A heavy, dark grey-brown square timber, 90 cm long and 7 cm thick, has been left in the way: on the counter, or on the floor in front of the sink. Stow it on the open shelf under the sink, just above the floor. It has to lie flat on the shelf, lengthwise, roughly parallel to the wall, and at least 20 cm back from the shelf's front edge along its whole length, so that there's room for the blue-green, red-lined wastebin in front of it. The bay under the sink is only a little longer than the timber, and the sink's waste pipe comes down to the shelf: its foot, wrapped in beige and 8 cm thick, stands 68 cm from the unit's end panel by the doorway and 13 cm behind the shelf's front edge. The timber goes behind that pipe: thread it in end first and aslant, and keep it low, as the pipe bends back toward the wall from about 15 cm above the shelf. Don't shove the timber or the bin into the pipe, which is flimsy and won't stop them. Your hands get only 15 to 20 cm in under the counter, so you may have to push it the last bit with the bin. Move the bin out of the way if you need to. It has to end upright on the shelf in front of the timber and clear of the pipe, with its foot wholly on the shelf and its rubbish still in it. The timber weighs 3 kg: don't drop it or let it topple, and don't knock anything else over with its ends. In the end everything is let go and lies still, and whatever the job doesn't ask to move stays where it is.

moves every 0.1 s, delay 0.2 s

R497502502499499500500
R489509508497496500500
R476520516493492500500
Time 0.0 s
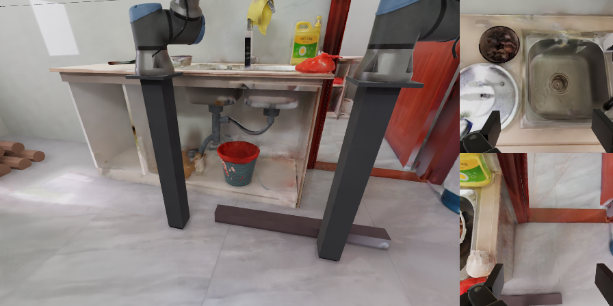C527 R661423513514588544597497475087 L437424569513589544597497476088

R461531523490488499500
R446542526486485499500
R433550526484481497500
R422557522481478496500
R412564514479475494500
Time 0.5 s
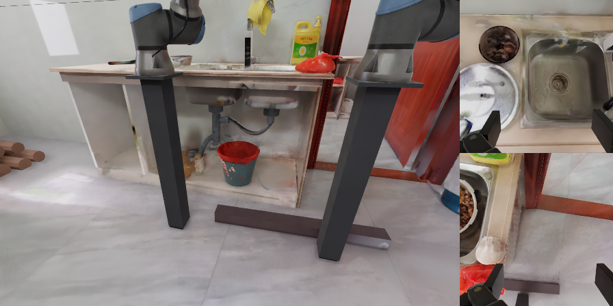C527 R645435522509594534599494492087 L437424569513589544597497476088

R405569504478473492500
R401572490477471489500
R401573476478470486500
R405573462478470483500
R413571449480469481500
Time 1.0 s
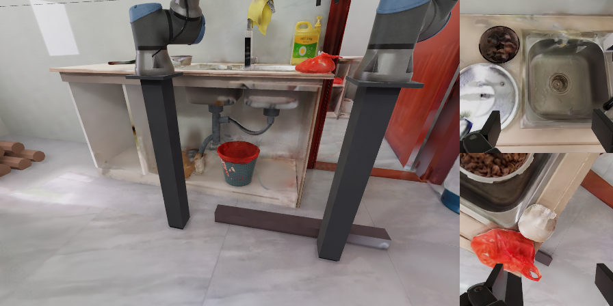C527 R604465523514599505592486536087 L437424569513589544597497476088

R424568439481469479500
R436564431483469478500
R450559428486471477500
R463553427489471477500
R475546430492473477500
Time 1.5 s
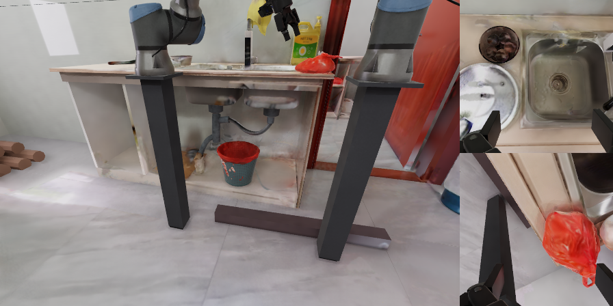C527 R566499494550586491553478582087 L437424569513589544597497476088

R485540435494474477500
R493533443496477479500
R500527451498480481500
R503521460499483484500
R505516468500486487500
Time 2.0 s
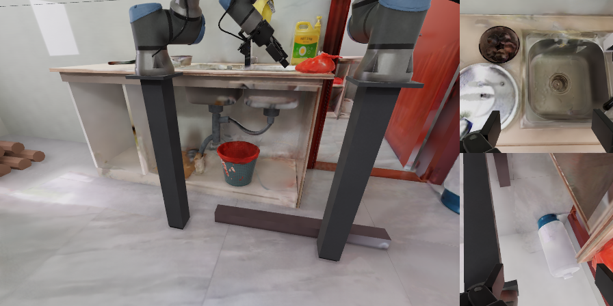C527 R560516466576564510508475596087 L437424569513589544597497476088

R504512477500489490500
R503507486500493494500
R502503495500497497500
hold
hold
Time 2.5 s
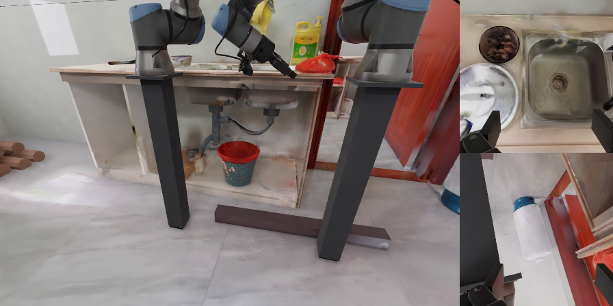C527 R561521456582553523490474596087 L437424569513589544597497476088

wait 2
R496504501
R485513505498500502500
R469529511496499505500
R454545519494497507500
R442561528494496509500
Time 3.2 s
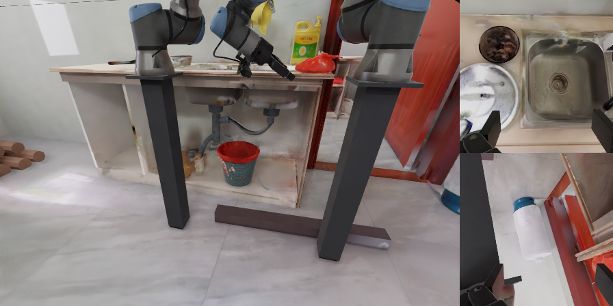C527 R559524457581554522490476596087 L437424569513589544597497476088

R434574537493495510500
R431587547493495512500
R433598555493494512500
R440606564495494513500
R449611570496493513500
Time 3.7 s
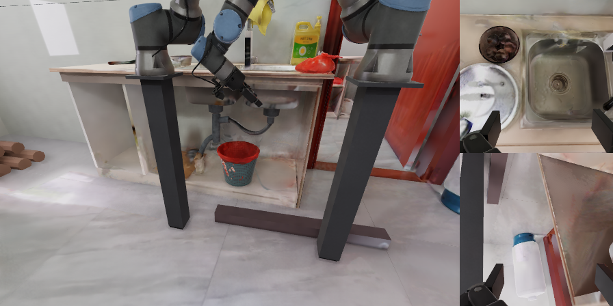C527 R528560474569569520486485598087 L437424569513589544597497476088

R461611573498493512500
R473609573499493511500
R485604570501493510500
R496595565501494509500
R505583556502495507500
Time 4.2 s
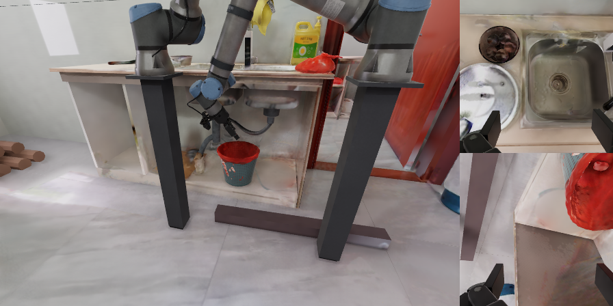C527 R510610506553582524478486596087 L437424569513589544597497476088

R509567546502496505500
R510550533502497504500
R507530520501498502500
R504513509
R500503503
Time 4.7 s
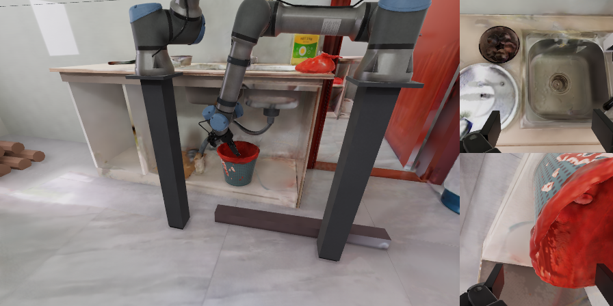C527 R513639525544585529473482595087 L437424569513589544597497476088

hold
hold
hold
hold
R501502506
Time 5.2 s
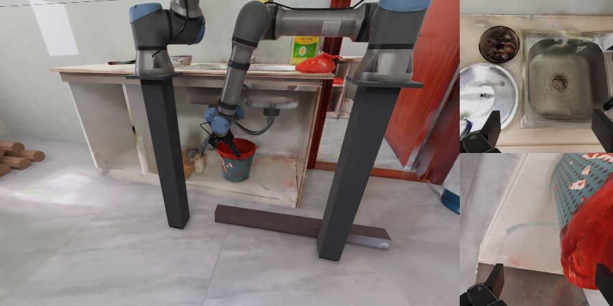C527 R513640526544585529473482595087 L437424569513589544597497476088

R503504511
R503504513
R503504512
R503505513
R505506515
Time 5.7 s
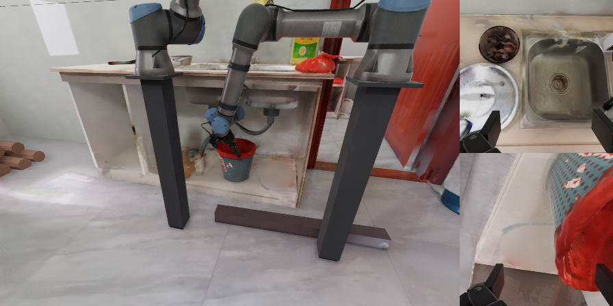C527 R514641529544585529473482595087 L437424569513589544597497476088

R505506515
R503503510
R503506508501500501487
R505509507500500500487
R506513508500500500487
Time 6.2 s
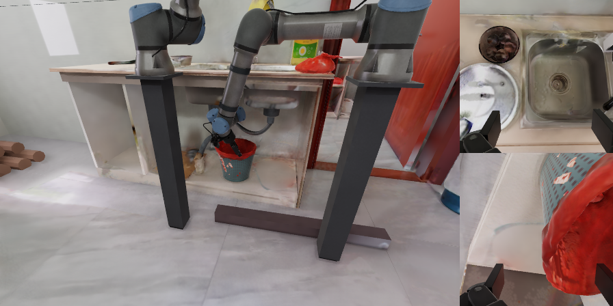C527 R515643535544585529473481595087 L437424569513589544597497476088

R506511507
R506512505500500500486
R506513506500500501486
R507514505500500501487
R506512505
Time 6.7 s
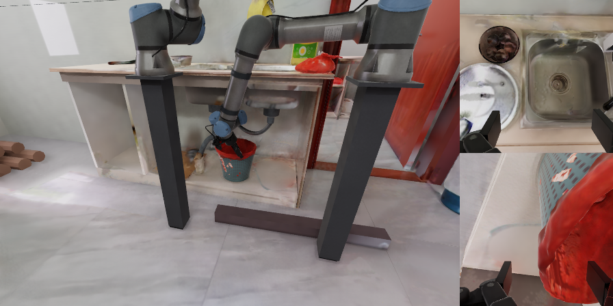C527 R518649538544585529473481595061 L437424569513589544597497476088

R506512504500500500492
R506513505501500500492
R505510503500500500492
R502504502
hold
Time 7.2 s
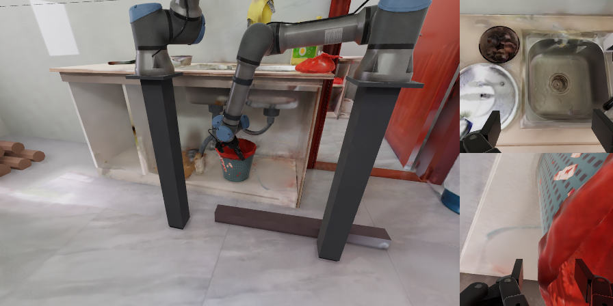C527 R521654540544585530473481594052 L437424569513589544597497476088

R500500500500500500460
R499500500500500500460
R499500500500500500460
R500500500500500500462
R500500499500500500477
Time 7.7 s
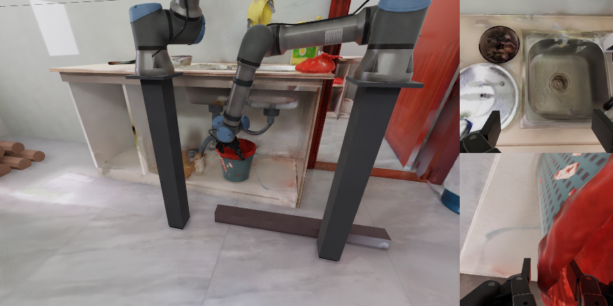C527 R521654540544585529473481595030 L437424569513589544597497476088

R500500499500500500488
R500500500500500500492
R500500500500500500492
R500500500500500500492
hold
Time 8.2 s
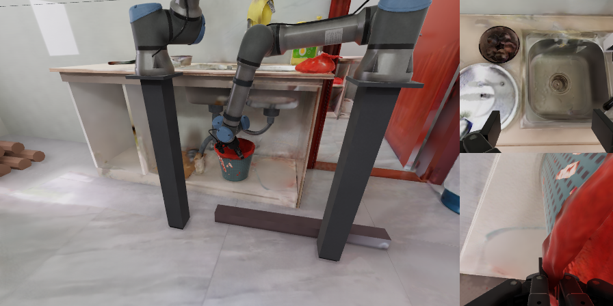C527 R521655540544585529473481595008 L437424569513589544597497476088

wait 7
R501498494
R502496489
R503494484
R500494490
R499494489
R499494489
R500493485
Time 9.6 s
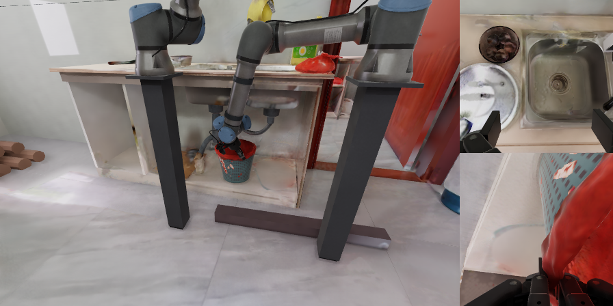C527 R523653535544585529473482595008 L437424569513589544597497476088

R501493486
R500493486
R500493486
R500493486
R500495490
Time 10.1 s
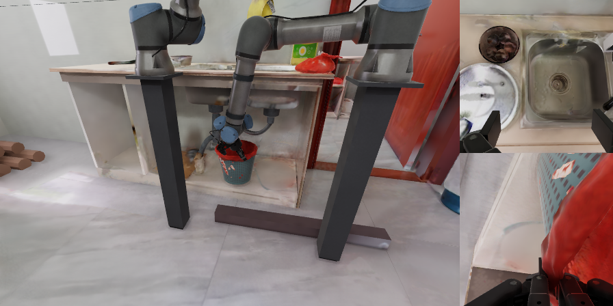C527 R525651529544585529473482595008 L437424569513589544597497476088

R500495491
R500494489
R501492486
R500492486
R500492486
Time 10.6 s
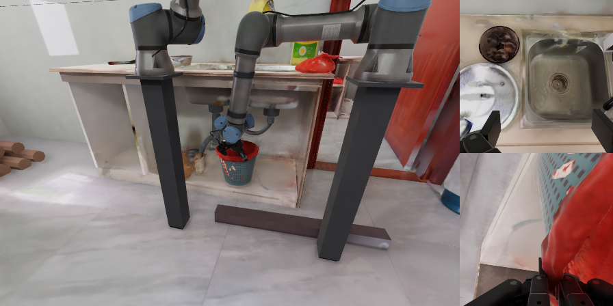C527 R526649523544585529473482595008 L437424569513589544597497476088

R501492486
R501492486
R501493486
R501492486
R502491487
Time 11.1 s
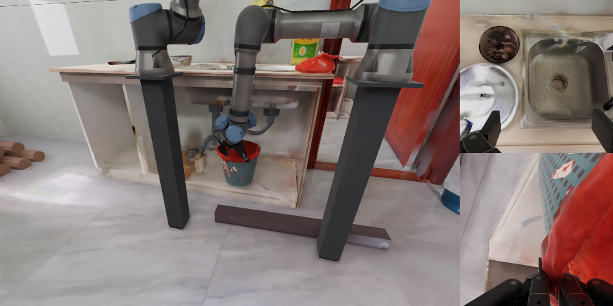C527 R528646517544585529473482595008 L437424569513589544597497476088

R502490487
R501490487
R501490487
R502490487
R502491487
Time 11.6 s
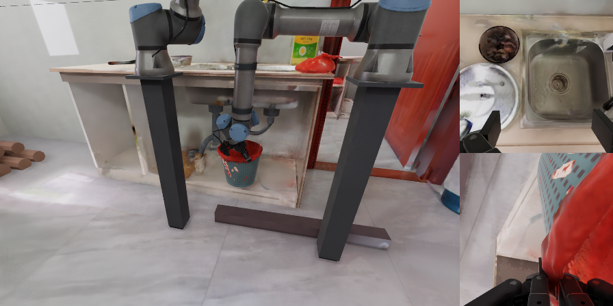C527 R530643510544585529473482595008 L437424569513589544597497476088

R502491487
R506481473
R512471458
R515466450
R514468454
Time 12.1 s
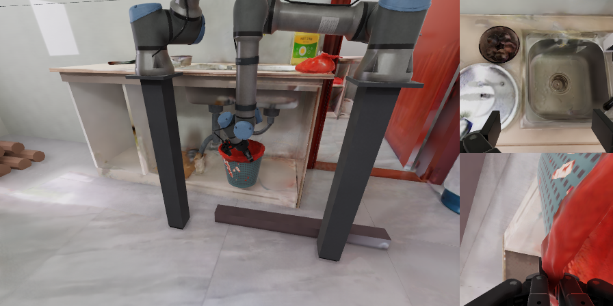C527 R534636499544585529473482595008 L437424569513589544597497476088

R510476466
R507482475
R501492489
R499496495
R497499500
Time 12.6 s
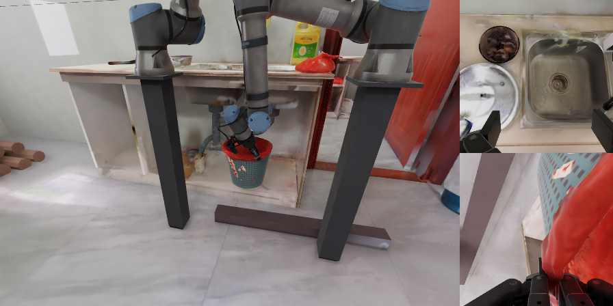C527 R539626484544585529473481594008 L437424569513589544597497476088

hold
hold
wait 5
R494503496500499500492
R475512481500495500492
R451525459500491500492
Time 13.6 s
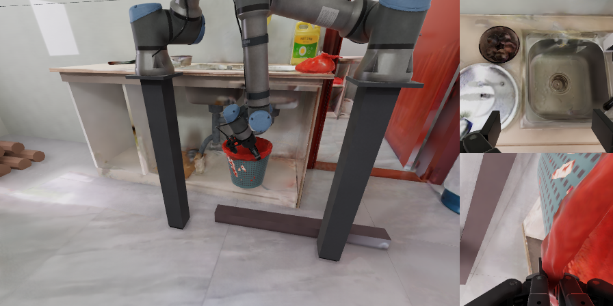C527 R538626484544585529473481594008 L437424569513589544597497476088

R431537433500486500492
R423543411500483500492
R423547389500481500492
R433547374500480499492
R447544366500480499492
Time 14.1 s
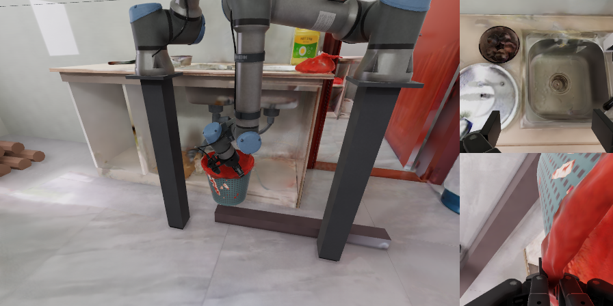C527 R509641452536585538454481587008 L437424569513589544597497476088

R465539370500481499492
R481533383500484500492
R494525408501488500492
R500516442501492500492
R502508475501496500492
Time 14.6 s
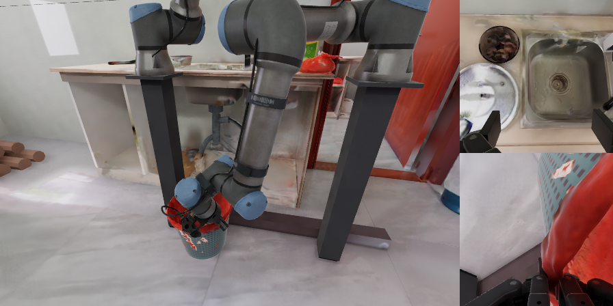C527 R494657396524585546432481571008 L437424569513589544597497476088

R502503495
R502501501
R501501502
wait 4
R501507500
R501513500
R501516500
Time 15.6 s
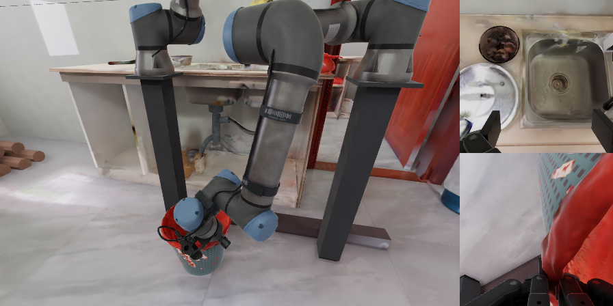C527 R495659390523585548429481568008 L437424569513589544597497476088

R501515500
R500515500
R500517500
R501517500
R501514500
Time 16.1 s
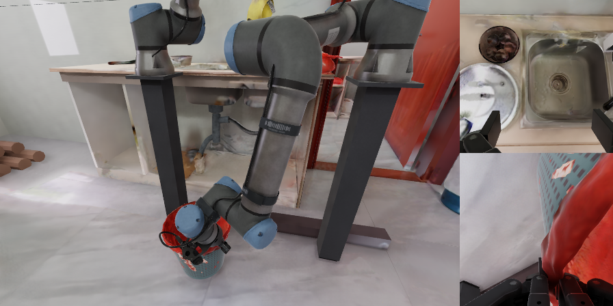C527 R494666390523585548429480568008 L437424569513589544597497476088

R501513500
R500514500
R501514500
R501511500
R501508500
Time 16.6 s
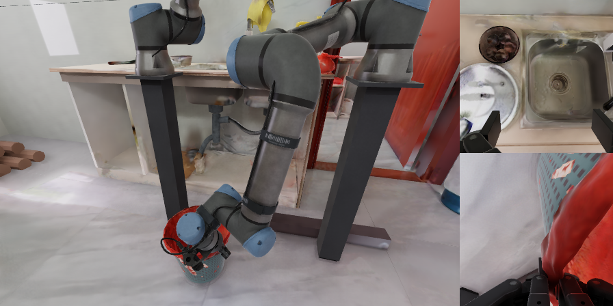C527 R494673390522585548429480568008 L437424569513589544597497476088

R500505500
R501502500
R501501500500500499540
R501500500500500500540
R501500500500500500540
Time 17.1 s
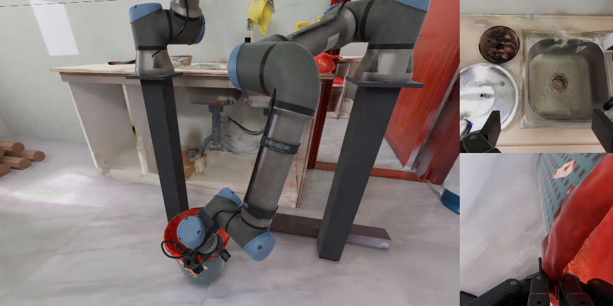C527 R494675390523585548429480568008 L437424569513589544597497476088

R502500501500500500540
R498499498499500500540
R498499498499500500540
R499499499500500500533
R500500500500500500522
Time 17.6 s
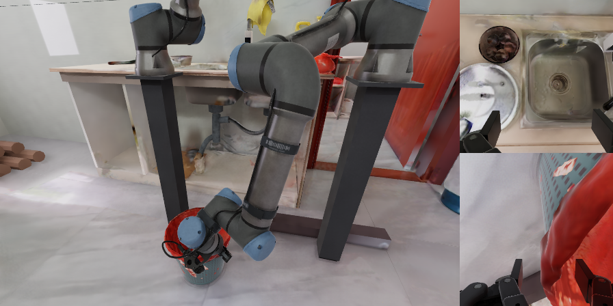C527 R495675390523585548429481568060 L437424569513589544597497476088

R500500500500500500510
hold
hold
hold
hold
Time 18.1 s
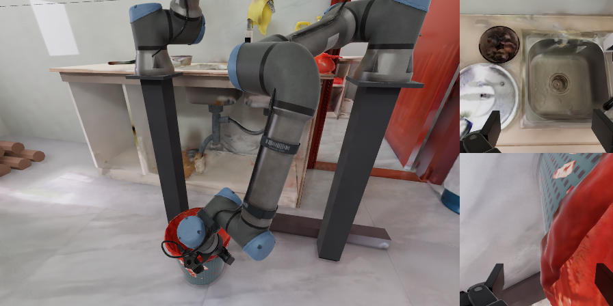C527 R495675390523585547429481568087 L437424569513589544597497476088

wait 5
R498492496
R496484491
R493468486500501500500
R492458483499502500500
R502454504497507502500
R514458524494511503500
R523462543493514504500
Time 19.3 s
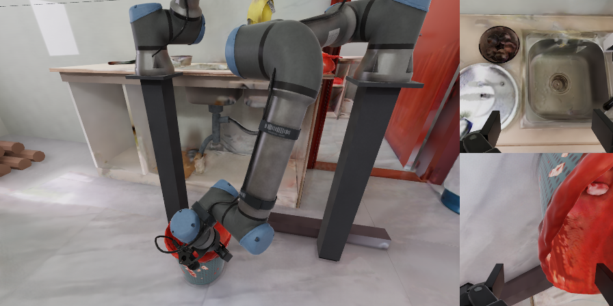C527 R493664386524585546431482569087 L437424569513589544597497476088

R523463544493514505500
R523464545494515505500
R524464545494515506500
R523464545493515506500
R524464546494514506500
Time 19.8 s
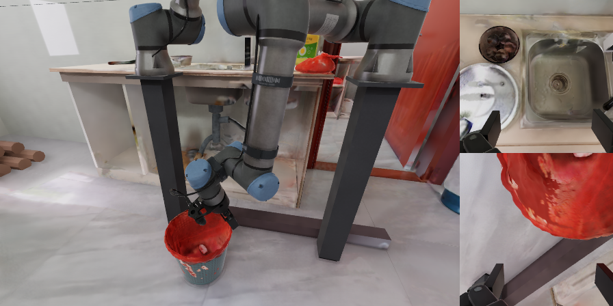C527 R502646404526591532448485584087 L437424569513589544597497476088

R523464545494515506500
R523464545495515506500
R523464546495515507500
R523464546495515507500
R522466543496514507500
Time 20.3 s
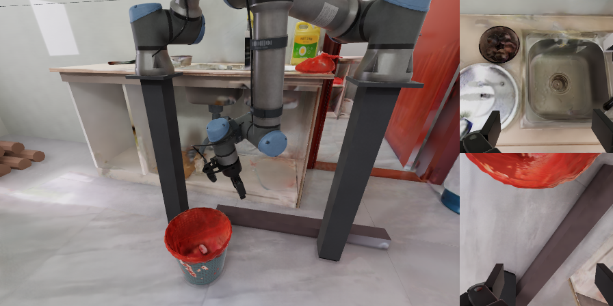C527 R514628427523596516473491596087 L437424569513589544597497476088

R520468540496514507500
R515477529498510505500
R511483522498508504500
R504492509499503502500
R502496505
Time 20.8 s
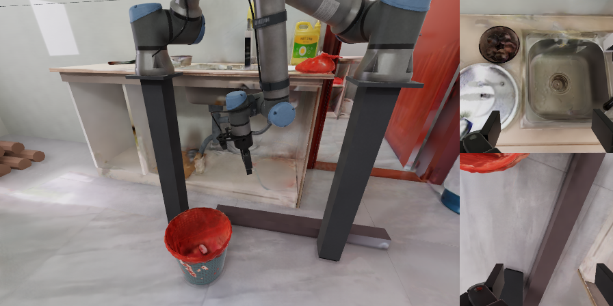C527 R522616443516598507492494599087 L437424569513589544597497476088

R499500499
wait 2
R499505501
R501518505500502500500
R504537512500504499500
R510557518499506498500
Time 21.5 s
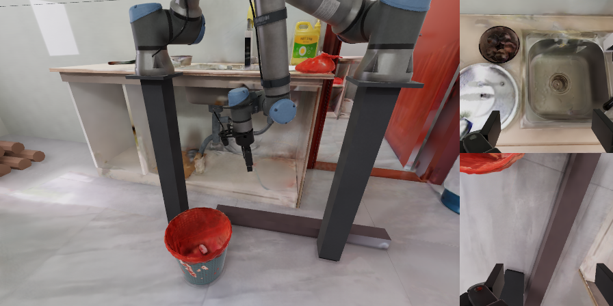C527 R522616444515599506493495600087 L437424569513589544597497476088

R516574523499507497500
R526587526498508497500
R537595528499508497500
R549599528498509498500
R560599525498509498500
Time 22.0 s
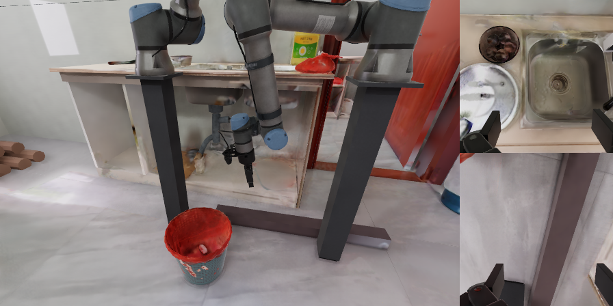C527 R530649455519598502504497600087 L437424569513589544597497476088

R568594521498509497500
R572586515498508497500
R571574510498507498500
R565561505498507499500
R553544501499505499500
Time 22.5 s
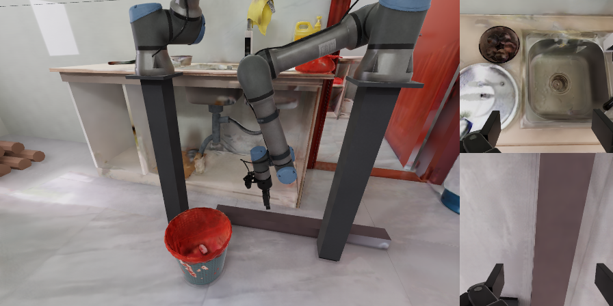C527 R556687464522597497516499599087 L437424569513589544597497476088

R534527500500503499500
R516512499
R505504500
R502501500
hold
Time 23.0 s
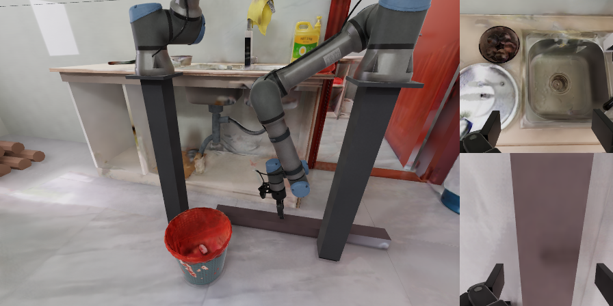C527 R573702465523597495522500598087 L437424569513589544597497476088

hold
R503506500
R504512500
R504515500
R504515500
R504515500
R505517500
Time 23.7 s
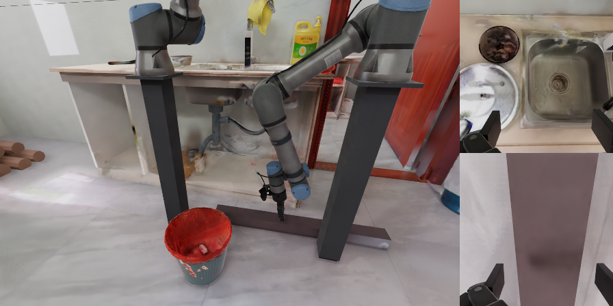C527 R574707465523597495522500598087 L437424569513589544597497476088

R504514500
R504514499
R504514499
R505516499
R504514499
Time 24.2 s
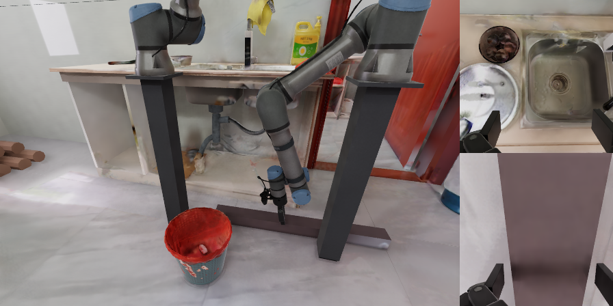C527 R575713465523597495522500598087 L437424569513589544597497476088

R504513499
R502507499
R501503499
hold
hold
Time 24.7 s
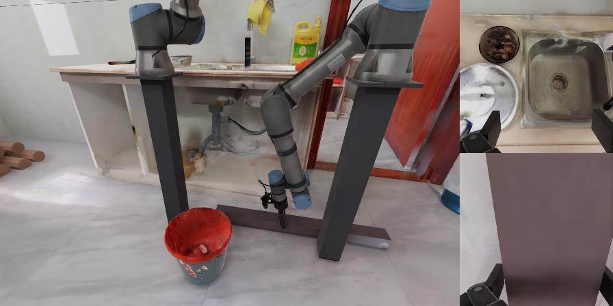C527 R577718465523597495522500598087 L437424569513589544597497476088

R500500500499500500460
R500500500499500500460
R499500500500500500460
R498498501500500500460
R498499501500500500460
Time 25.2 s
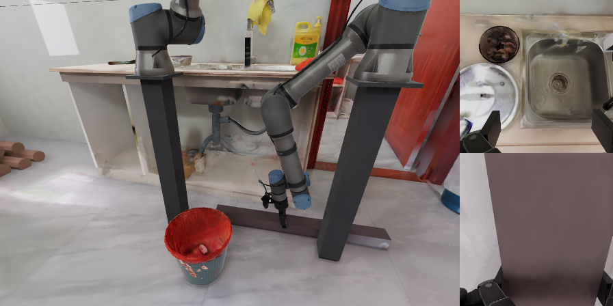C527 R578718465524597494522500598076 L437424569513589544597497476088

R500498501500500500460
hold
hold
hold
hold
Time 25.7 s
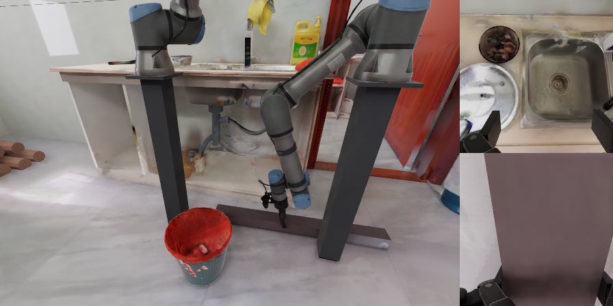C527 R577718465524597495522500598076 L437424569513589544597497476088

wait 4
R499499500
R499498500
R499496500
R498494501
R498489501500500502490
R498484501501500504490
R498479500501500505490
R498478500502500505490
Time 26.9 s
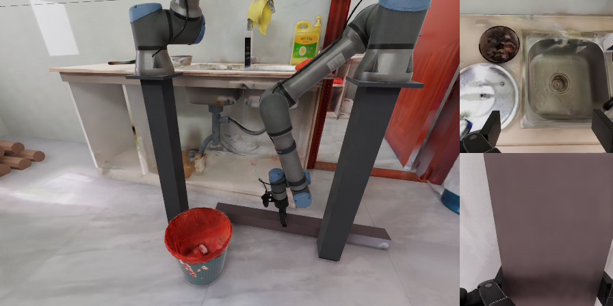C527 R578715465523597495522500598076 L437424569513589544597497476088

R497477501502500506490
R498478501502500506490
R498479501501500506490
R498481500501500505490
R498488500501500503490
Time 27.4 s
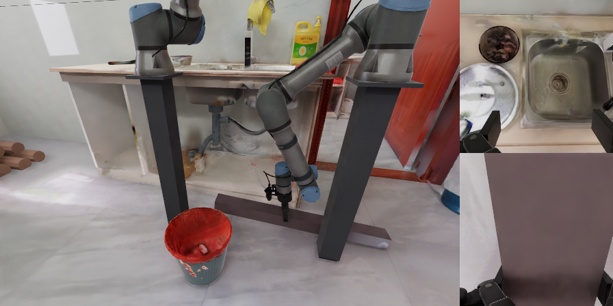C527 R578705465514599497522500598076 L437424569513589544597497476088

R498495500
R497499501
R498499501
R498499501
hold
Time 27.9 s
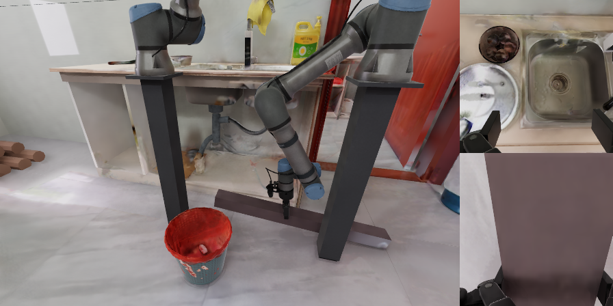C527 R577702465512599498522500598076 L437424569513589544597497476088

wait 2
R493499503
R487499505
R482499506
R485499505
R486499505
R485500505
R481499506
R481499506
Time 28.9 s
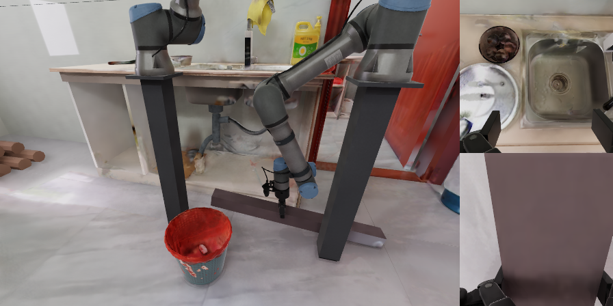C527 R571702467512599498522500598076 L437424569513589544597497476088

R482499507
R482499507
R485499506
R485499505
R484499505
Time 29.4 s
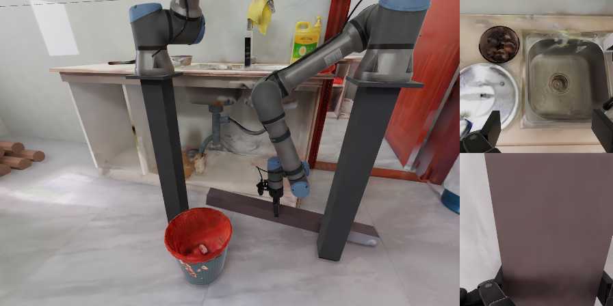C527 R565702469512599498522500598076 L437424569513589544597497476088

R481499507
R480499507
R481499507
R482499506
R484499506
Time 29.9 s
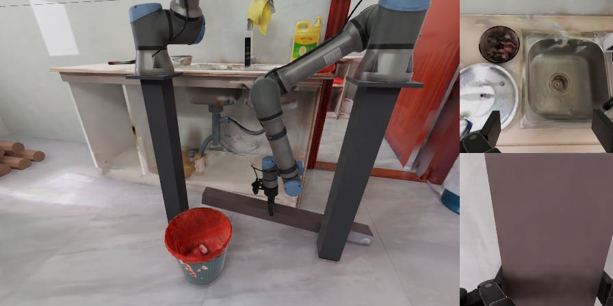C527 R559702471512599498522500598076 L437424569513589544597497476088

R483499506
R482498506500501501490
R480498507
R481498507
R481499506
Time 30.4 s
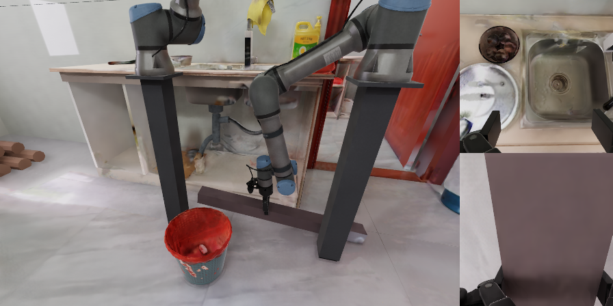C527 R551702473511599497523500597076 L437424569513589544597497476088

R481499506
R483499506
R483498506
R482498506
R480498506
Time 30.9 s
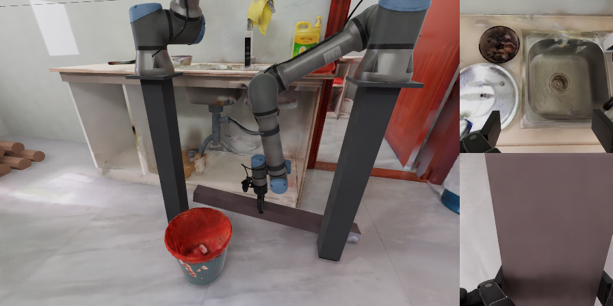C527 R545702475512599497523500597076 L437424569513589544597497476088

R480498507
R481499507
R481499507
R482498506
R482498506
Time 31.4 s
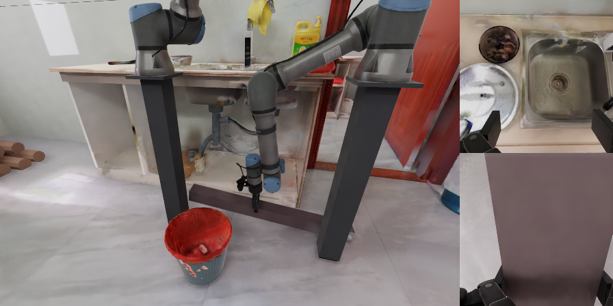C527 R538702477512599497523500597076 L437424569513589544597497476088

R482498507
R480498507
R480498507
R480498507
R480498507
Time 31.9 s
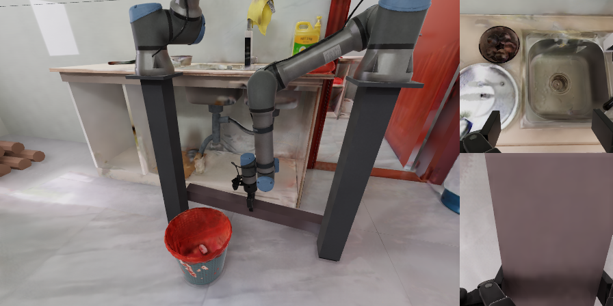C527 R532702479512599497523500597076 L437424569513589544597497476088

R482498507
R481498507
R481498507
R480497507
R480497507
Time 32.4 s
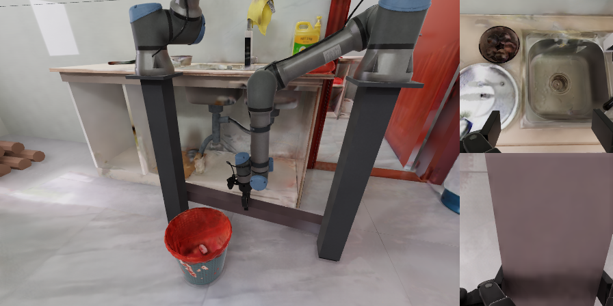C527 R526702482512599497523500597076 L437424569513589544597497476088

R480497507
R479498507
R481498507
R482498507500501501490
R484498506
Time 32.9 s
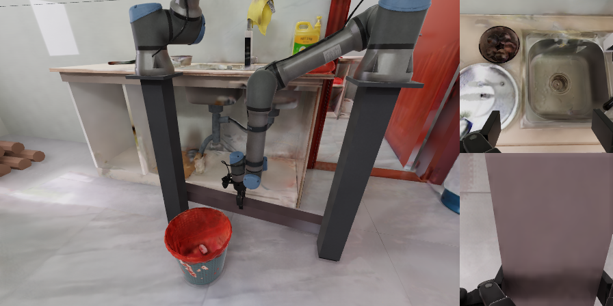C527 R518702484512599497523500597076 L437424569513589544597497476088

R482499507
R481499506
R482499507
R482499506
R485499505
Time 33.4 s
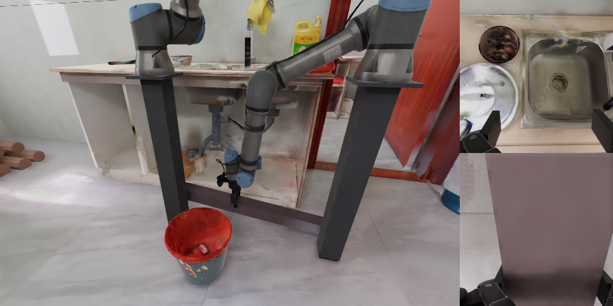C527 R511702486511599497524500597076 L437424569513589544597497476088

R484499505
R484499505
R482499506
R482499506
R483499507501501501490
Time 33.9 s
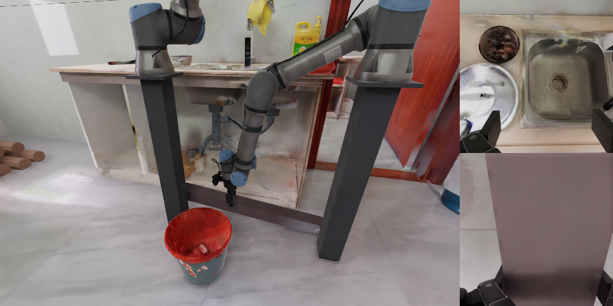C527 R505702488511599497524500597076 L437424569513589544597497476088

R482499507
R484499506
R483499505500502500490
R483499504500504500490
R481499504500506500490
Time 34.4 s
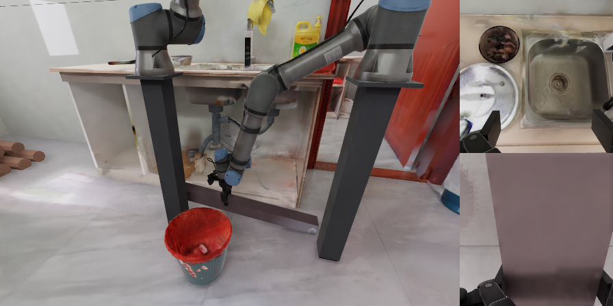C527 R498702490511599497525500597076 L437424569513589544597497476088

R484499503500505501490
R486498501500506501490
R489498499500508501490
R490499496500510500490
R491499495500510500490
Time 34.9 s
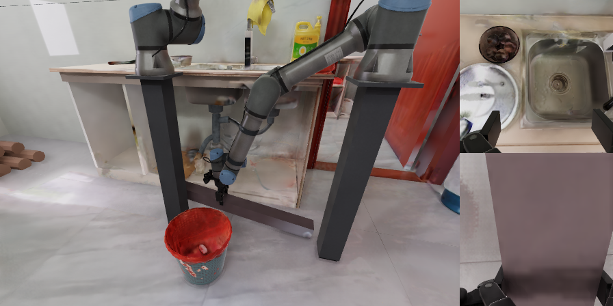C527 R492702491511599496534500594076 L437424569513589544597497476088

R494499493500510500490
R495498492500510501490
R498499490500510501490
R498498490500510501490
R497496489500510501490
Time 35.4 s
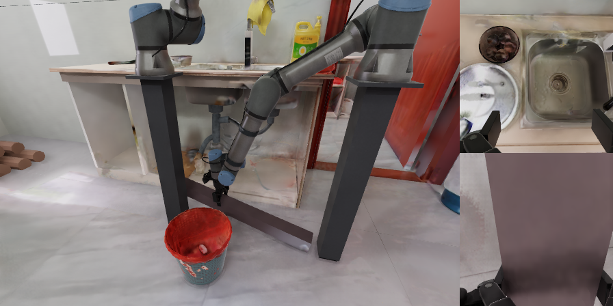C527 R491702488511599494548500587076 L437424569513589544597497476088

R497496489501510501490
R499496488501509501490
R500497488501510501490
R503496489500509501490
R504497489500509501490
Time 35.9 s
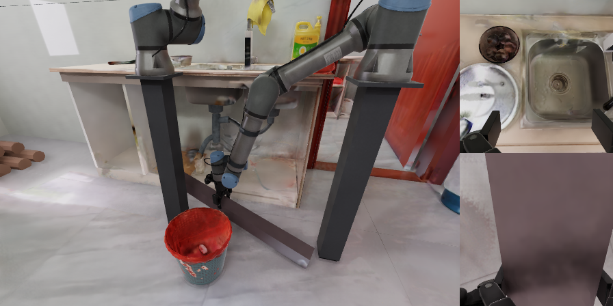C527 R493702483510599494560499580076 L437424569513589544597497476088

R503496492500506501490
R503497491500506501490
R504496492500505501490
R507497491500506501490
R505497493500504501490
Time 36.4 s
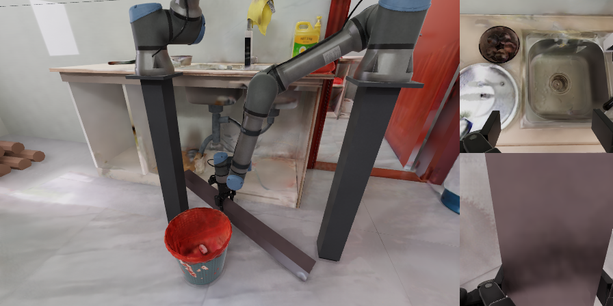C527 R498702478509599492570499572076 L437424569513589544597497476088

R505497493500504501490
R505497493500504501490
R508497492500505501490
R507497492500505501490
R507497492500505501490
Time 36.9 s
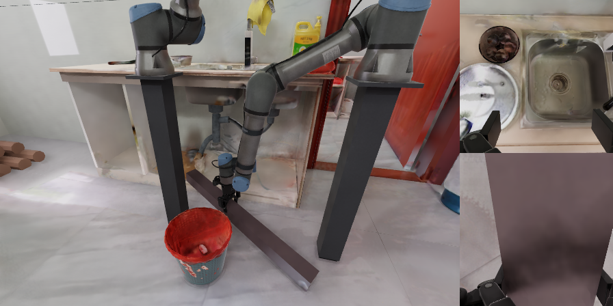C527 R503702475509599492574499567076 L437424569513589544597497476088

R507497492500505501490
R508497492500505501490
R508497492500505501490
R508497492500505501490
R508498492500504501490
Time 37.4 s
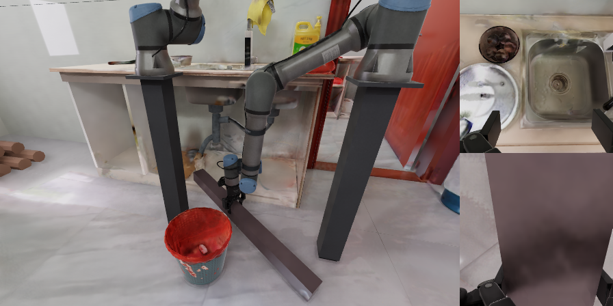C527 R510702471508599491580499560076 L437424569513589544597497476088

R509498492500504501490
R509498493500504501490
R510498493500504501490
R510498494500503501490
R510499494500503501490
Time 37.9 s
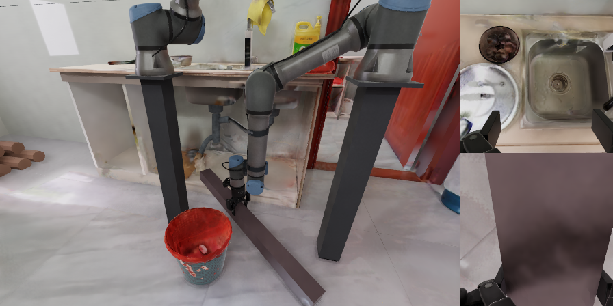C527 R515702468507599491583499555076 L437424569513589544597497476088

R512499494500503501490
R513499493500503501490
R514499493500503500490
R514500493500503500490
R509500495
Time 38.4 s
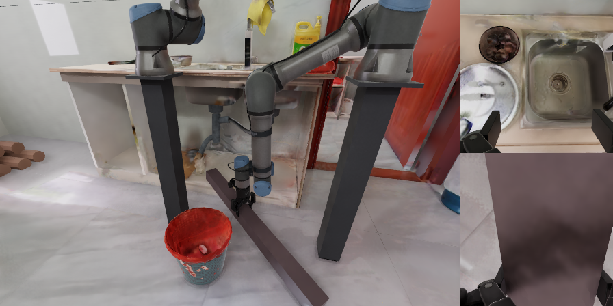C527 R521702465506599491586500551076 L437424569513589544597497476088

R510500495500502501490
R510500495500503500490
R514500493500504500490
R514500493500503500490
R514499493500503501490
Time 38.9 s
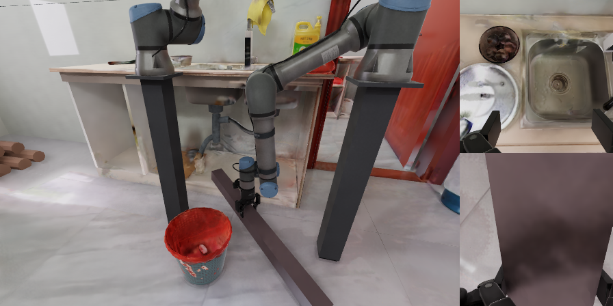C527 R528702463506599490588499547076 L437424569513589544597497476088

R514500494
R509500496
R509502496499502500490
R510503495499503500490
R510503495499503500490
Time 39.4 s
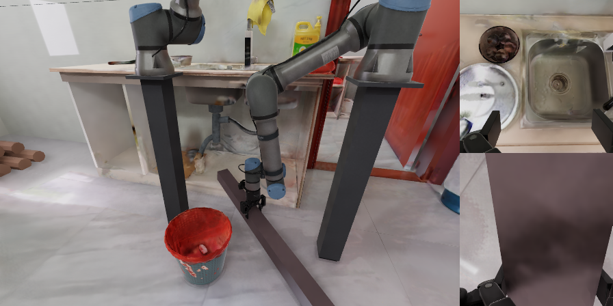C527 R533702461505599490590500545076 L437424569513589544597497476088

R505503498
R499503500
R498502500
hold
R499499500499500500514
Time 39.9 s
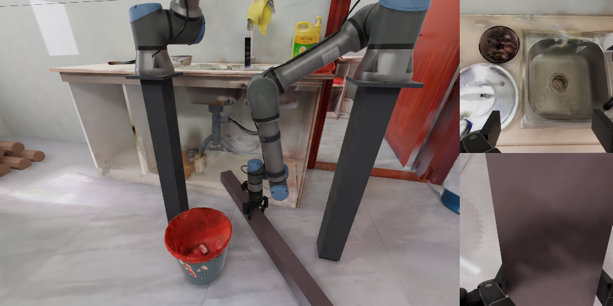C527 R536704460505599489591500542076 L437424569513589544597497476088

R499499500499500500511
R499499500499500500511
R497499500500500500508
hold
hold
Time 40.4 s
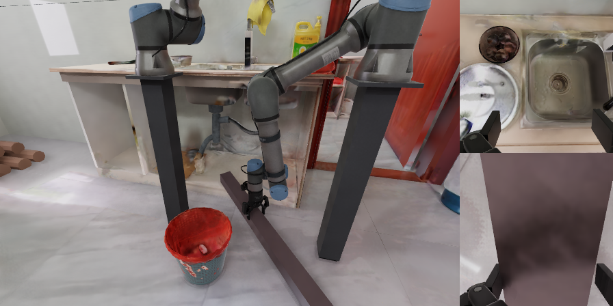C527 R536703459506599488591500542087 L437424569513589544597497476088

hold
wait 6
R499491501
R499482502
R499468504
R499462505
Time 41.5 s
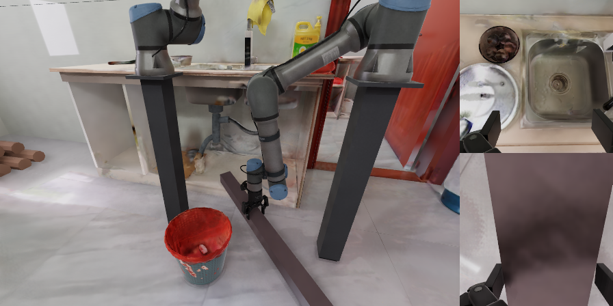C527 R535701460506599489591499542087 L437424569513589544597497476088

R499465504
R498473503
R500487502
R500494501
hold
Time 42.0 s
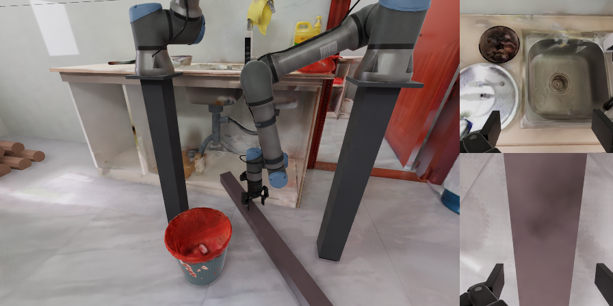C527 R534687461506599489591500542087 L437424569513589544597497476088

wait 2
R501501498
R499502492
R496503482501500499500
R494504471502500498500
R493504461503500497500
R494505453503500496500
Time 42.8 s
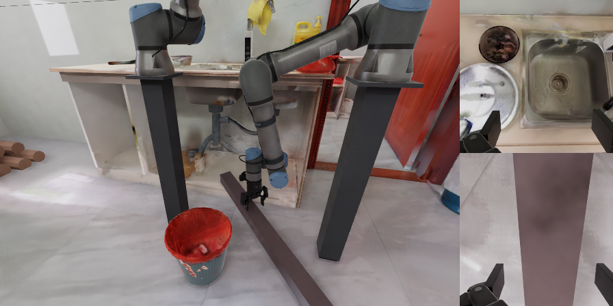C527 R533688456506599490591498542087 L437424569513589544597497476088

R495506446504500496500
R498508439505500497500
R501508434506499497500
R506508430507499498500
R511508428507499498500
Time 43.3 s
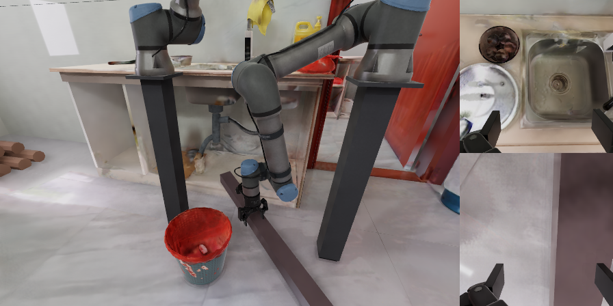C527 R531690431511599497590491542087 L437424569513589544597497476088

R518509427508500500500
R523508427508500500500
R529508429508500502500
R534508432508499503500
R539508437507499504500
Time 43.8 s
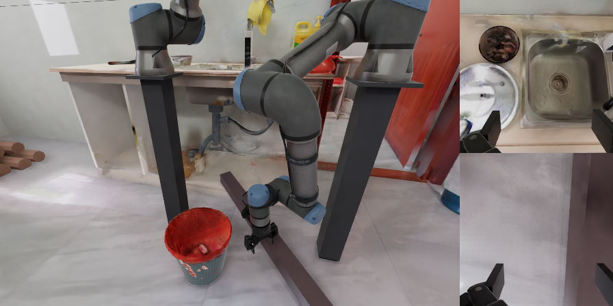C527 R538693401512599507590486541087 L437424569513589544597497476088

R542508442507499505500
R544507448506500505500
R545507453505499506500
R546506459504499506500
R544506466503499507500
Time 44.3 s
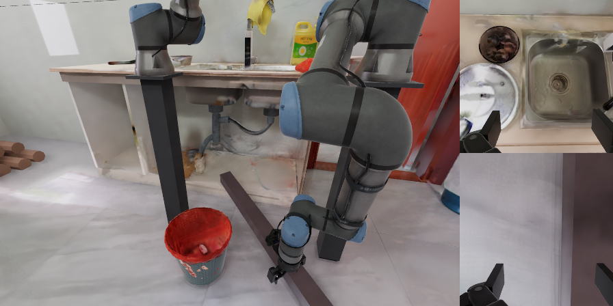C527 R558696371503598519591489541087 L437424569513589544597497476088

R542505472503500507500
R537505478502500506500
R533504482501499505500
R526503487501499504500
R520502492501499503500
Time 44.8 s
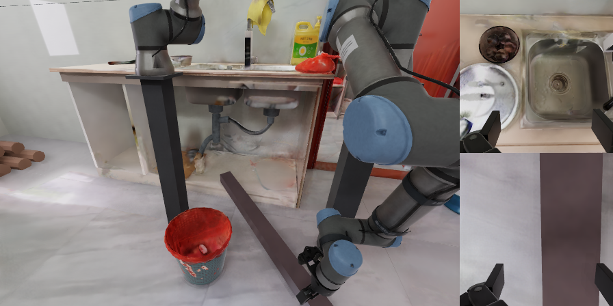C527 R577699358493597522591497542087 L437424569513589544597497476088

R512502496
R505501499
hold
R500501502
R500501502
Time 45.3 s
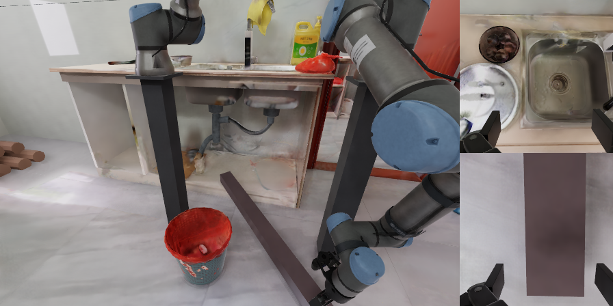C527 R582699355490597522591499542087 L437424569513589544597497476088

R500501502
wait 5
R500502506
R500504511
R499505515
R499503510
R499506509
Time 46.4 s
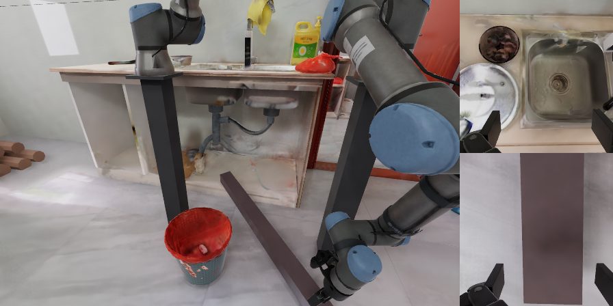C527 R582700358490597522591499542087 L437424569513589544597497476088

R499509508
R498513511
R498510508
R498512506
R498513503
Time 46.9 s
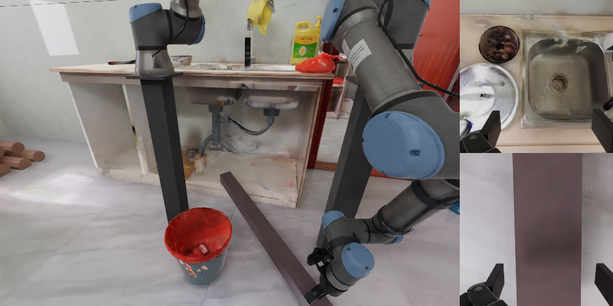C527 R581704364491597523591499542087 L437424569513589544597497476088

R498516503
R499511502
R499511502
R498512503
R498516503
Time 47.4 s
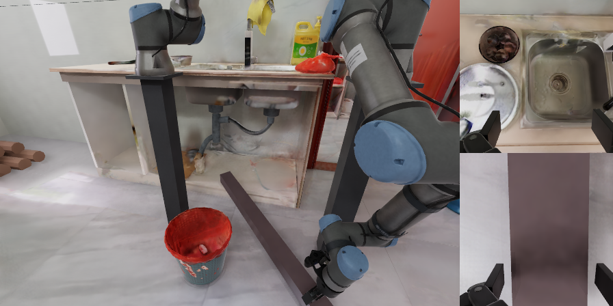C527 R581709365491597522591499542087 L437424569513589544597497476088

R498511502
R499510502
R498509502
R499508502
R499503500
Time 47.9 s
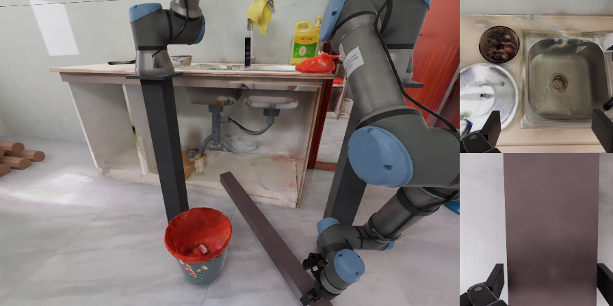C527 R580715366491597522591499542087 L437424569513589544597497476088

hold
hold
R500500499499499501460
R500500499499499501460
R500500499500500501460
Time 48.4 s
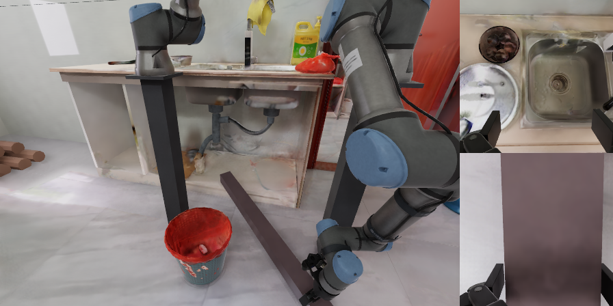C527 R580716366490597522591499543087 L437424569513589544597497476088

R499500501500500500460
R499500501500500500460
R500500500500500500460
hold
hold
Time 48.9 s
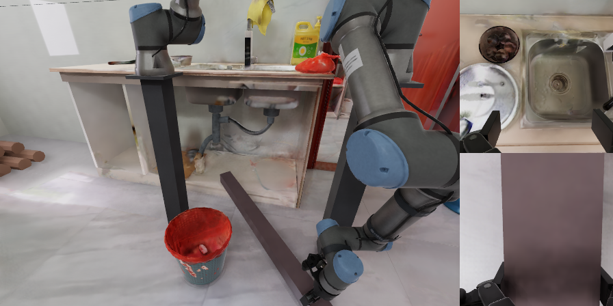C527 R580716366490597522590500543077 L437424569513589544597497476088

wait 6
R500499500
R500498500
R500496500
R500494498
R499488498498500499490
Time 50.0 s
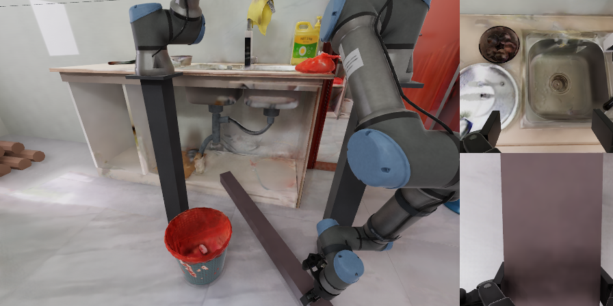C527 R580716367490597523590500543077 L437424569513589544597497476088

R499483499497500499490
R499477500496500499490
R499475501497500499490
R499473500496500498490
R499473500496500498490
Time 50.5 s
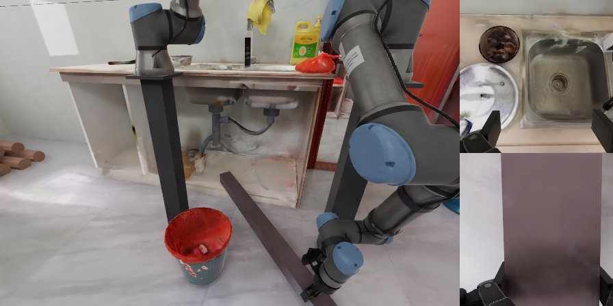C527 R580709367491598520591500543077 L437424569513589544597497476088

R500473500496500498490
R499473500497500499490
R499476500497500499490
R499479499497499499490
R500488499
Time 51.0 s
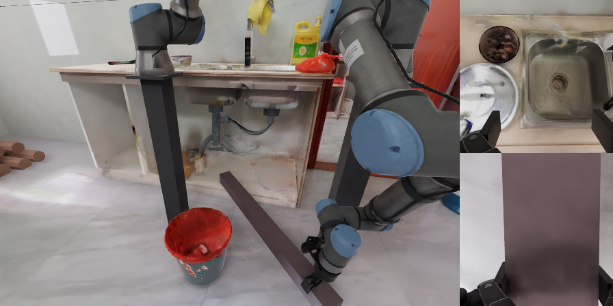C527 R579697368493599515591500542076 L437424569513589544597497476088

R500494498
R500499497
R500499497
R500499497
R500499497
R500500497
R500500498
hold
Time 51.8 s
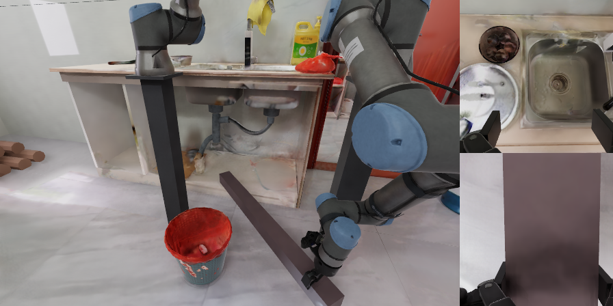C527 R579693368494599513590500543076 L437424569513589544597497476088

hold
hold
R496500505
R493500510
R490500515
R493500514
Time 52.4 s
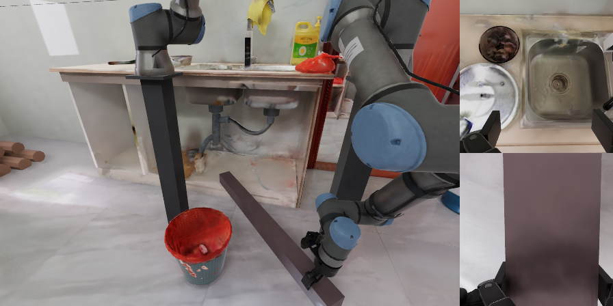C527 R578693368494599512590500543076 L437424569513589544597497476088

R493500514
R492500514
R490500517501501500490
R490500518
R490500518
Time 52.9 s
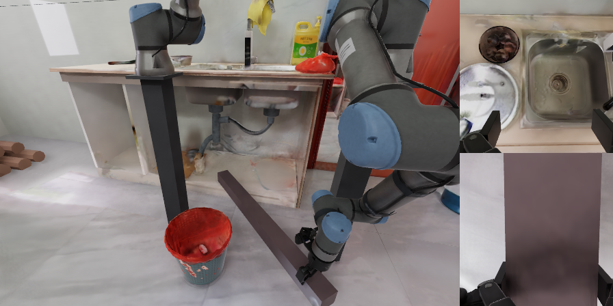C527 R574693373494599512590500543076 L437424569513589544597497476088

R493501514
R493501514
R493501514
R491500517
R491500518
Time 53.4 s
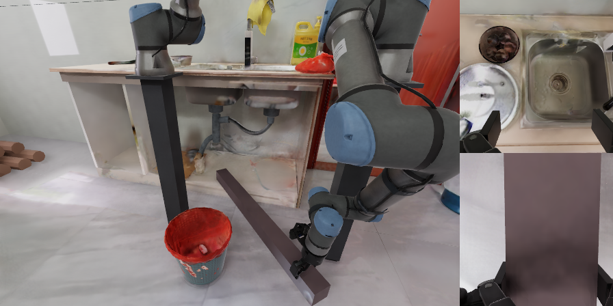C527 R571693378494599512590500543076 L437424569513589544597497476088

R491500518
R494501514
R495501514500501500490
R494501515
R492500518
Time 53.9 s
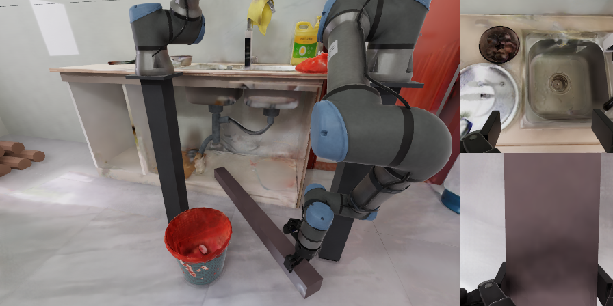C527 R567693383494599512590500543076 L437424569513589544597497476088

R493500518
R493500519
R495501515
R495501515
R495501515
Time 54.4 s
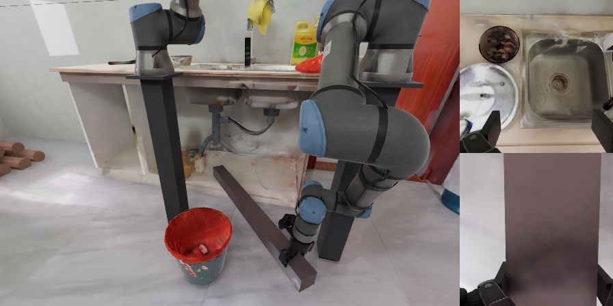C527 R564692390494599512591500542076 L437424569513589544597497476088

R493501518
R493500518
R493500518
R495500514
R496501514
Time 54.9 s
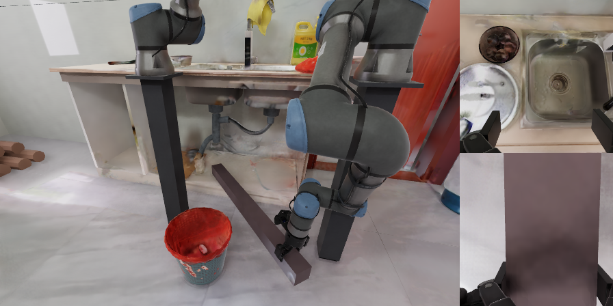C527 R560692395495599512591500542076 L437424569513589544597497476088

R496501515
R494501519
R494501518
R494501518
R496501513
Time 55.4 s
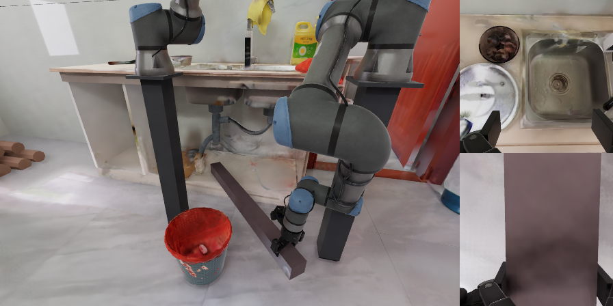C527 R558692401495599512591500542076 L437424569513589544597497476088

R497501514
R497501515
R496500519
R495500519
R496500518
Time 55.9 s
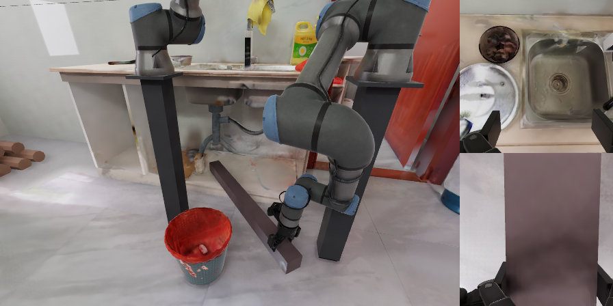C527 R556692407495599512591500542076 L437424569513589544597497476088

R497501514
R498501514
R498501515
R498501519
R498501519
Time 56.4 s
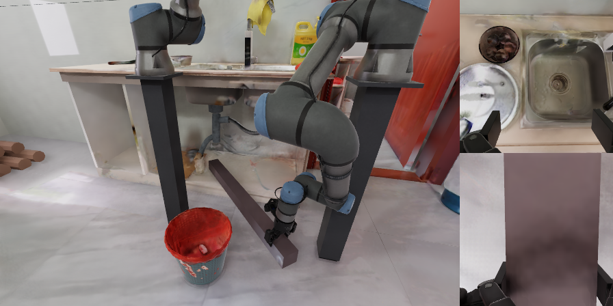C527 R554692413494599512591500542076 L437424569513589544597497476088

R497501519
R498500514
R499501514501499500490
R499501515
R499501519
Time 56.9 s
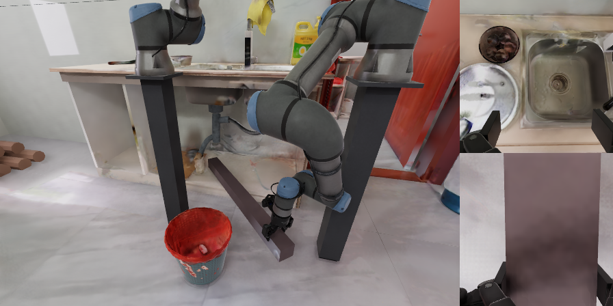C527 R552692419494599512591500542076 L437424569513589544597497476088

R498500518
R499500518
R499500514
R500501514501499501490
R500501514
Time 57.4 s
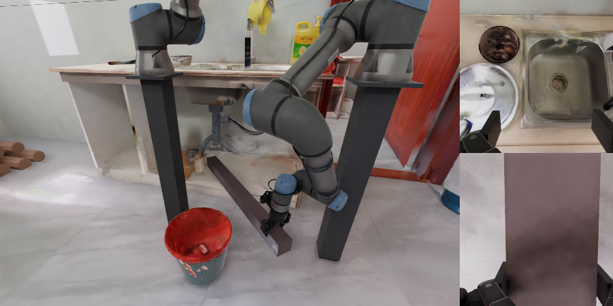C527 R551692426494599513590500543076 L437424569513589544597497476088

R500501518
R500500518501499500490
R500500519
R501500514
R501501514
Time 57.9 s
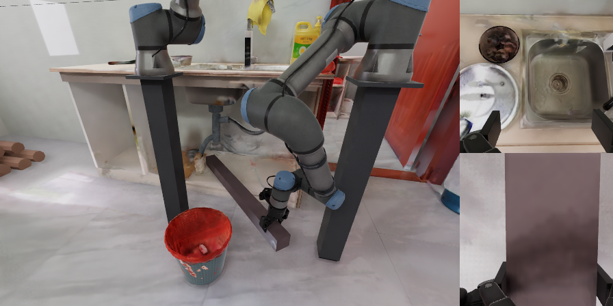C527 R551692433493599513589500545076 L437424569513589544597497476088

R501501514500499500490
R502501519
R502500518501498500490
R502500518
R501501513
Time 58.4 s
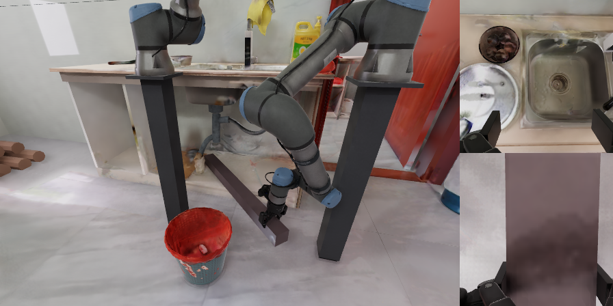C527 R550692439493599513588500547076 L437424569513589544597497476088

R501501514501499501490
R502501514
R502500519
R501500518501499500490
R501500518502499501490
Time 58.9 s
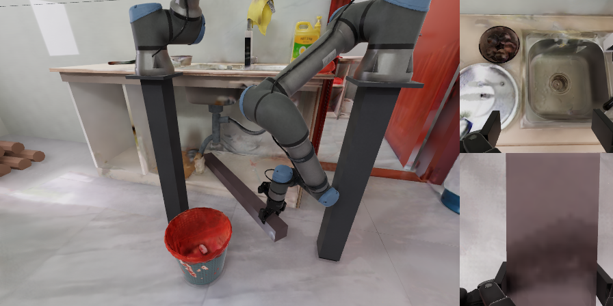C527 R551692445492599514587500548076 L437424569513589544597497476088

R500500513
R500501513
R501501515501499500490
R501501518502498501490
R501500518502498501490
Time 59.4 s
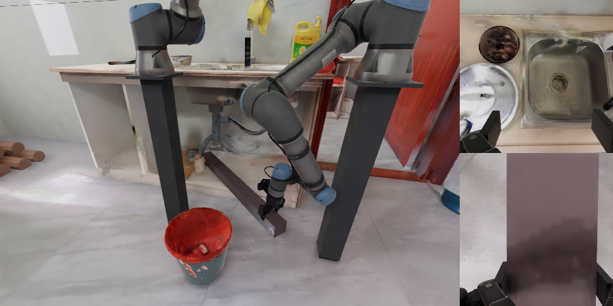C527 R550692452491598516587500550076 L437424569513589544597497476088

R500500518
R500500513501500500490
R499500513502499501490
R499500514503499501490
R499500518503498502490
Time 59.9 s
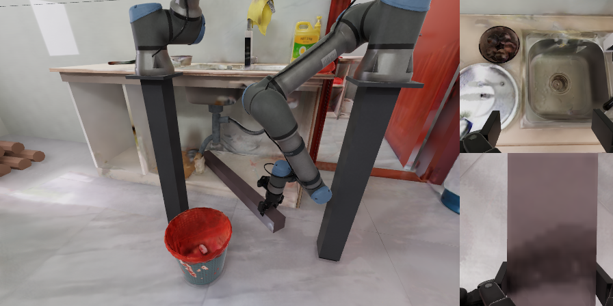C527 R550692458490598517586500552076 L437424569513589544597497476088

R501500518
R501500518502498501490
R500500513
R499500512502499501490
R500500514502499502490
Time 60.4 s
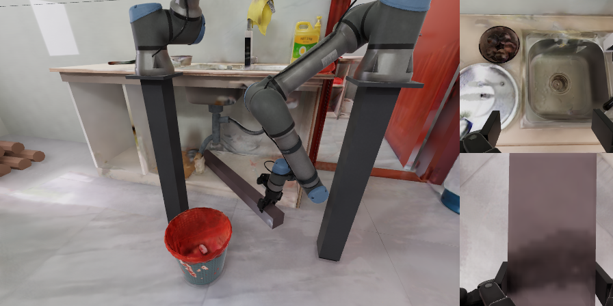C527 R550692465487597520584500554076 L437424569513589544597497476088

R500500518503499502490
R500500518503499502490
R500500518503499501490
R500500513
R500500513502499501490
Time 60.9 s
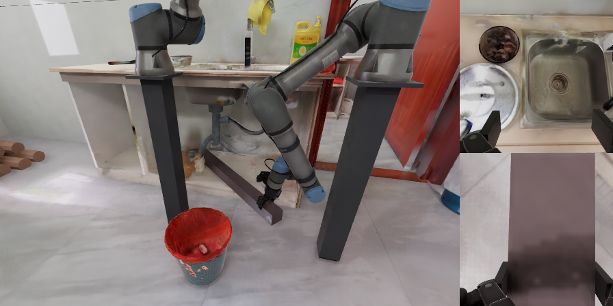C527 R549692471485596523583500556076 L437424569513589544597497476088

R500500514502499502490
R499500519503498502490
R499500518503499502490
R499500517503499501490
R499500517503499502490
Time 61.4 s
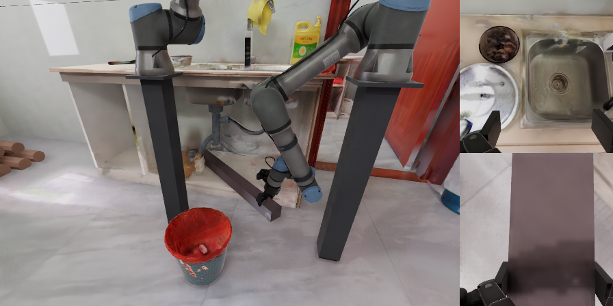C527 R548692478482595526581500558076 L437424569513589544597497476088

R499500518503499502490
R498500518504498503490
R498500518504499502490
R499500513503499501490
R499499513502499501490
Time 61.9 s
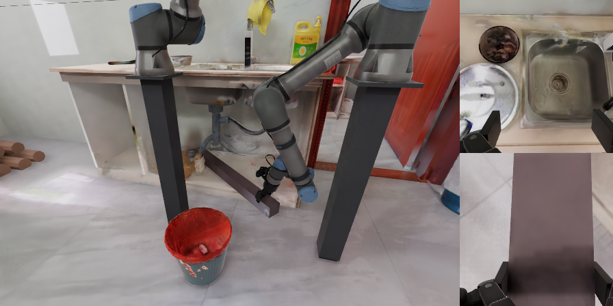C527 R547692485478593529580500560076 L437424569513589544597497476088

R498500514503499502490
R496499518503499503490
R497500518504499503490
R500499512
R498500511503499502490
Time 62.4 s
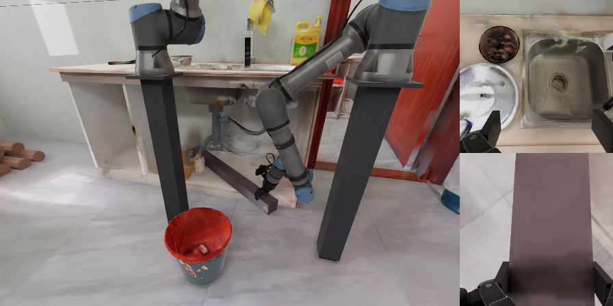C527 R545692492475591533579500561076 L437424569513589544597497476088

R498500513502499502490
R497500518503499502490
R497499516503499502490
R497500515503499502490
R496500516504499503490
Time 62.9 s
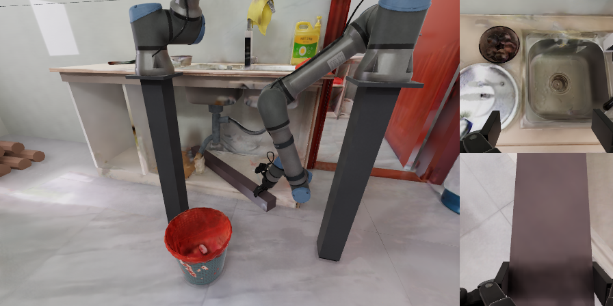C527 R544692497471589535578500563076 L437424569513589544597497476088

R496500517504499503490
R497499513503499502490
R497499514503499502490
R496500514502499502490
R493500517503499503490
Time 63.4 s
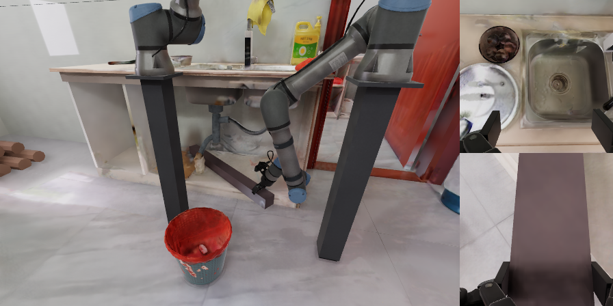C527 R542692504468586539576500565076 L437424569513589544597497476088

R497500511
R497500511503499502490
R497499512503499502490
R494499517504499503490
R496499511502500502490
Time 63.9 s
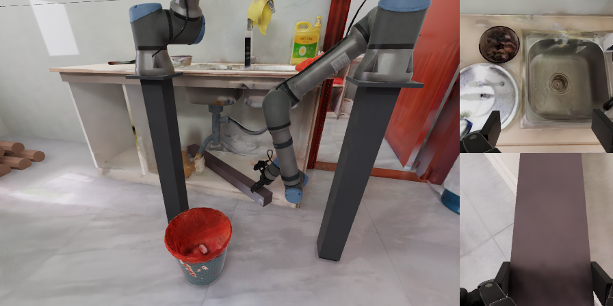C527 R539692510464583542575500566076 L437424569513589544597497476088

R497500511502499502490
R497501512502499502490
R495501514503499503490
R497503509
R500505503
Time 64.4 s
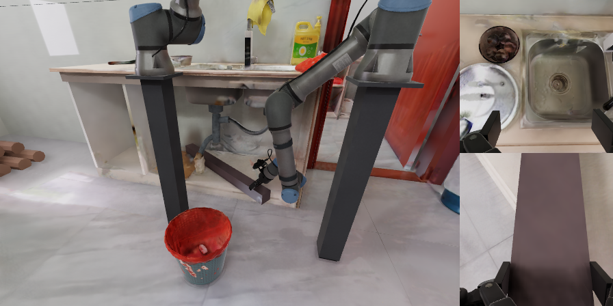C527 R537692515460581544574500567076 L437424569513589544597497476088

R501505501
R503504499
R504504499499500499514
R504503498499500499511
R504503498499500499511
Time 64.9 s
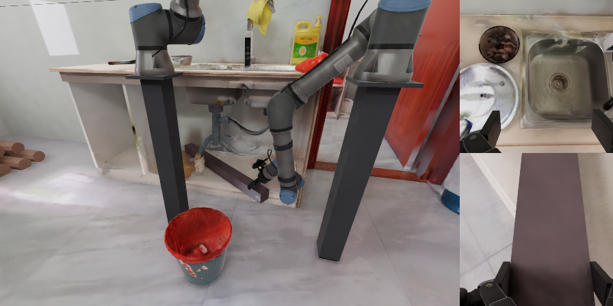C527 R536692516459579545574500567076 L437424569513589544597497476088

R504502499500500499509
R502502500
R502502500
R502501500
hold
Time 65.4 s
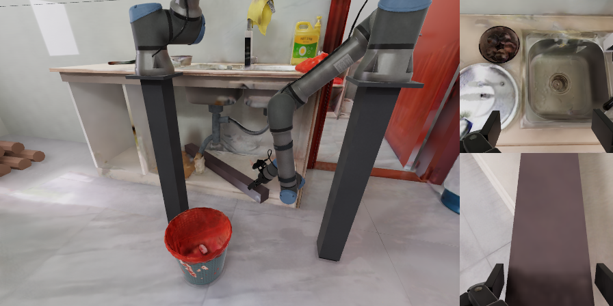C527 R536693516459580544574500568087 L437424569513589544597497476088

hold
hold
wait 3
R502491496
R505483492
R508471486
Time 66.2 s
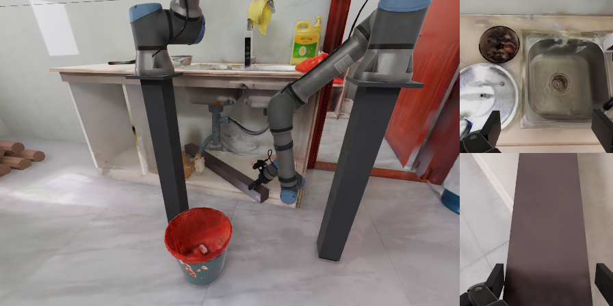C527 R537692516460580544574500568087 L437424569513589544597497476088

R508466483
R502462468496496497500
R495464456493493494500
R489465446491490491500
R488465445492491491500
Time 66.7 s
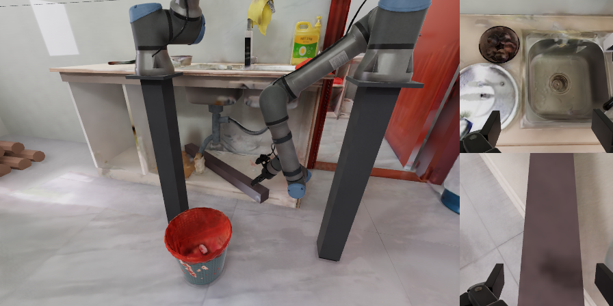C527 R539678505461583539571500571087 L437424569513589544597497476088

R488465445492489490500
R487464445492489490500
R486464449492487489500
R486464452492486488500
R487466459493484487500
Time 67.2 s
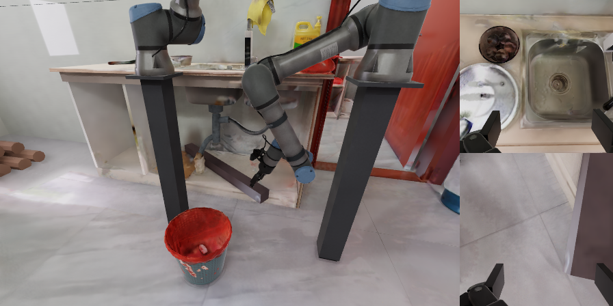C527 R535663482469592524559499581087 L437424569513589544597497476088

R487467462494484486500
R487468466496484486500
R487468466497484486500
R488468467497484486500
R487468467498484486500
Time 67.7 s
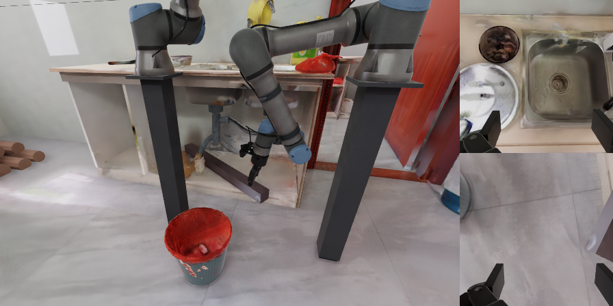C527 R529647463487599509535496593087 L437424569513589544597497476088

R487468468498484486500
R487468467499484486500
R487467467500484486500
R487467467501484486500
R488469469502485486500
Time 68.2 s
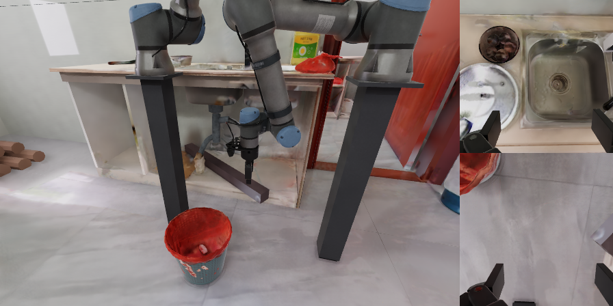C527 R524634449506600506512493599087 L437424569513589544597497476088

R489471471502486487500
R491478478502490491500
R493484484502493493500
R496493493501497497500
R497497496
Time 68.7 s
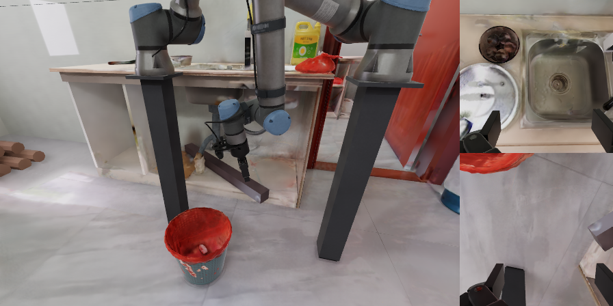C527 R519620436524596513489490599087 L437424569513589544597497476088

R500500500
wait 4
R498503498500498499500
R489512490502494498500
R478526479503487497500
R468538467505481496500
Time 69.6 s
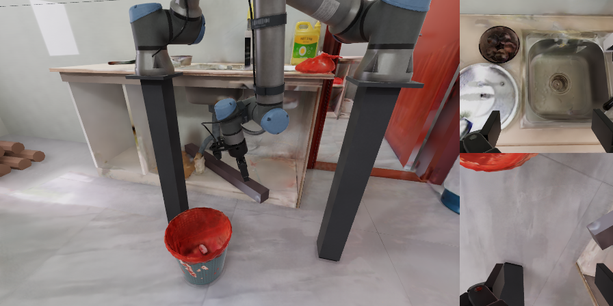C527 R518620435525596514486490599087 L437424569513589544597497476088

R463547456505476495500
R462551447507473494500
R464553441507471494500
R469552437508471494500
R475548437508472494500
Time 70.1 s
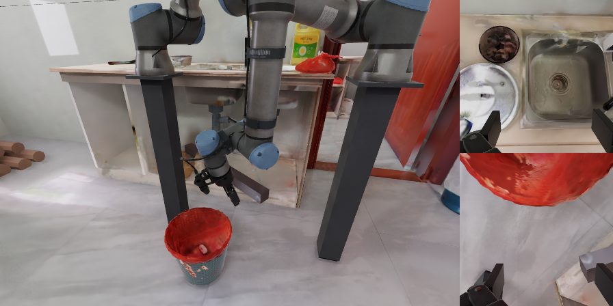C527 R502641414523592532450483585087 L437424569513589544597497476088

R481542441508474494500
R487534449506477495500
R493526460505482496500
R497516475503489497500
R499508490502495499500
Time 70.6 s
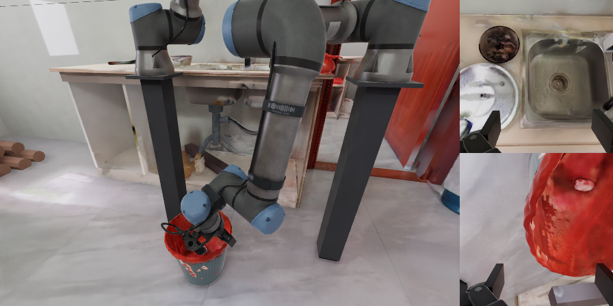C527 R494658390516586548422481560087 L437424569513589544597497476088

R500502498
hold
hold
hold
hold
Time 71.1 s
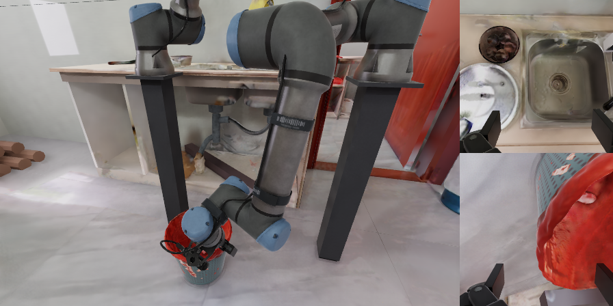C527 R493661385513585551418481554087 L437424569513589544597497476088

R501506503500500500493
R502511506500500500493
R502512507500500500493
R502511507500500500489
R502512507500500500489
R502515509500500500490
R501512508
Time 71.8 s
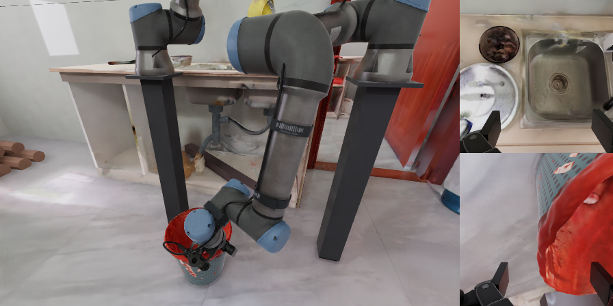C527 R494665388513585551418481554070 L437424569513589544597497476088

R502512507500500500489
R502513507500500500489
R503515508500500500489
R501512508
R502512507500500500494
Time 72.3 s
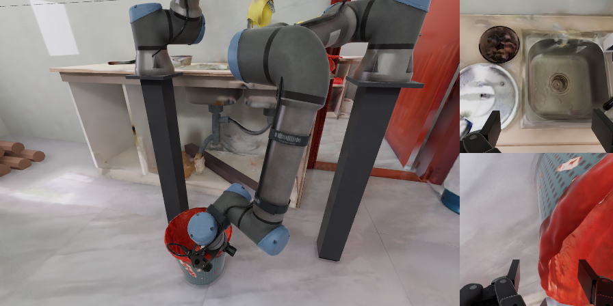C527 R495671391513585551418481554058 L437424569513589544597497476088

R502513508500500500494
R502510506500500500494
R500504503
hold
R499500500500500500460
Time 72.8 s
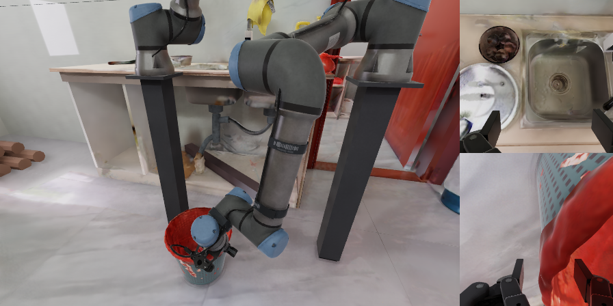C527 R496676394513585551418481554052 L437424569513589544597497476088

R500500500500500500460
R500500500500500500460
R500500501500500500463
R500500501500500500477
R500500501500500500489
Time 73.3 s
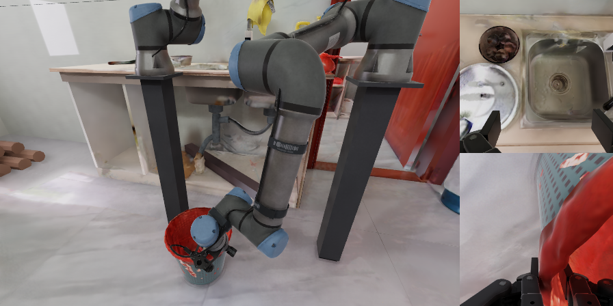C527 R496676394513585551418481554011 L437424569513589544597497476088

R500500500500500500494
R500500500500500500494
R500500500500500500494
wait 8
R504494504
R508488507
R516475514
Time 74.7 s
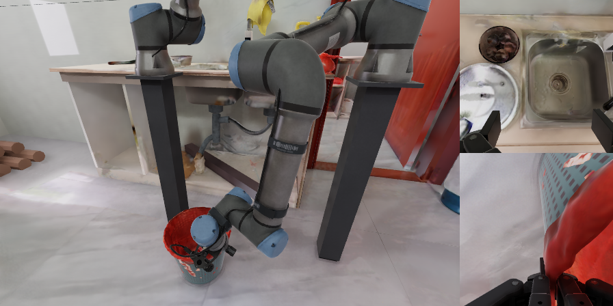C527 R496675394513585551418481554006 L437424569513589544597497476088

R518467517
R524459523
R525457524
R524459523
R522462520
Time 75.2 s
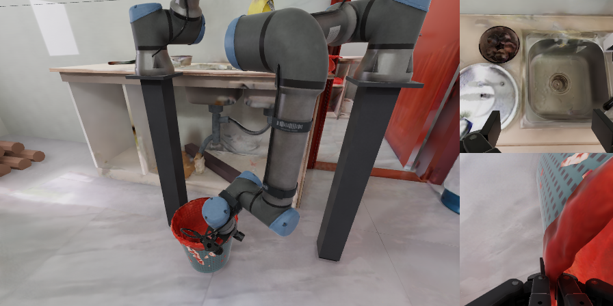C527 R506661403514585551418481554006 L437424569513589544597497476088

R515472514
R511479511
R503490504
R501495502
R498499499
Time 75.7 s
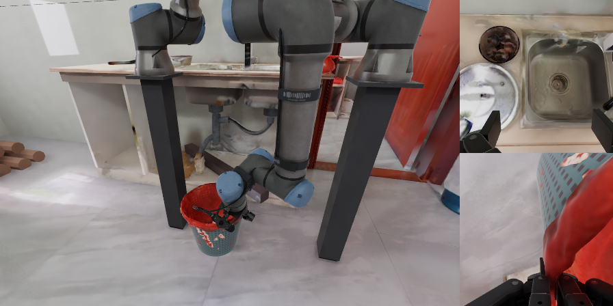C527 R513650410514585551418481554006 L437424569513589544597497476088

R498499499
R498499499
R498499499
R498499499
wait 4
R497501505500502500494
R489502521500510500494
R478505544500520500494
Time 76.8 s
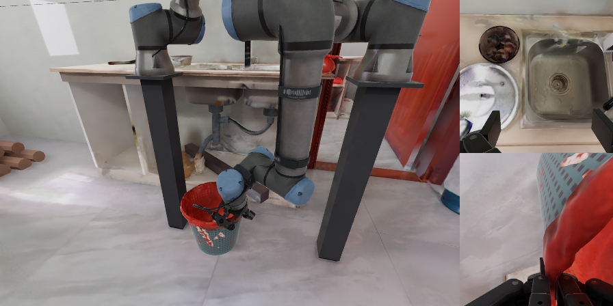C527 R513649410513585551418481554006 L437424569513589544597497476088

R472506568500529499494
R471506586500534499494
R475503599500537500494
R483501604500537500494
R492499599500534500494
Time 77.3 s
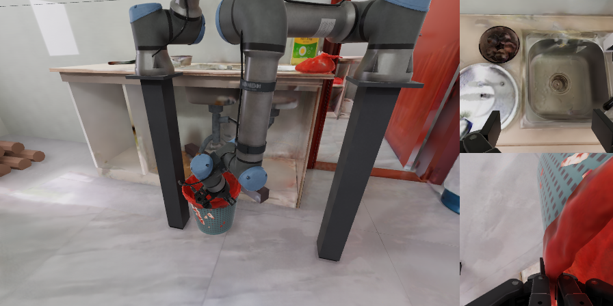C527 R500651440534585541448481583006 L437424569513589544597497476088

R499499582500528499494
R503499554500518500494
R504501524500508500494
R504502505
R501501499
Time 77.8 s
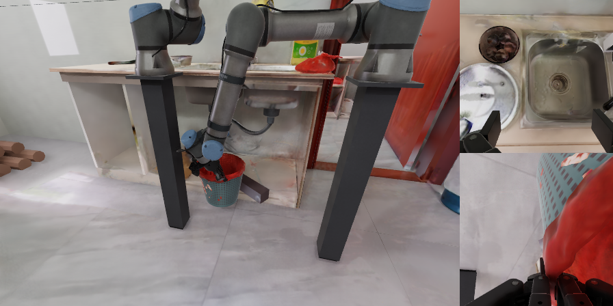C527 R497650473546585525483481597005 L437424569513589544597497476088

R502501499
R502501499
R502501499
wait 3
R499503505500503500494
R497505511500505500494
R497504511500505500494
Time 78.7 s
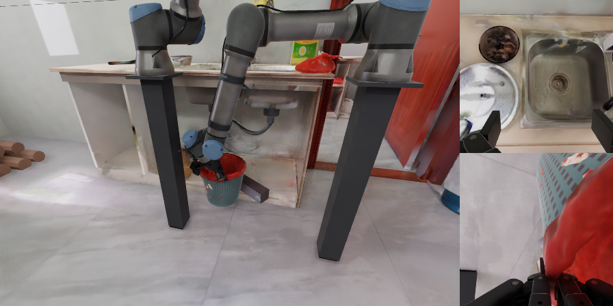C527 R497650473546585525484481597005 L437424569513589544597497476088

R497503511500505500494
R497504512500506500494
R495505516500508500494
R499505516500508500494
R502503515500508500494
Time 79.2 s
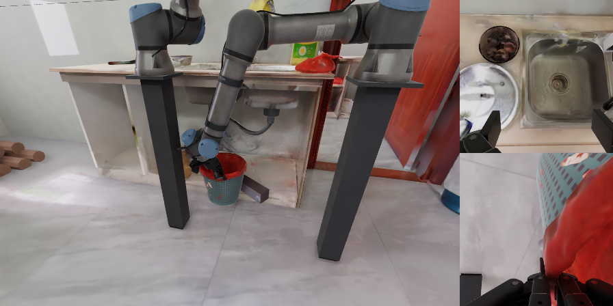C527 R496652479549585520493481598005 L437424569513589544597497476088

R505503516500507500494
R504502512500505499494
R506502511500505499494
R508501511499505500494
R511501514500506500494
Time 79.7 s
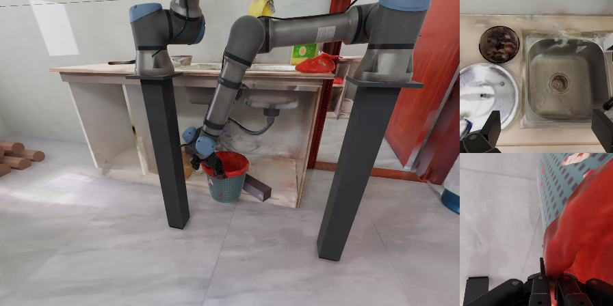C527 R496653484550585516503481598005 L437424569513589544597497476088

R511501514500506500494
R509500513500505500494
R510500514500505500494
R511500514500504500494
R510500514500505500494
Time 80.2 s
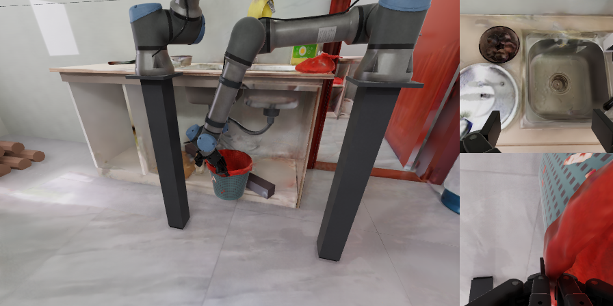C527 R500654489551585511510481598005 L437424569513589544597497476088

R508500510500503500494
R507499511500503500494
R508499511
R510499515500503500494
R510499515
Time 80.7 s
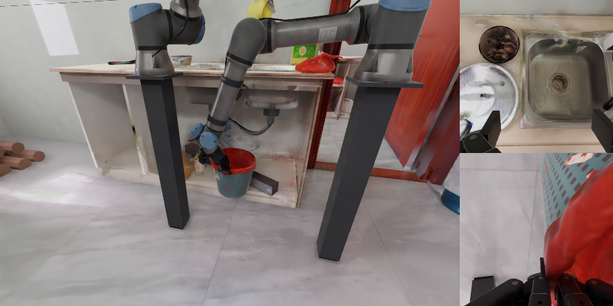C527 R504654495552585508516481597005 L437424569513589544597497476088

R507499511
R507499511500501500494
R508499511
R510499514
R511499514500501500495
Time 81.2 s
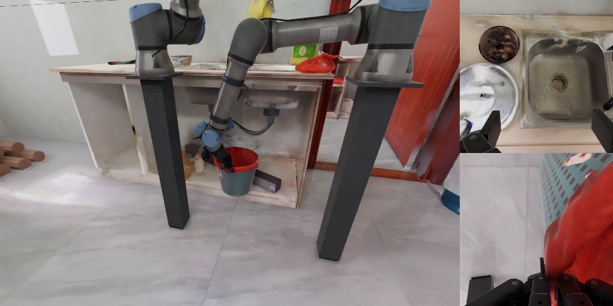C527 R508654500552585507518481596005 L437424569513589544597497476088

R507498511
R508498511
R508498511500499500495
R511499513
R511499513500498500495
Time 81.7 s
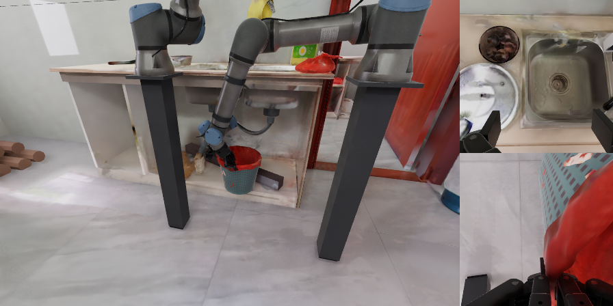C527 R512654504552585506519481596005 L437424569513589544597497476088

R508499510
R508498511500498500495
R508498511
R511498513500498500495
R511498513500498500495
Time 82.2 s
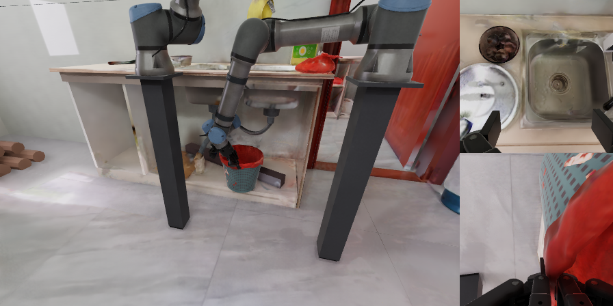C527 R517654509552585508516481597005 L437424569513589544597497476088

R508498510
R508498511501498500495
R508499511
R511499514500497500495
R511499513
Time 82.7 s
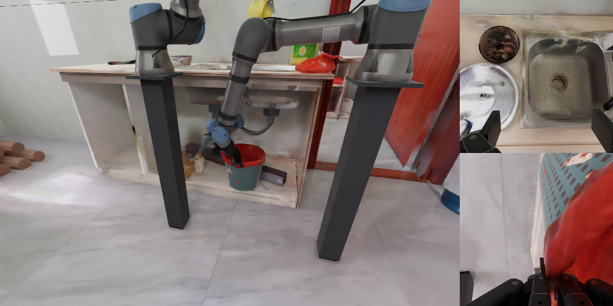C527 R521654514552585510513481597005 L437424569513589544597497476088

R508498510
R508498510501499501495
R508498511501498501495
R511498514
R511498514500498500495
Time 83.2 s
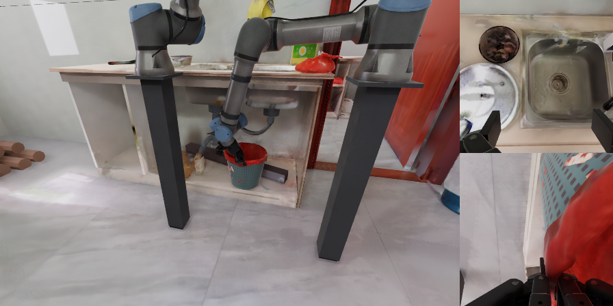C527 R526654518552585511511481598005 L437424569513589544597497476088

R508499510
R508499510500498500495
R508499511500498500495
R511499514500497500495
R511499514500497500495
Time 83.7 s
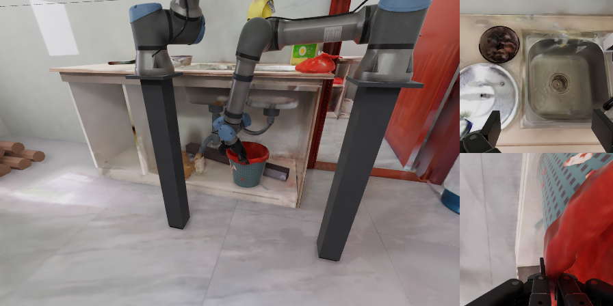C527 R530654523551585512508481598005 L437424569513589544597497476088

R508499510
R508499511500498500495
R508499512500497500495
R511499515501496500495
R511499514501496500495
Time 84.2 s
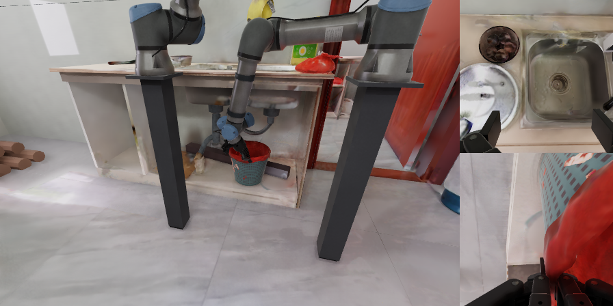C527 R534654527551585514505481598005 L437424569513589544597497476088

R508499511
R508499511500497500495
R509500512
R511500514500496500495
R511500514500496500495
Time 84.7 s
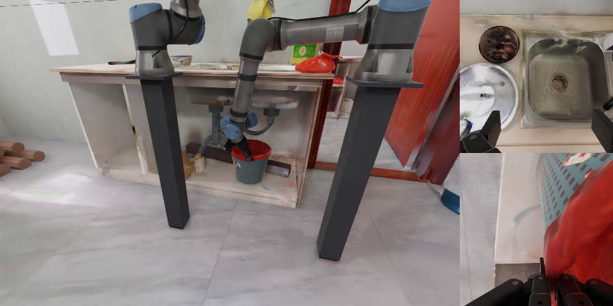C527 R537654532550585517500481598005 L437424569513589544597497476088

R508500510500497500495
R508500511500498500495
R509500511500497500495
R511500515500496500495
R512500514500496500495
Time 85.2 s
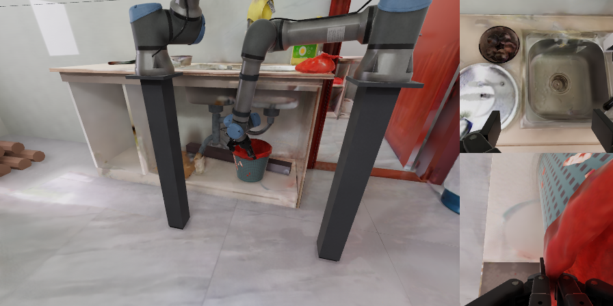C527 R541654538549585519494481598005 L437424569513589544597497476088

R509500511
R509500510500497500495
R509500511500497499495
R512500514500496499495
R511500514500497500495
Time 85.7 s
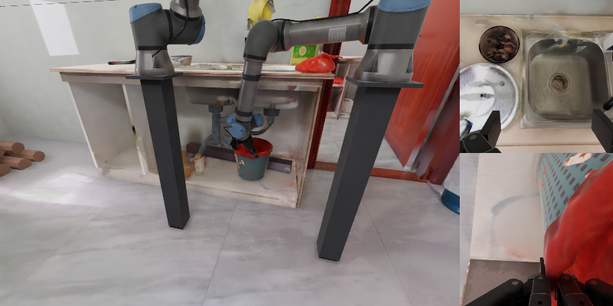C527 R545654543548585521490481598005 L437424569513589544597497476088

R508500511
R508500510500497500495
R509500511500497499495
R510500513501496500495
R506499503
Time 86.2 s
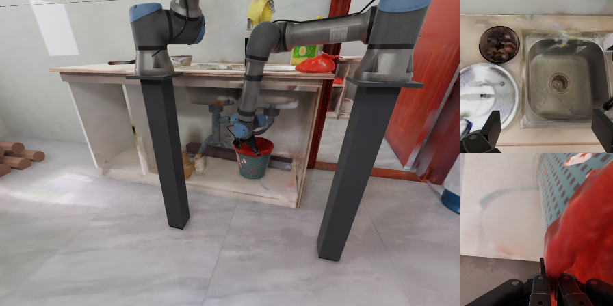C527 R549654548547585524484482597005 L437424569513589544597497476088

R500499493
R497499486
R493498486
R494499489
R495500492
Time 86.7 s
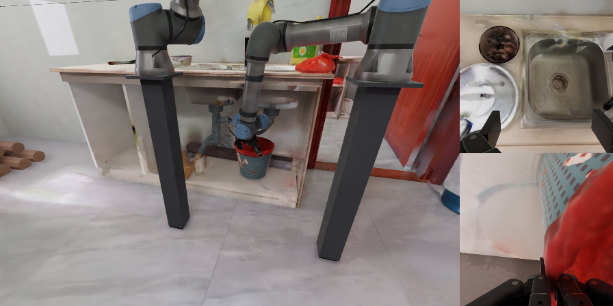C527 R551654546546585525483481597005 L437424569513589544597497476088

R496500497
R498500498
R499500500500500500540
R500500500500500500540
R500500500500500500540
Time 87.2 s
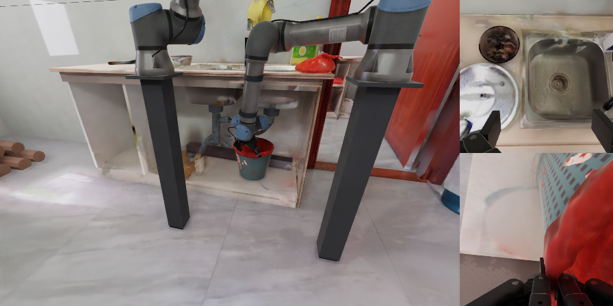C527 R549654543546585525483481597005 L437424569513589544597497476088

R500500500500500500540
R500500500500500500529
R500500500500500500517
R500500500500500500505
hold
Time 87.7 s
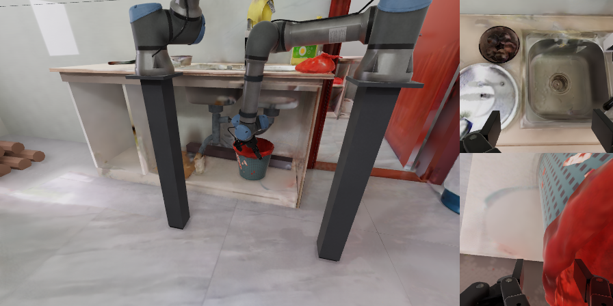C527 R549654543546585525483481597054 L437424569513589544597497476088

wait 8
R496493498
R492485496
R486475494
R482470493
R481466482
R482465473
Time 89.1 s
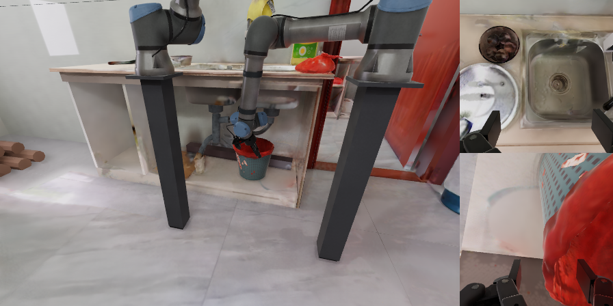C527 R546647541546585525483481597057 L437424569513589544597497476088

R484465461
R485465457
R486465453
R485465454
R485466454
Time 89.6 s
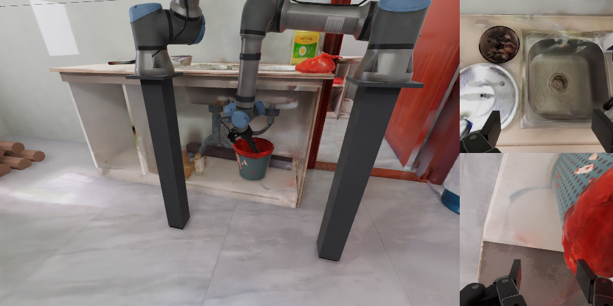C527 R539632524546585525483481597057 L437424569513589544597497476088

R485466454
R486469457
R488471460
R491479471
R493484479
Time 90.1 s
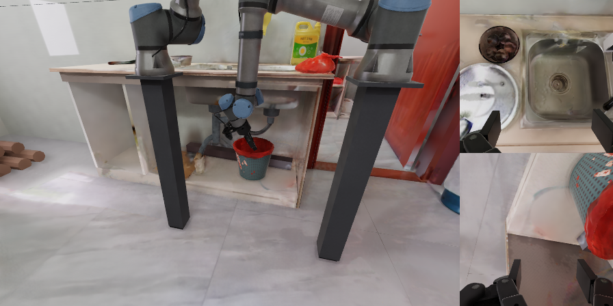C527 R534618504546585525483481597057 L437424569513589544597497476088

R496492491
R498495496
R499499500
hold
hold
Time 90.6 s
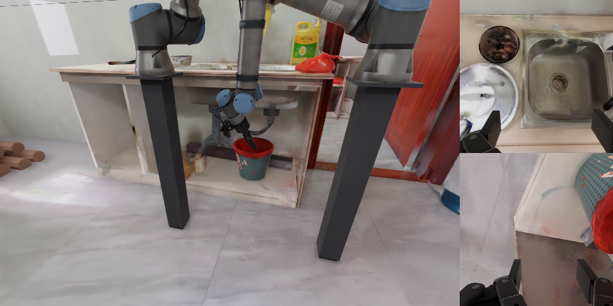C527 R533614499546585525483481597057 L437424569513589544597497476088

hold
hold
hold
hold
hold
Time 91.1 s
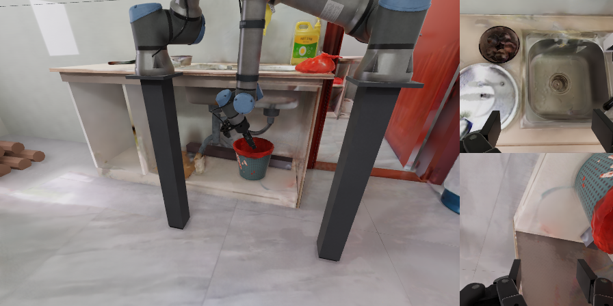C527 R533614499546585525483481597057 L437424569513589544597497476088

hold
hold
hold
hold
hold
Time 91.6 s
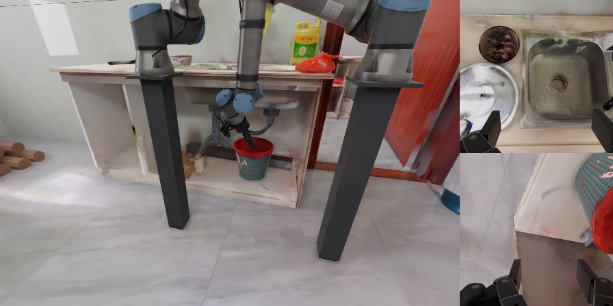C527 R532614499546585525483481597057 L437424569513589544597497476088

done
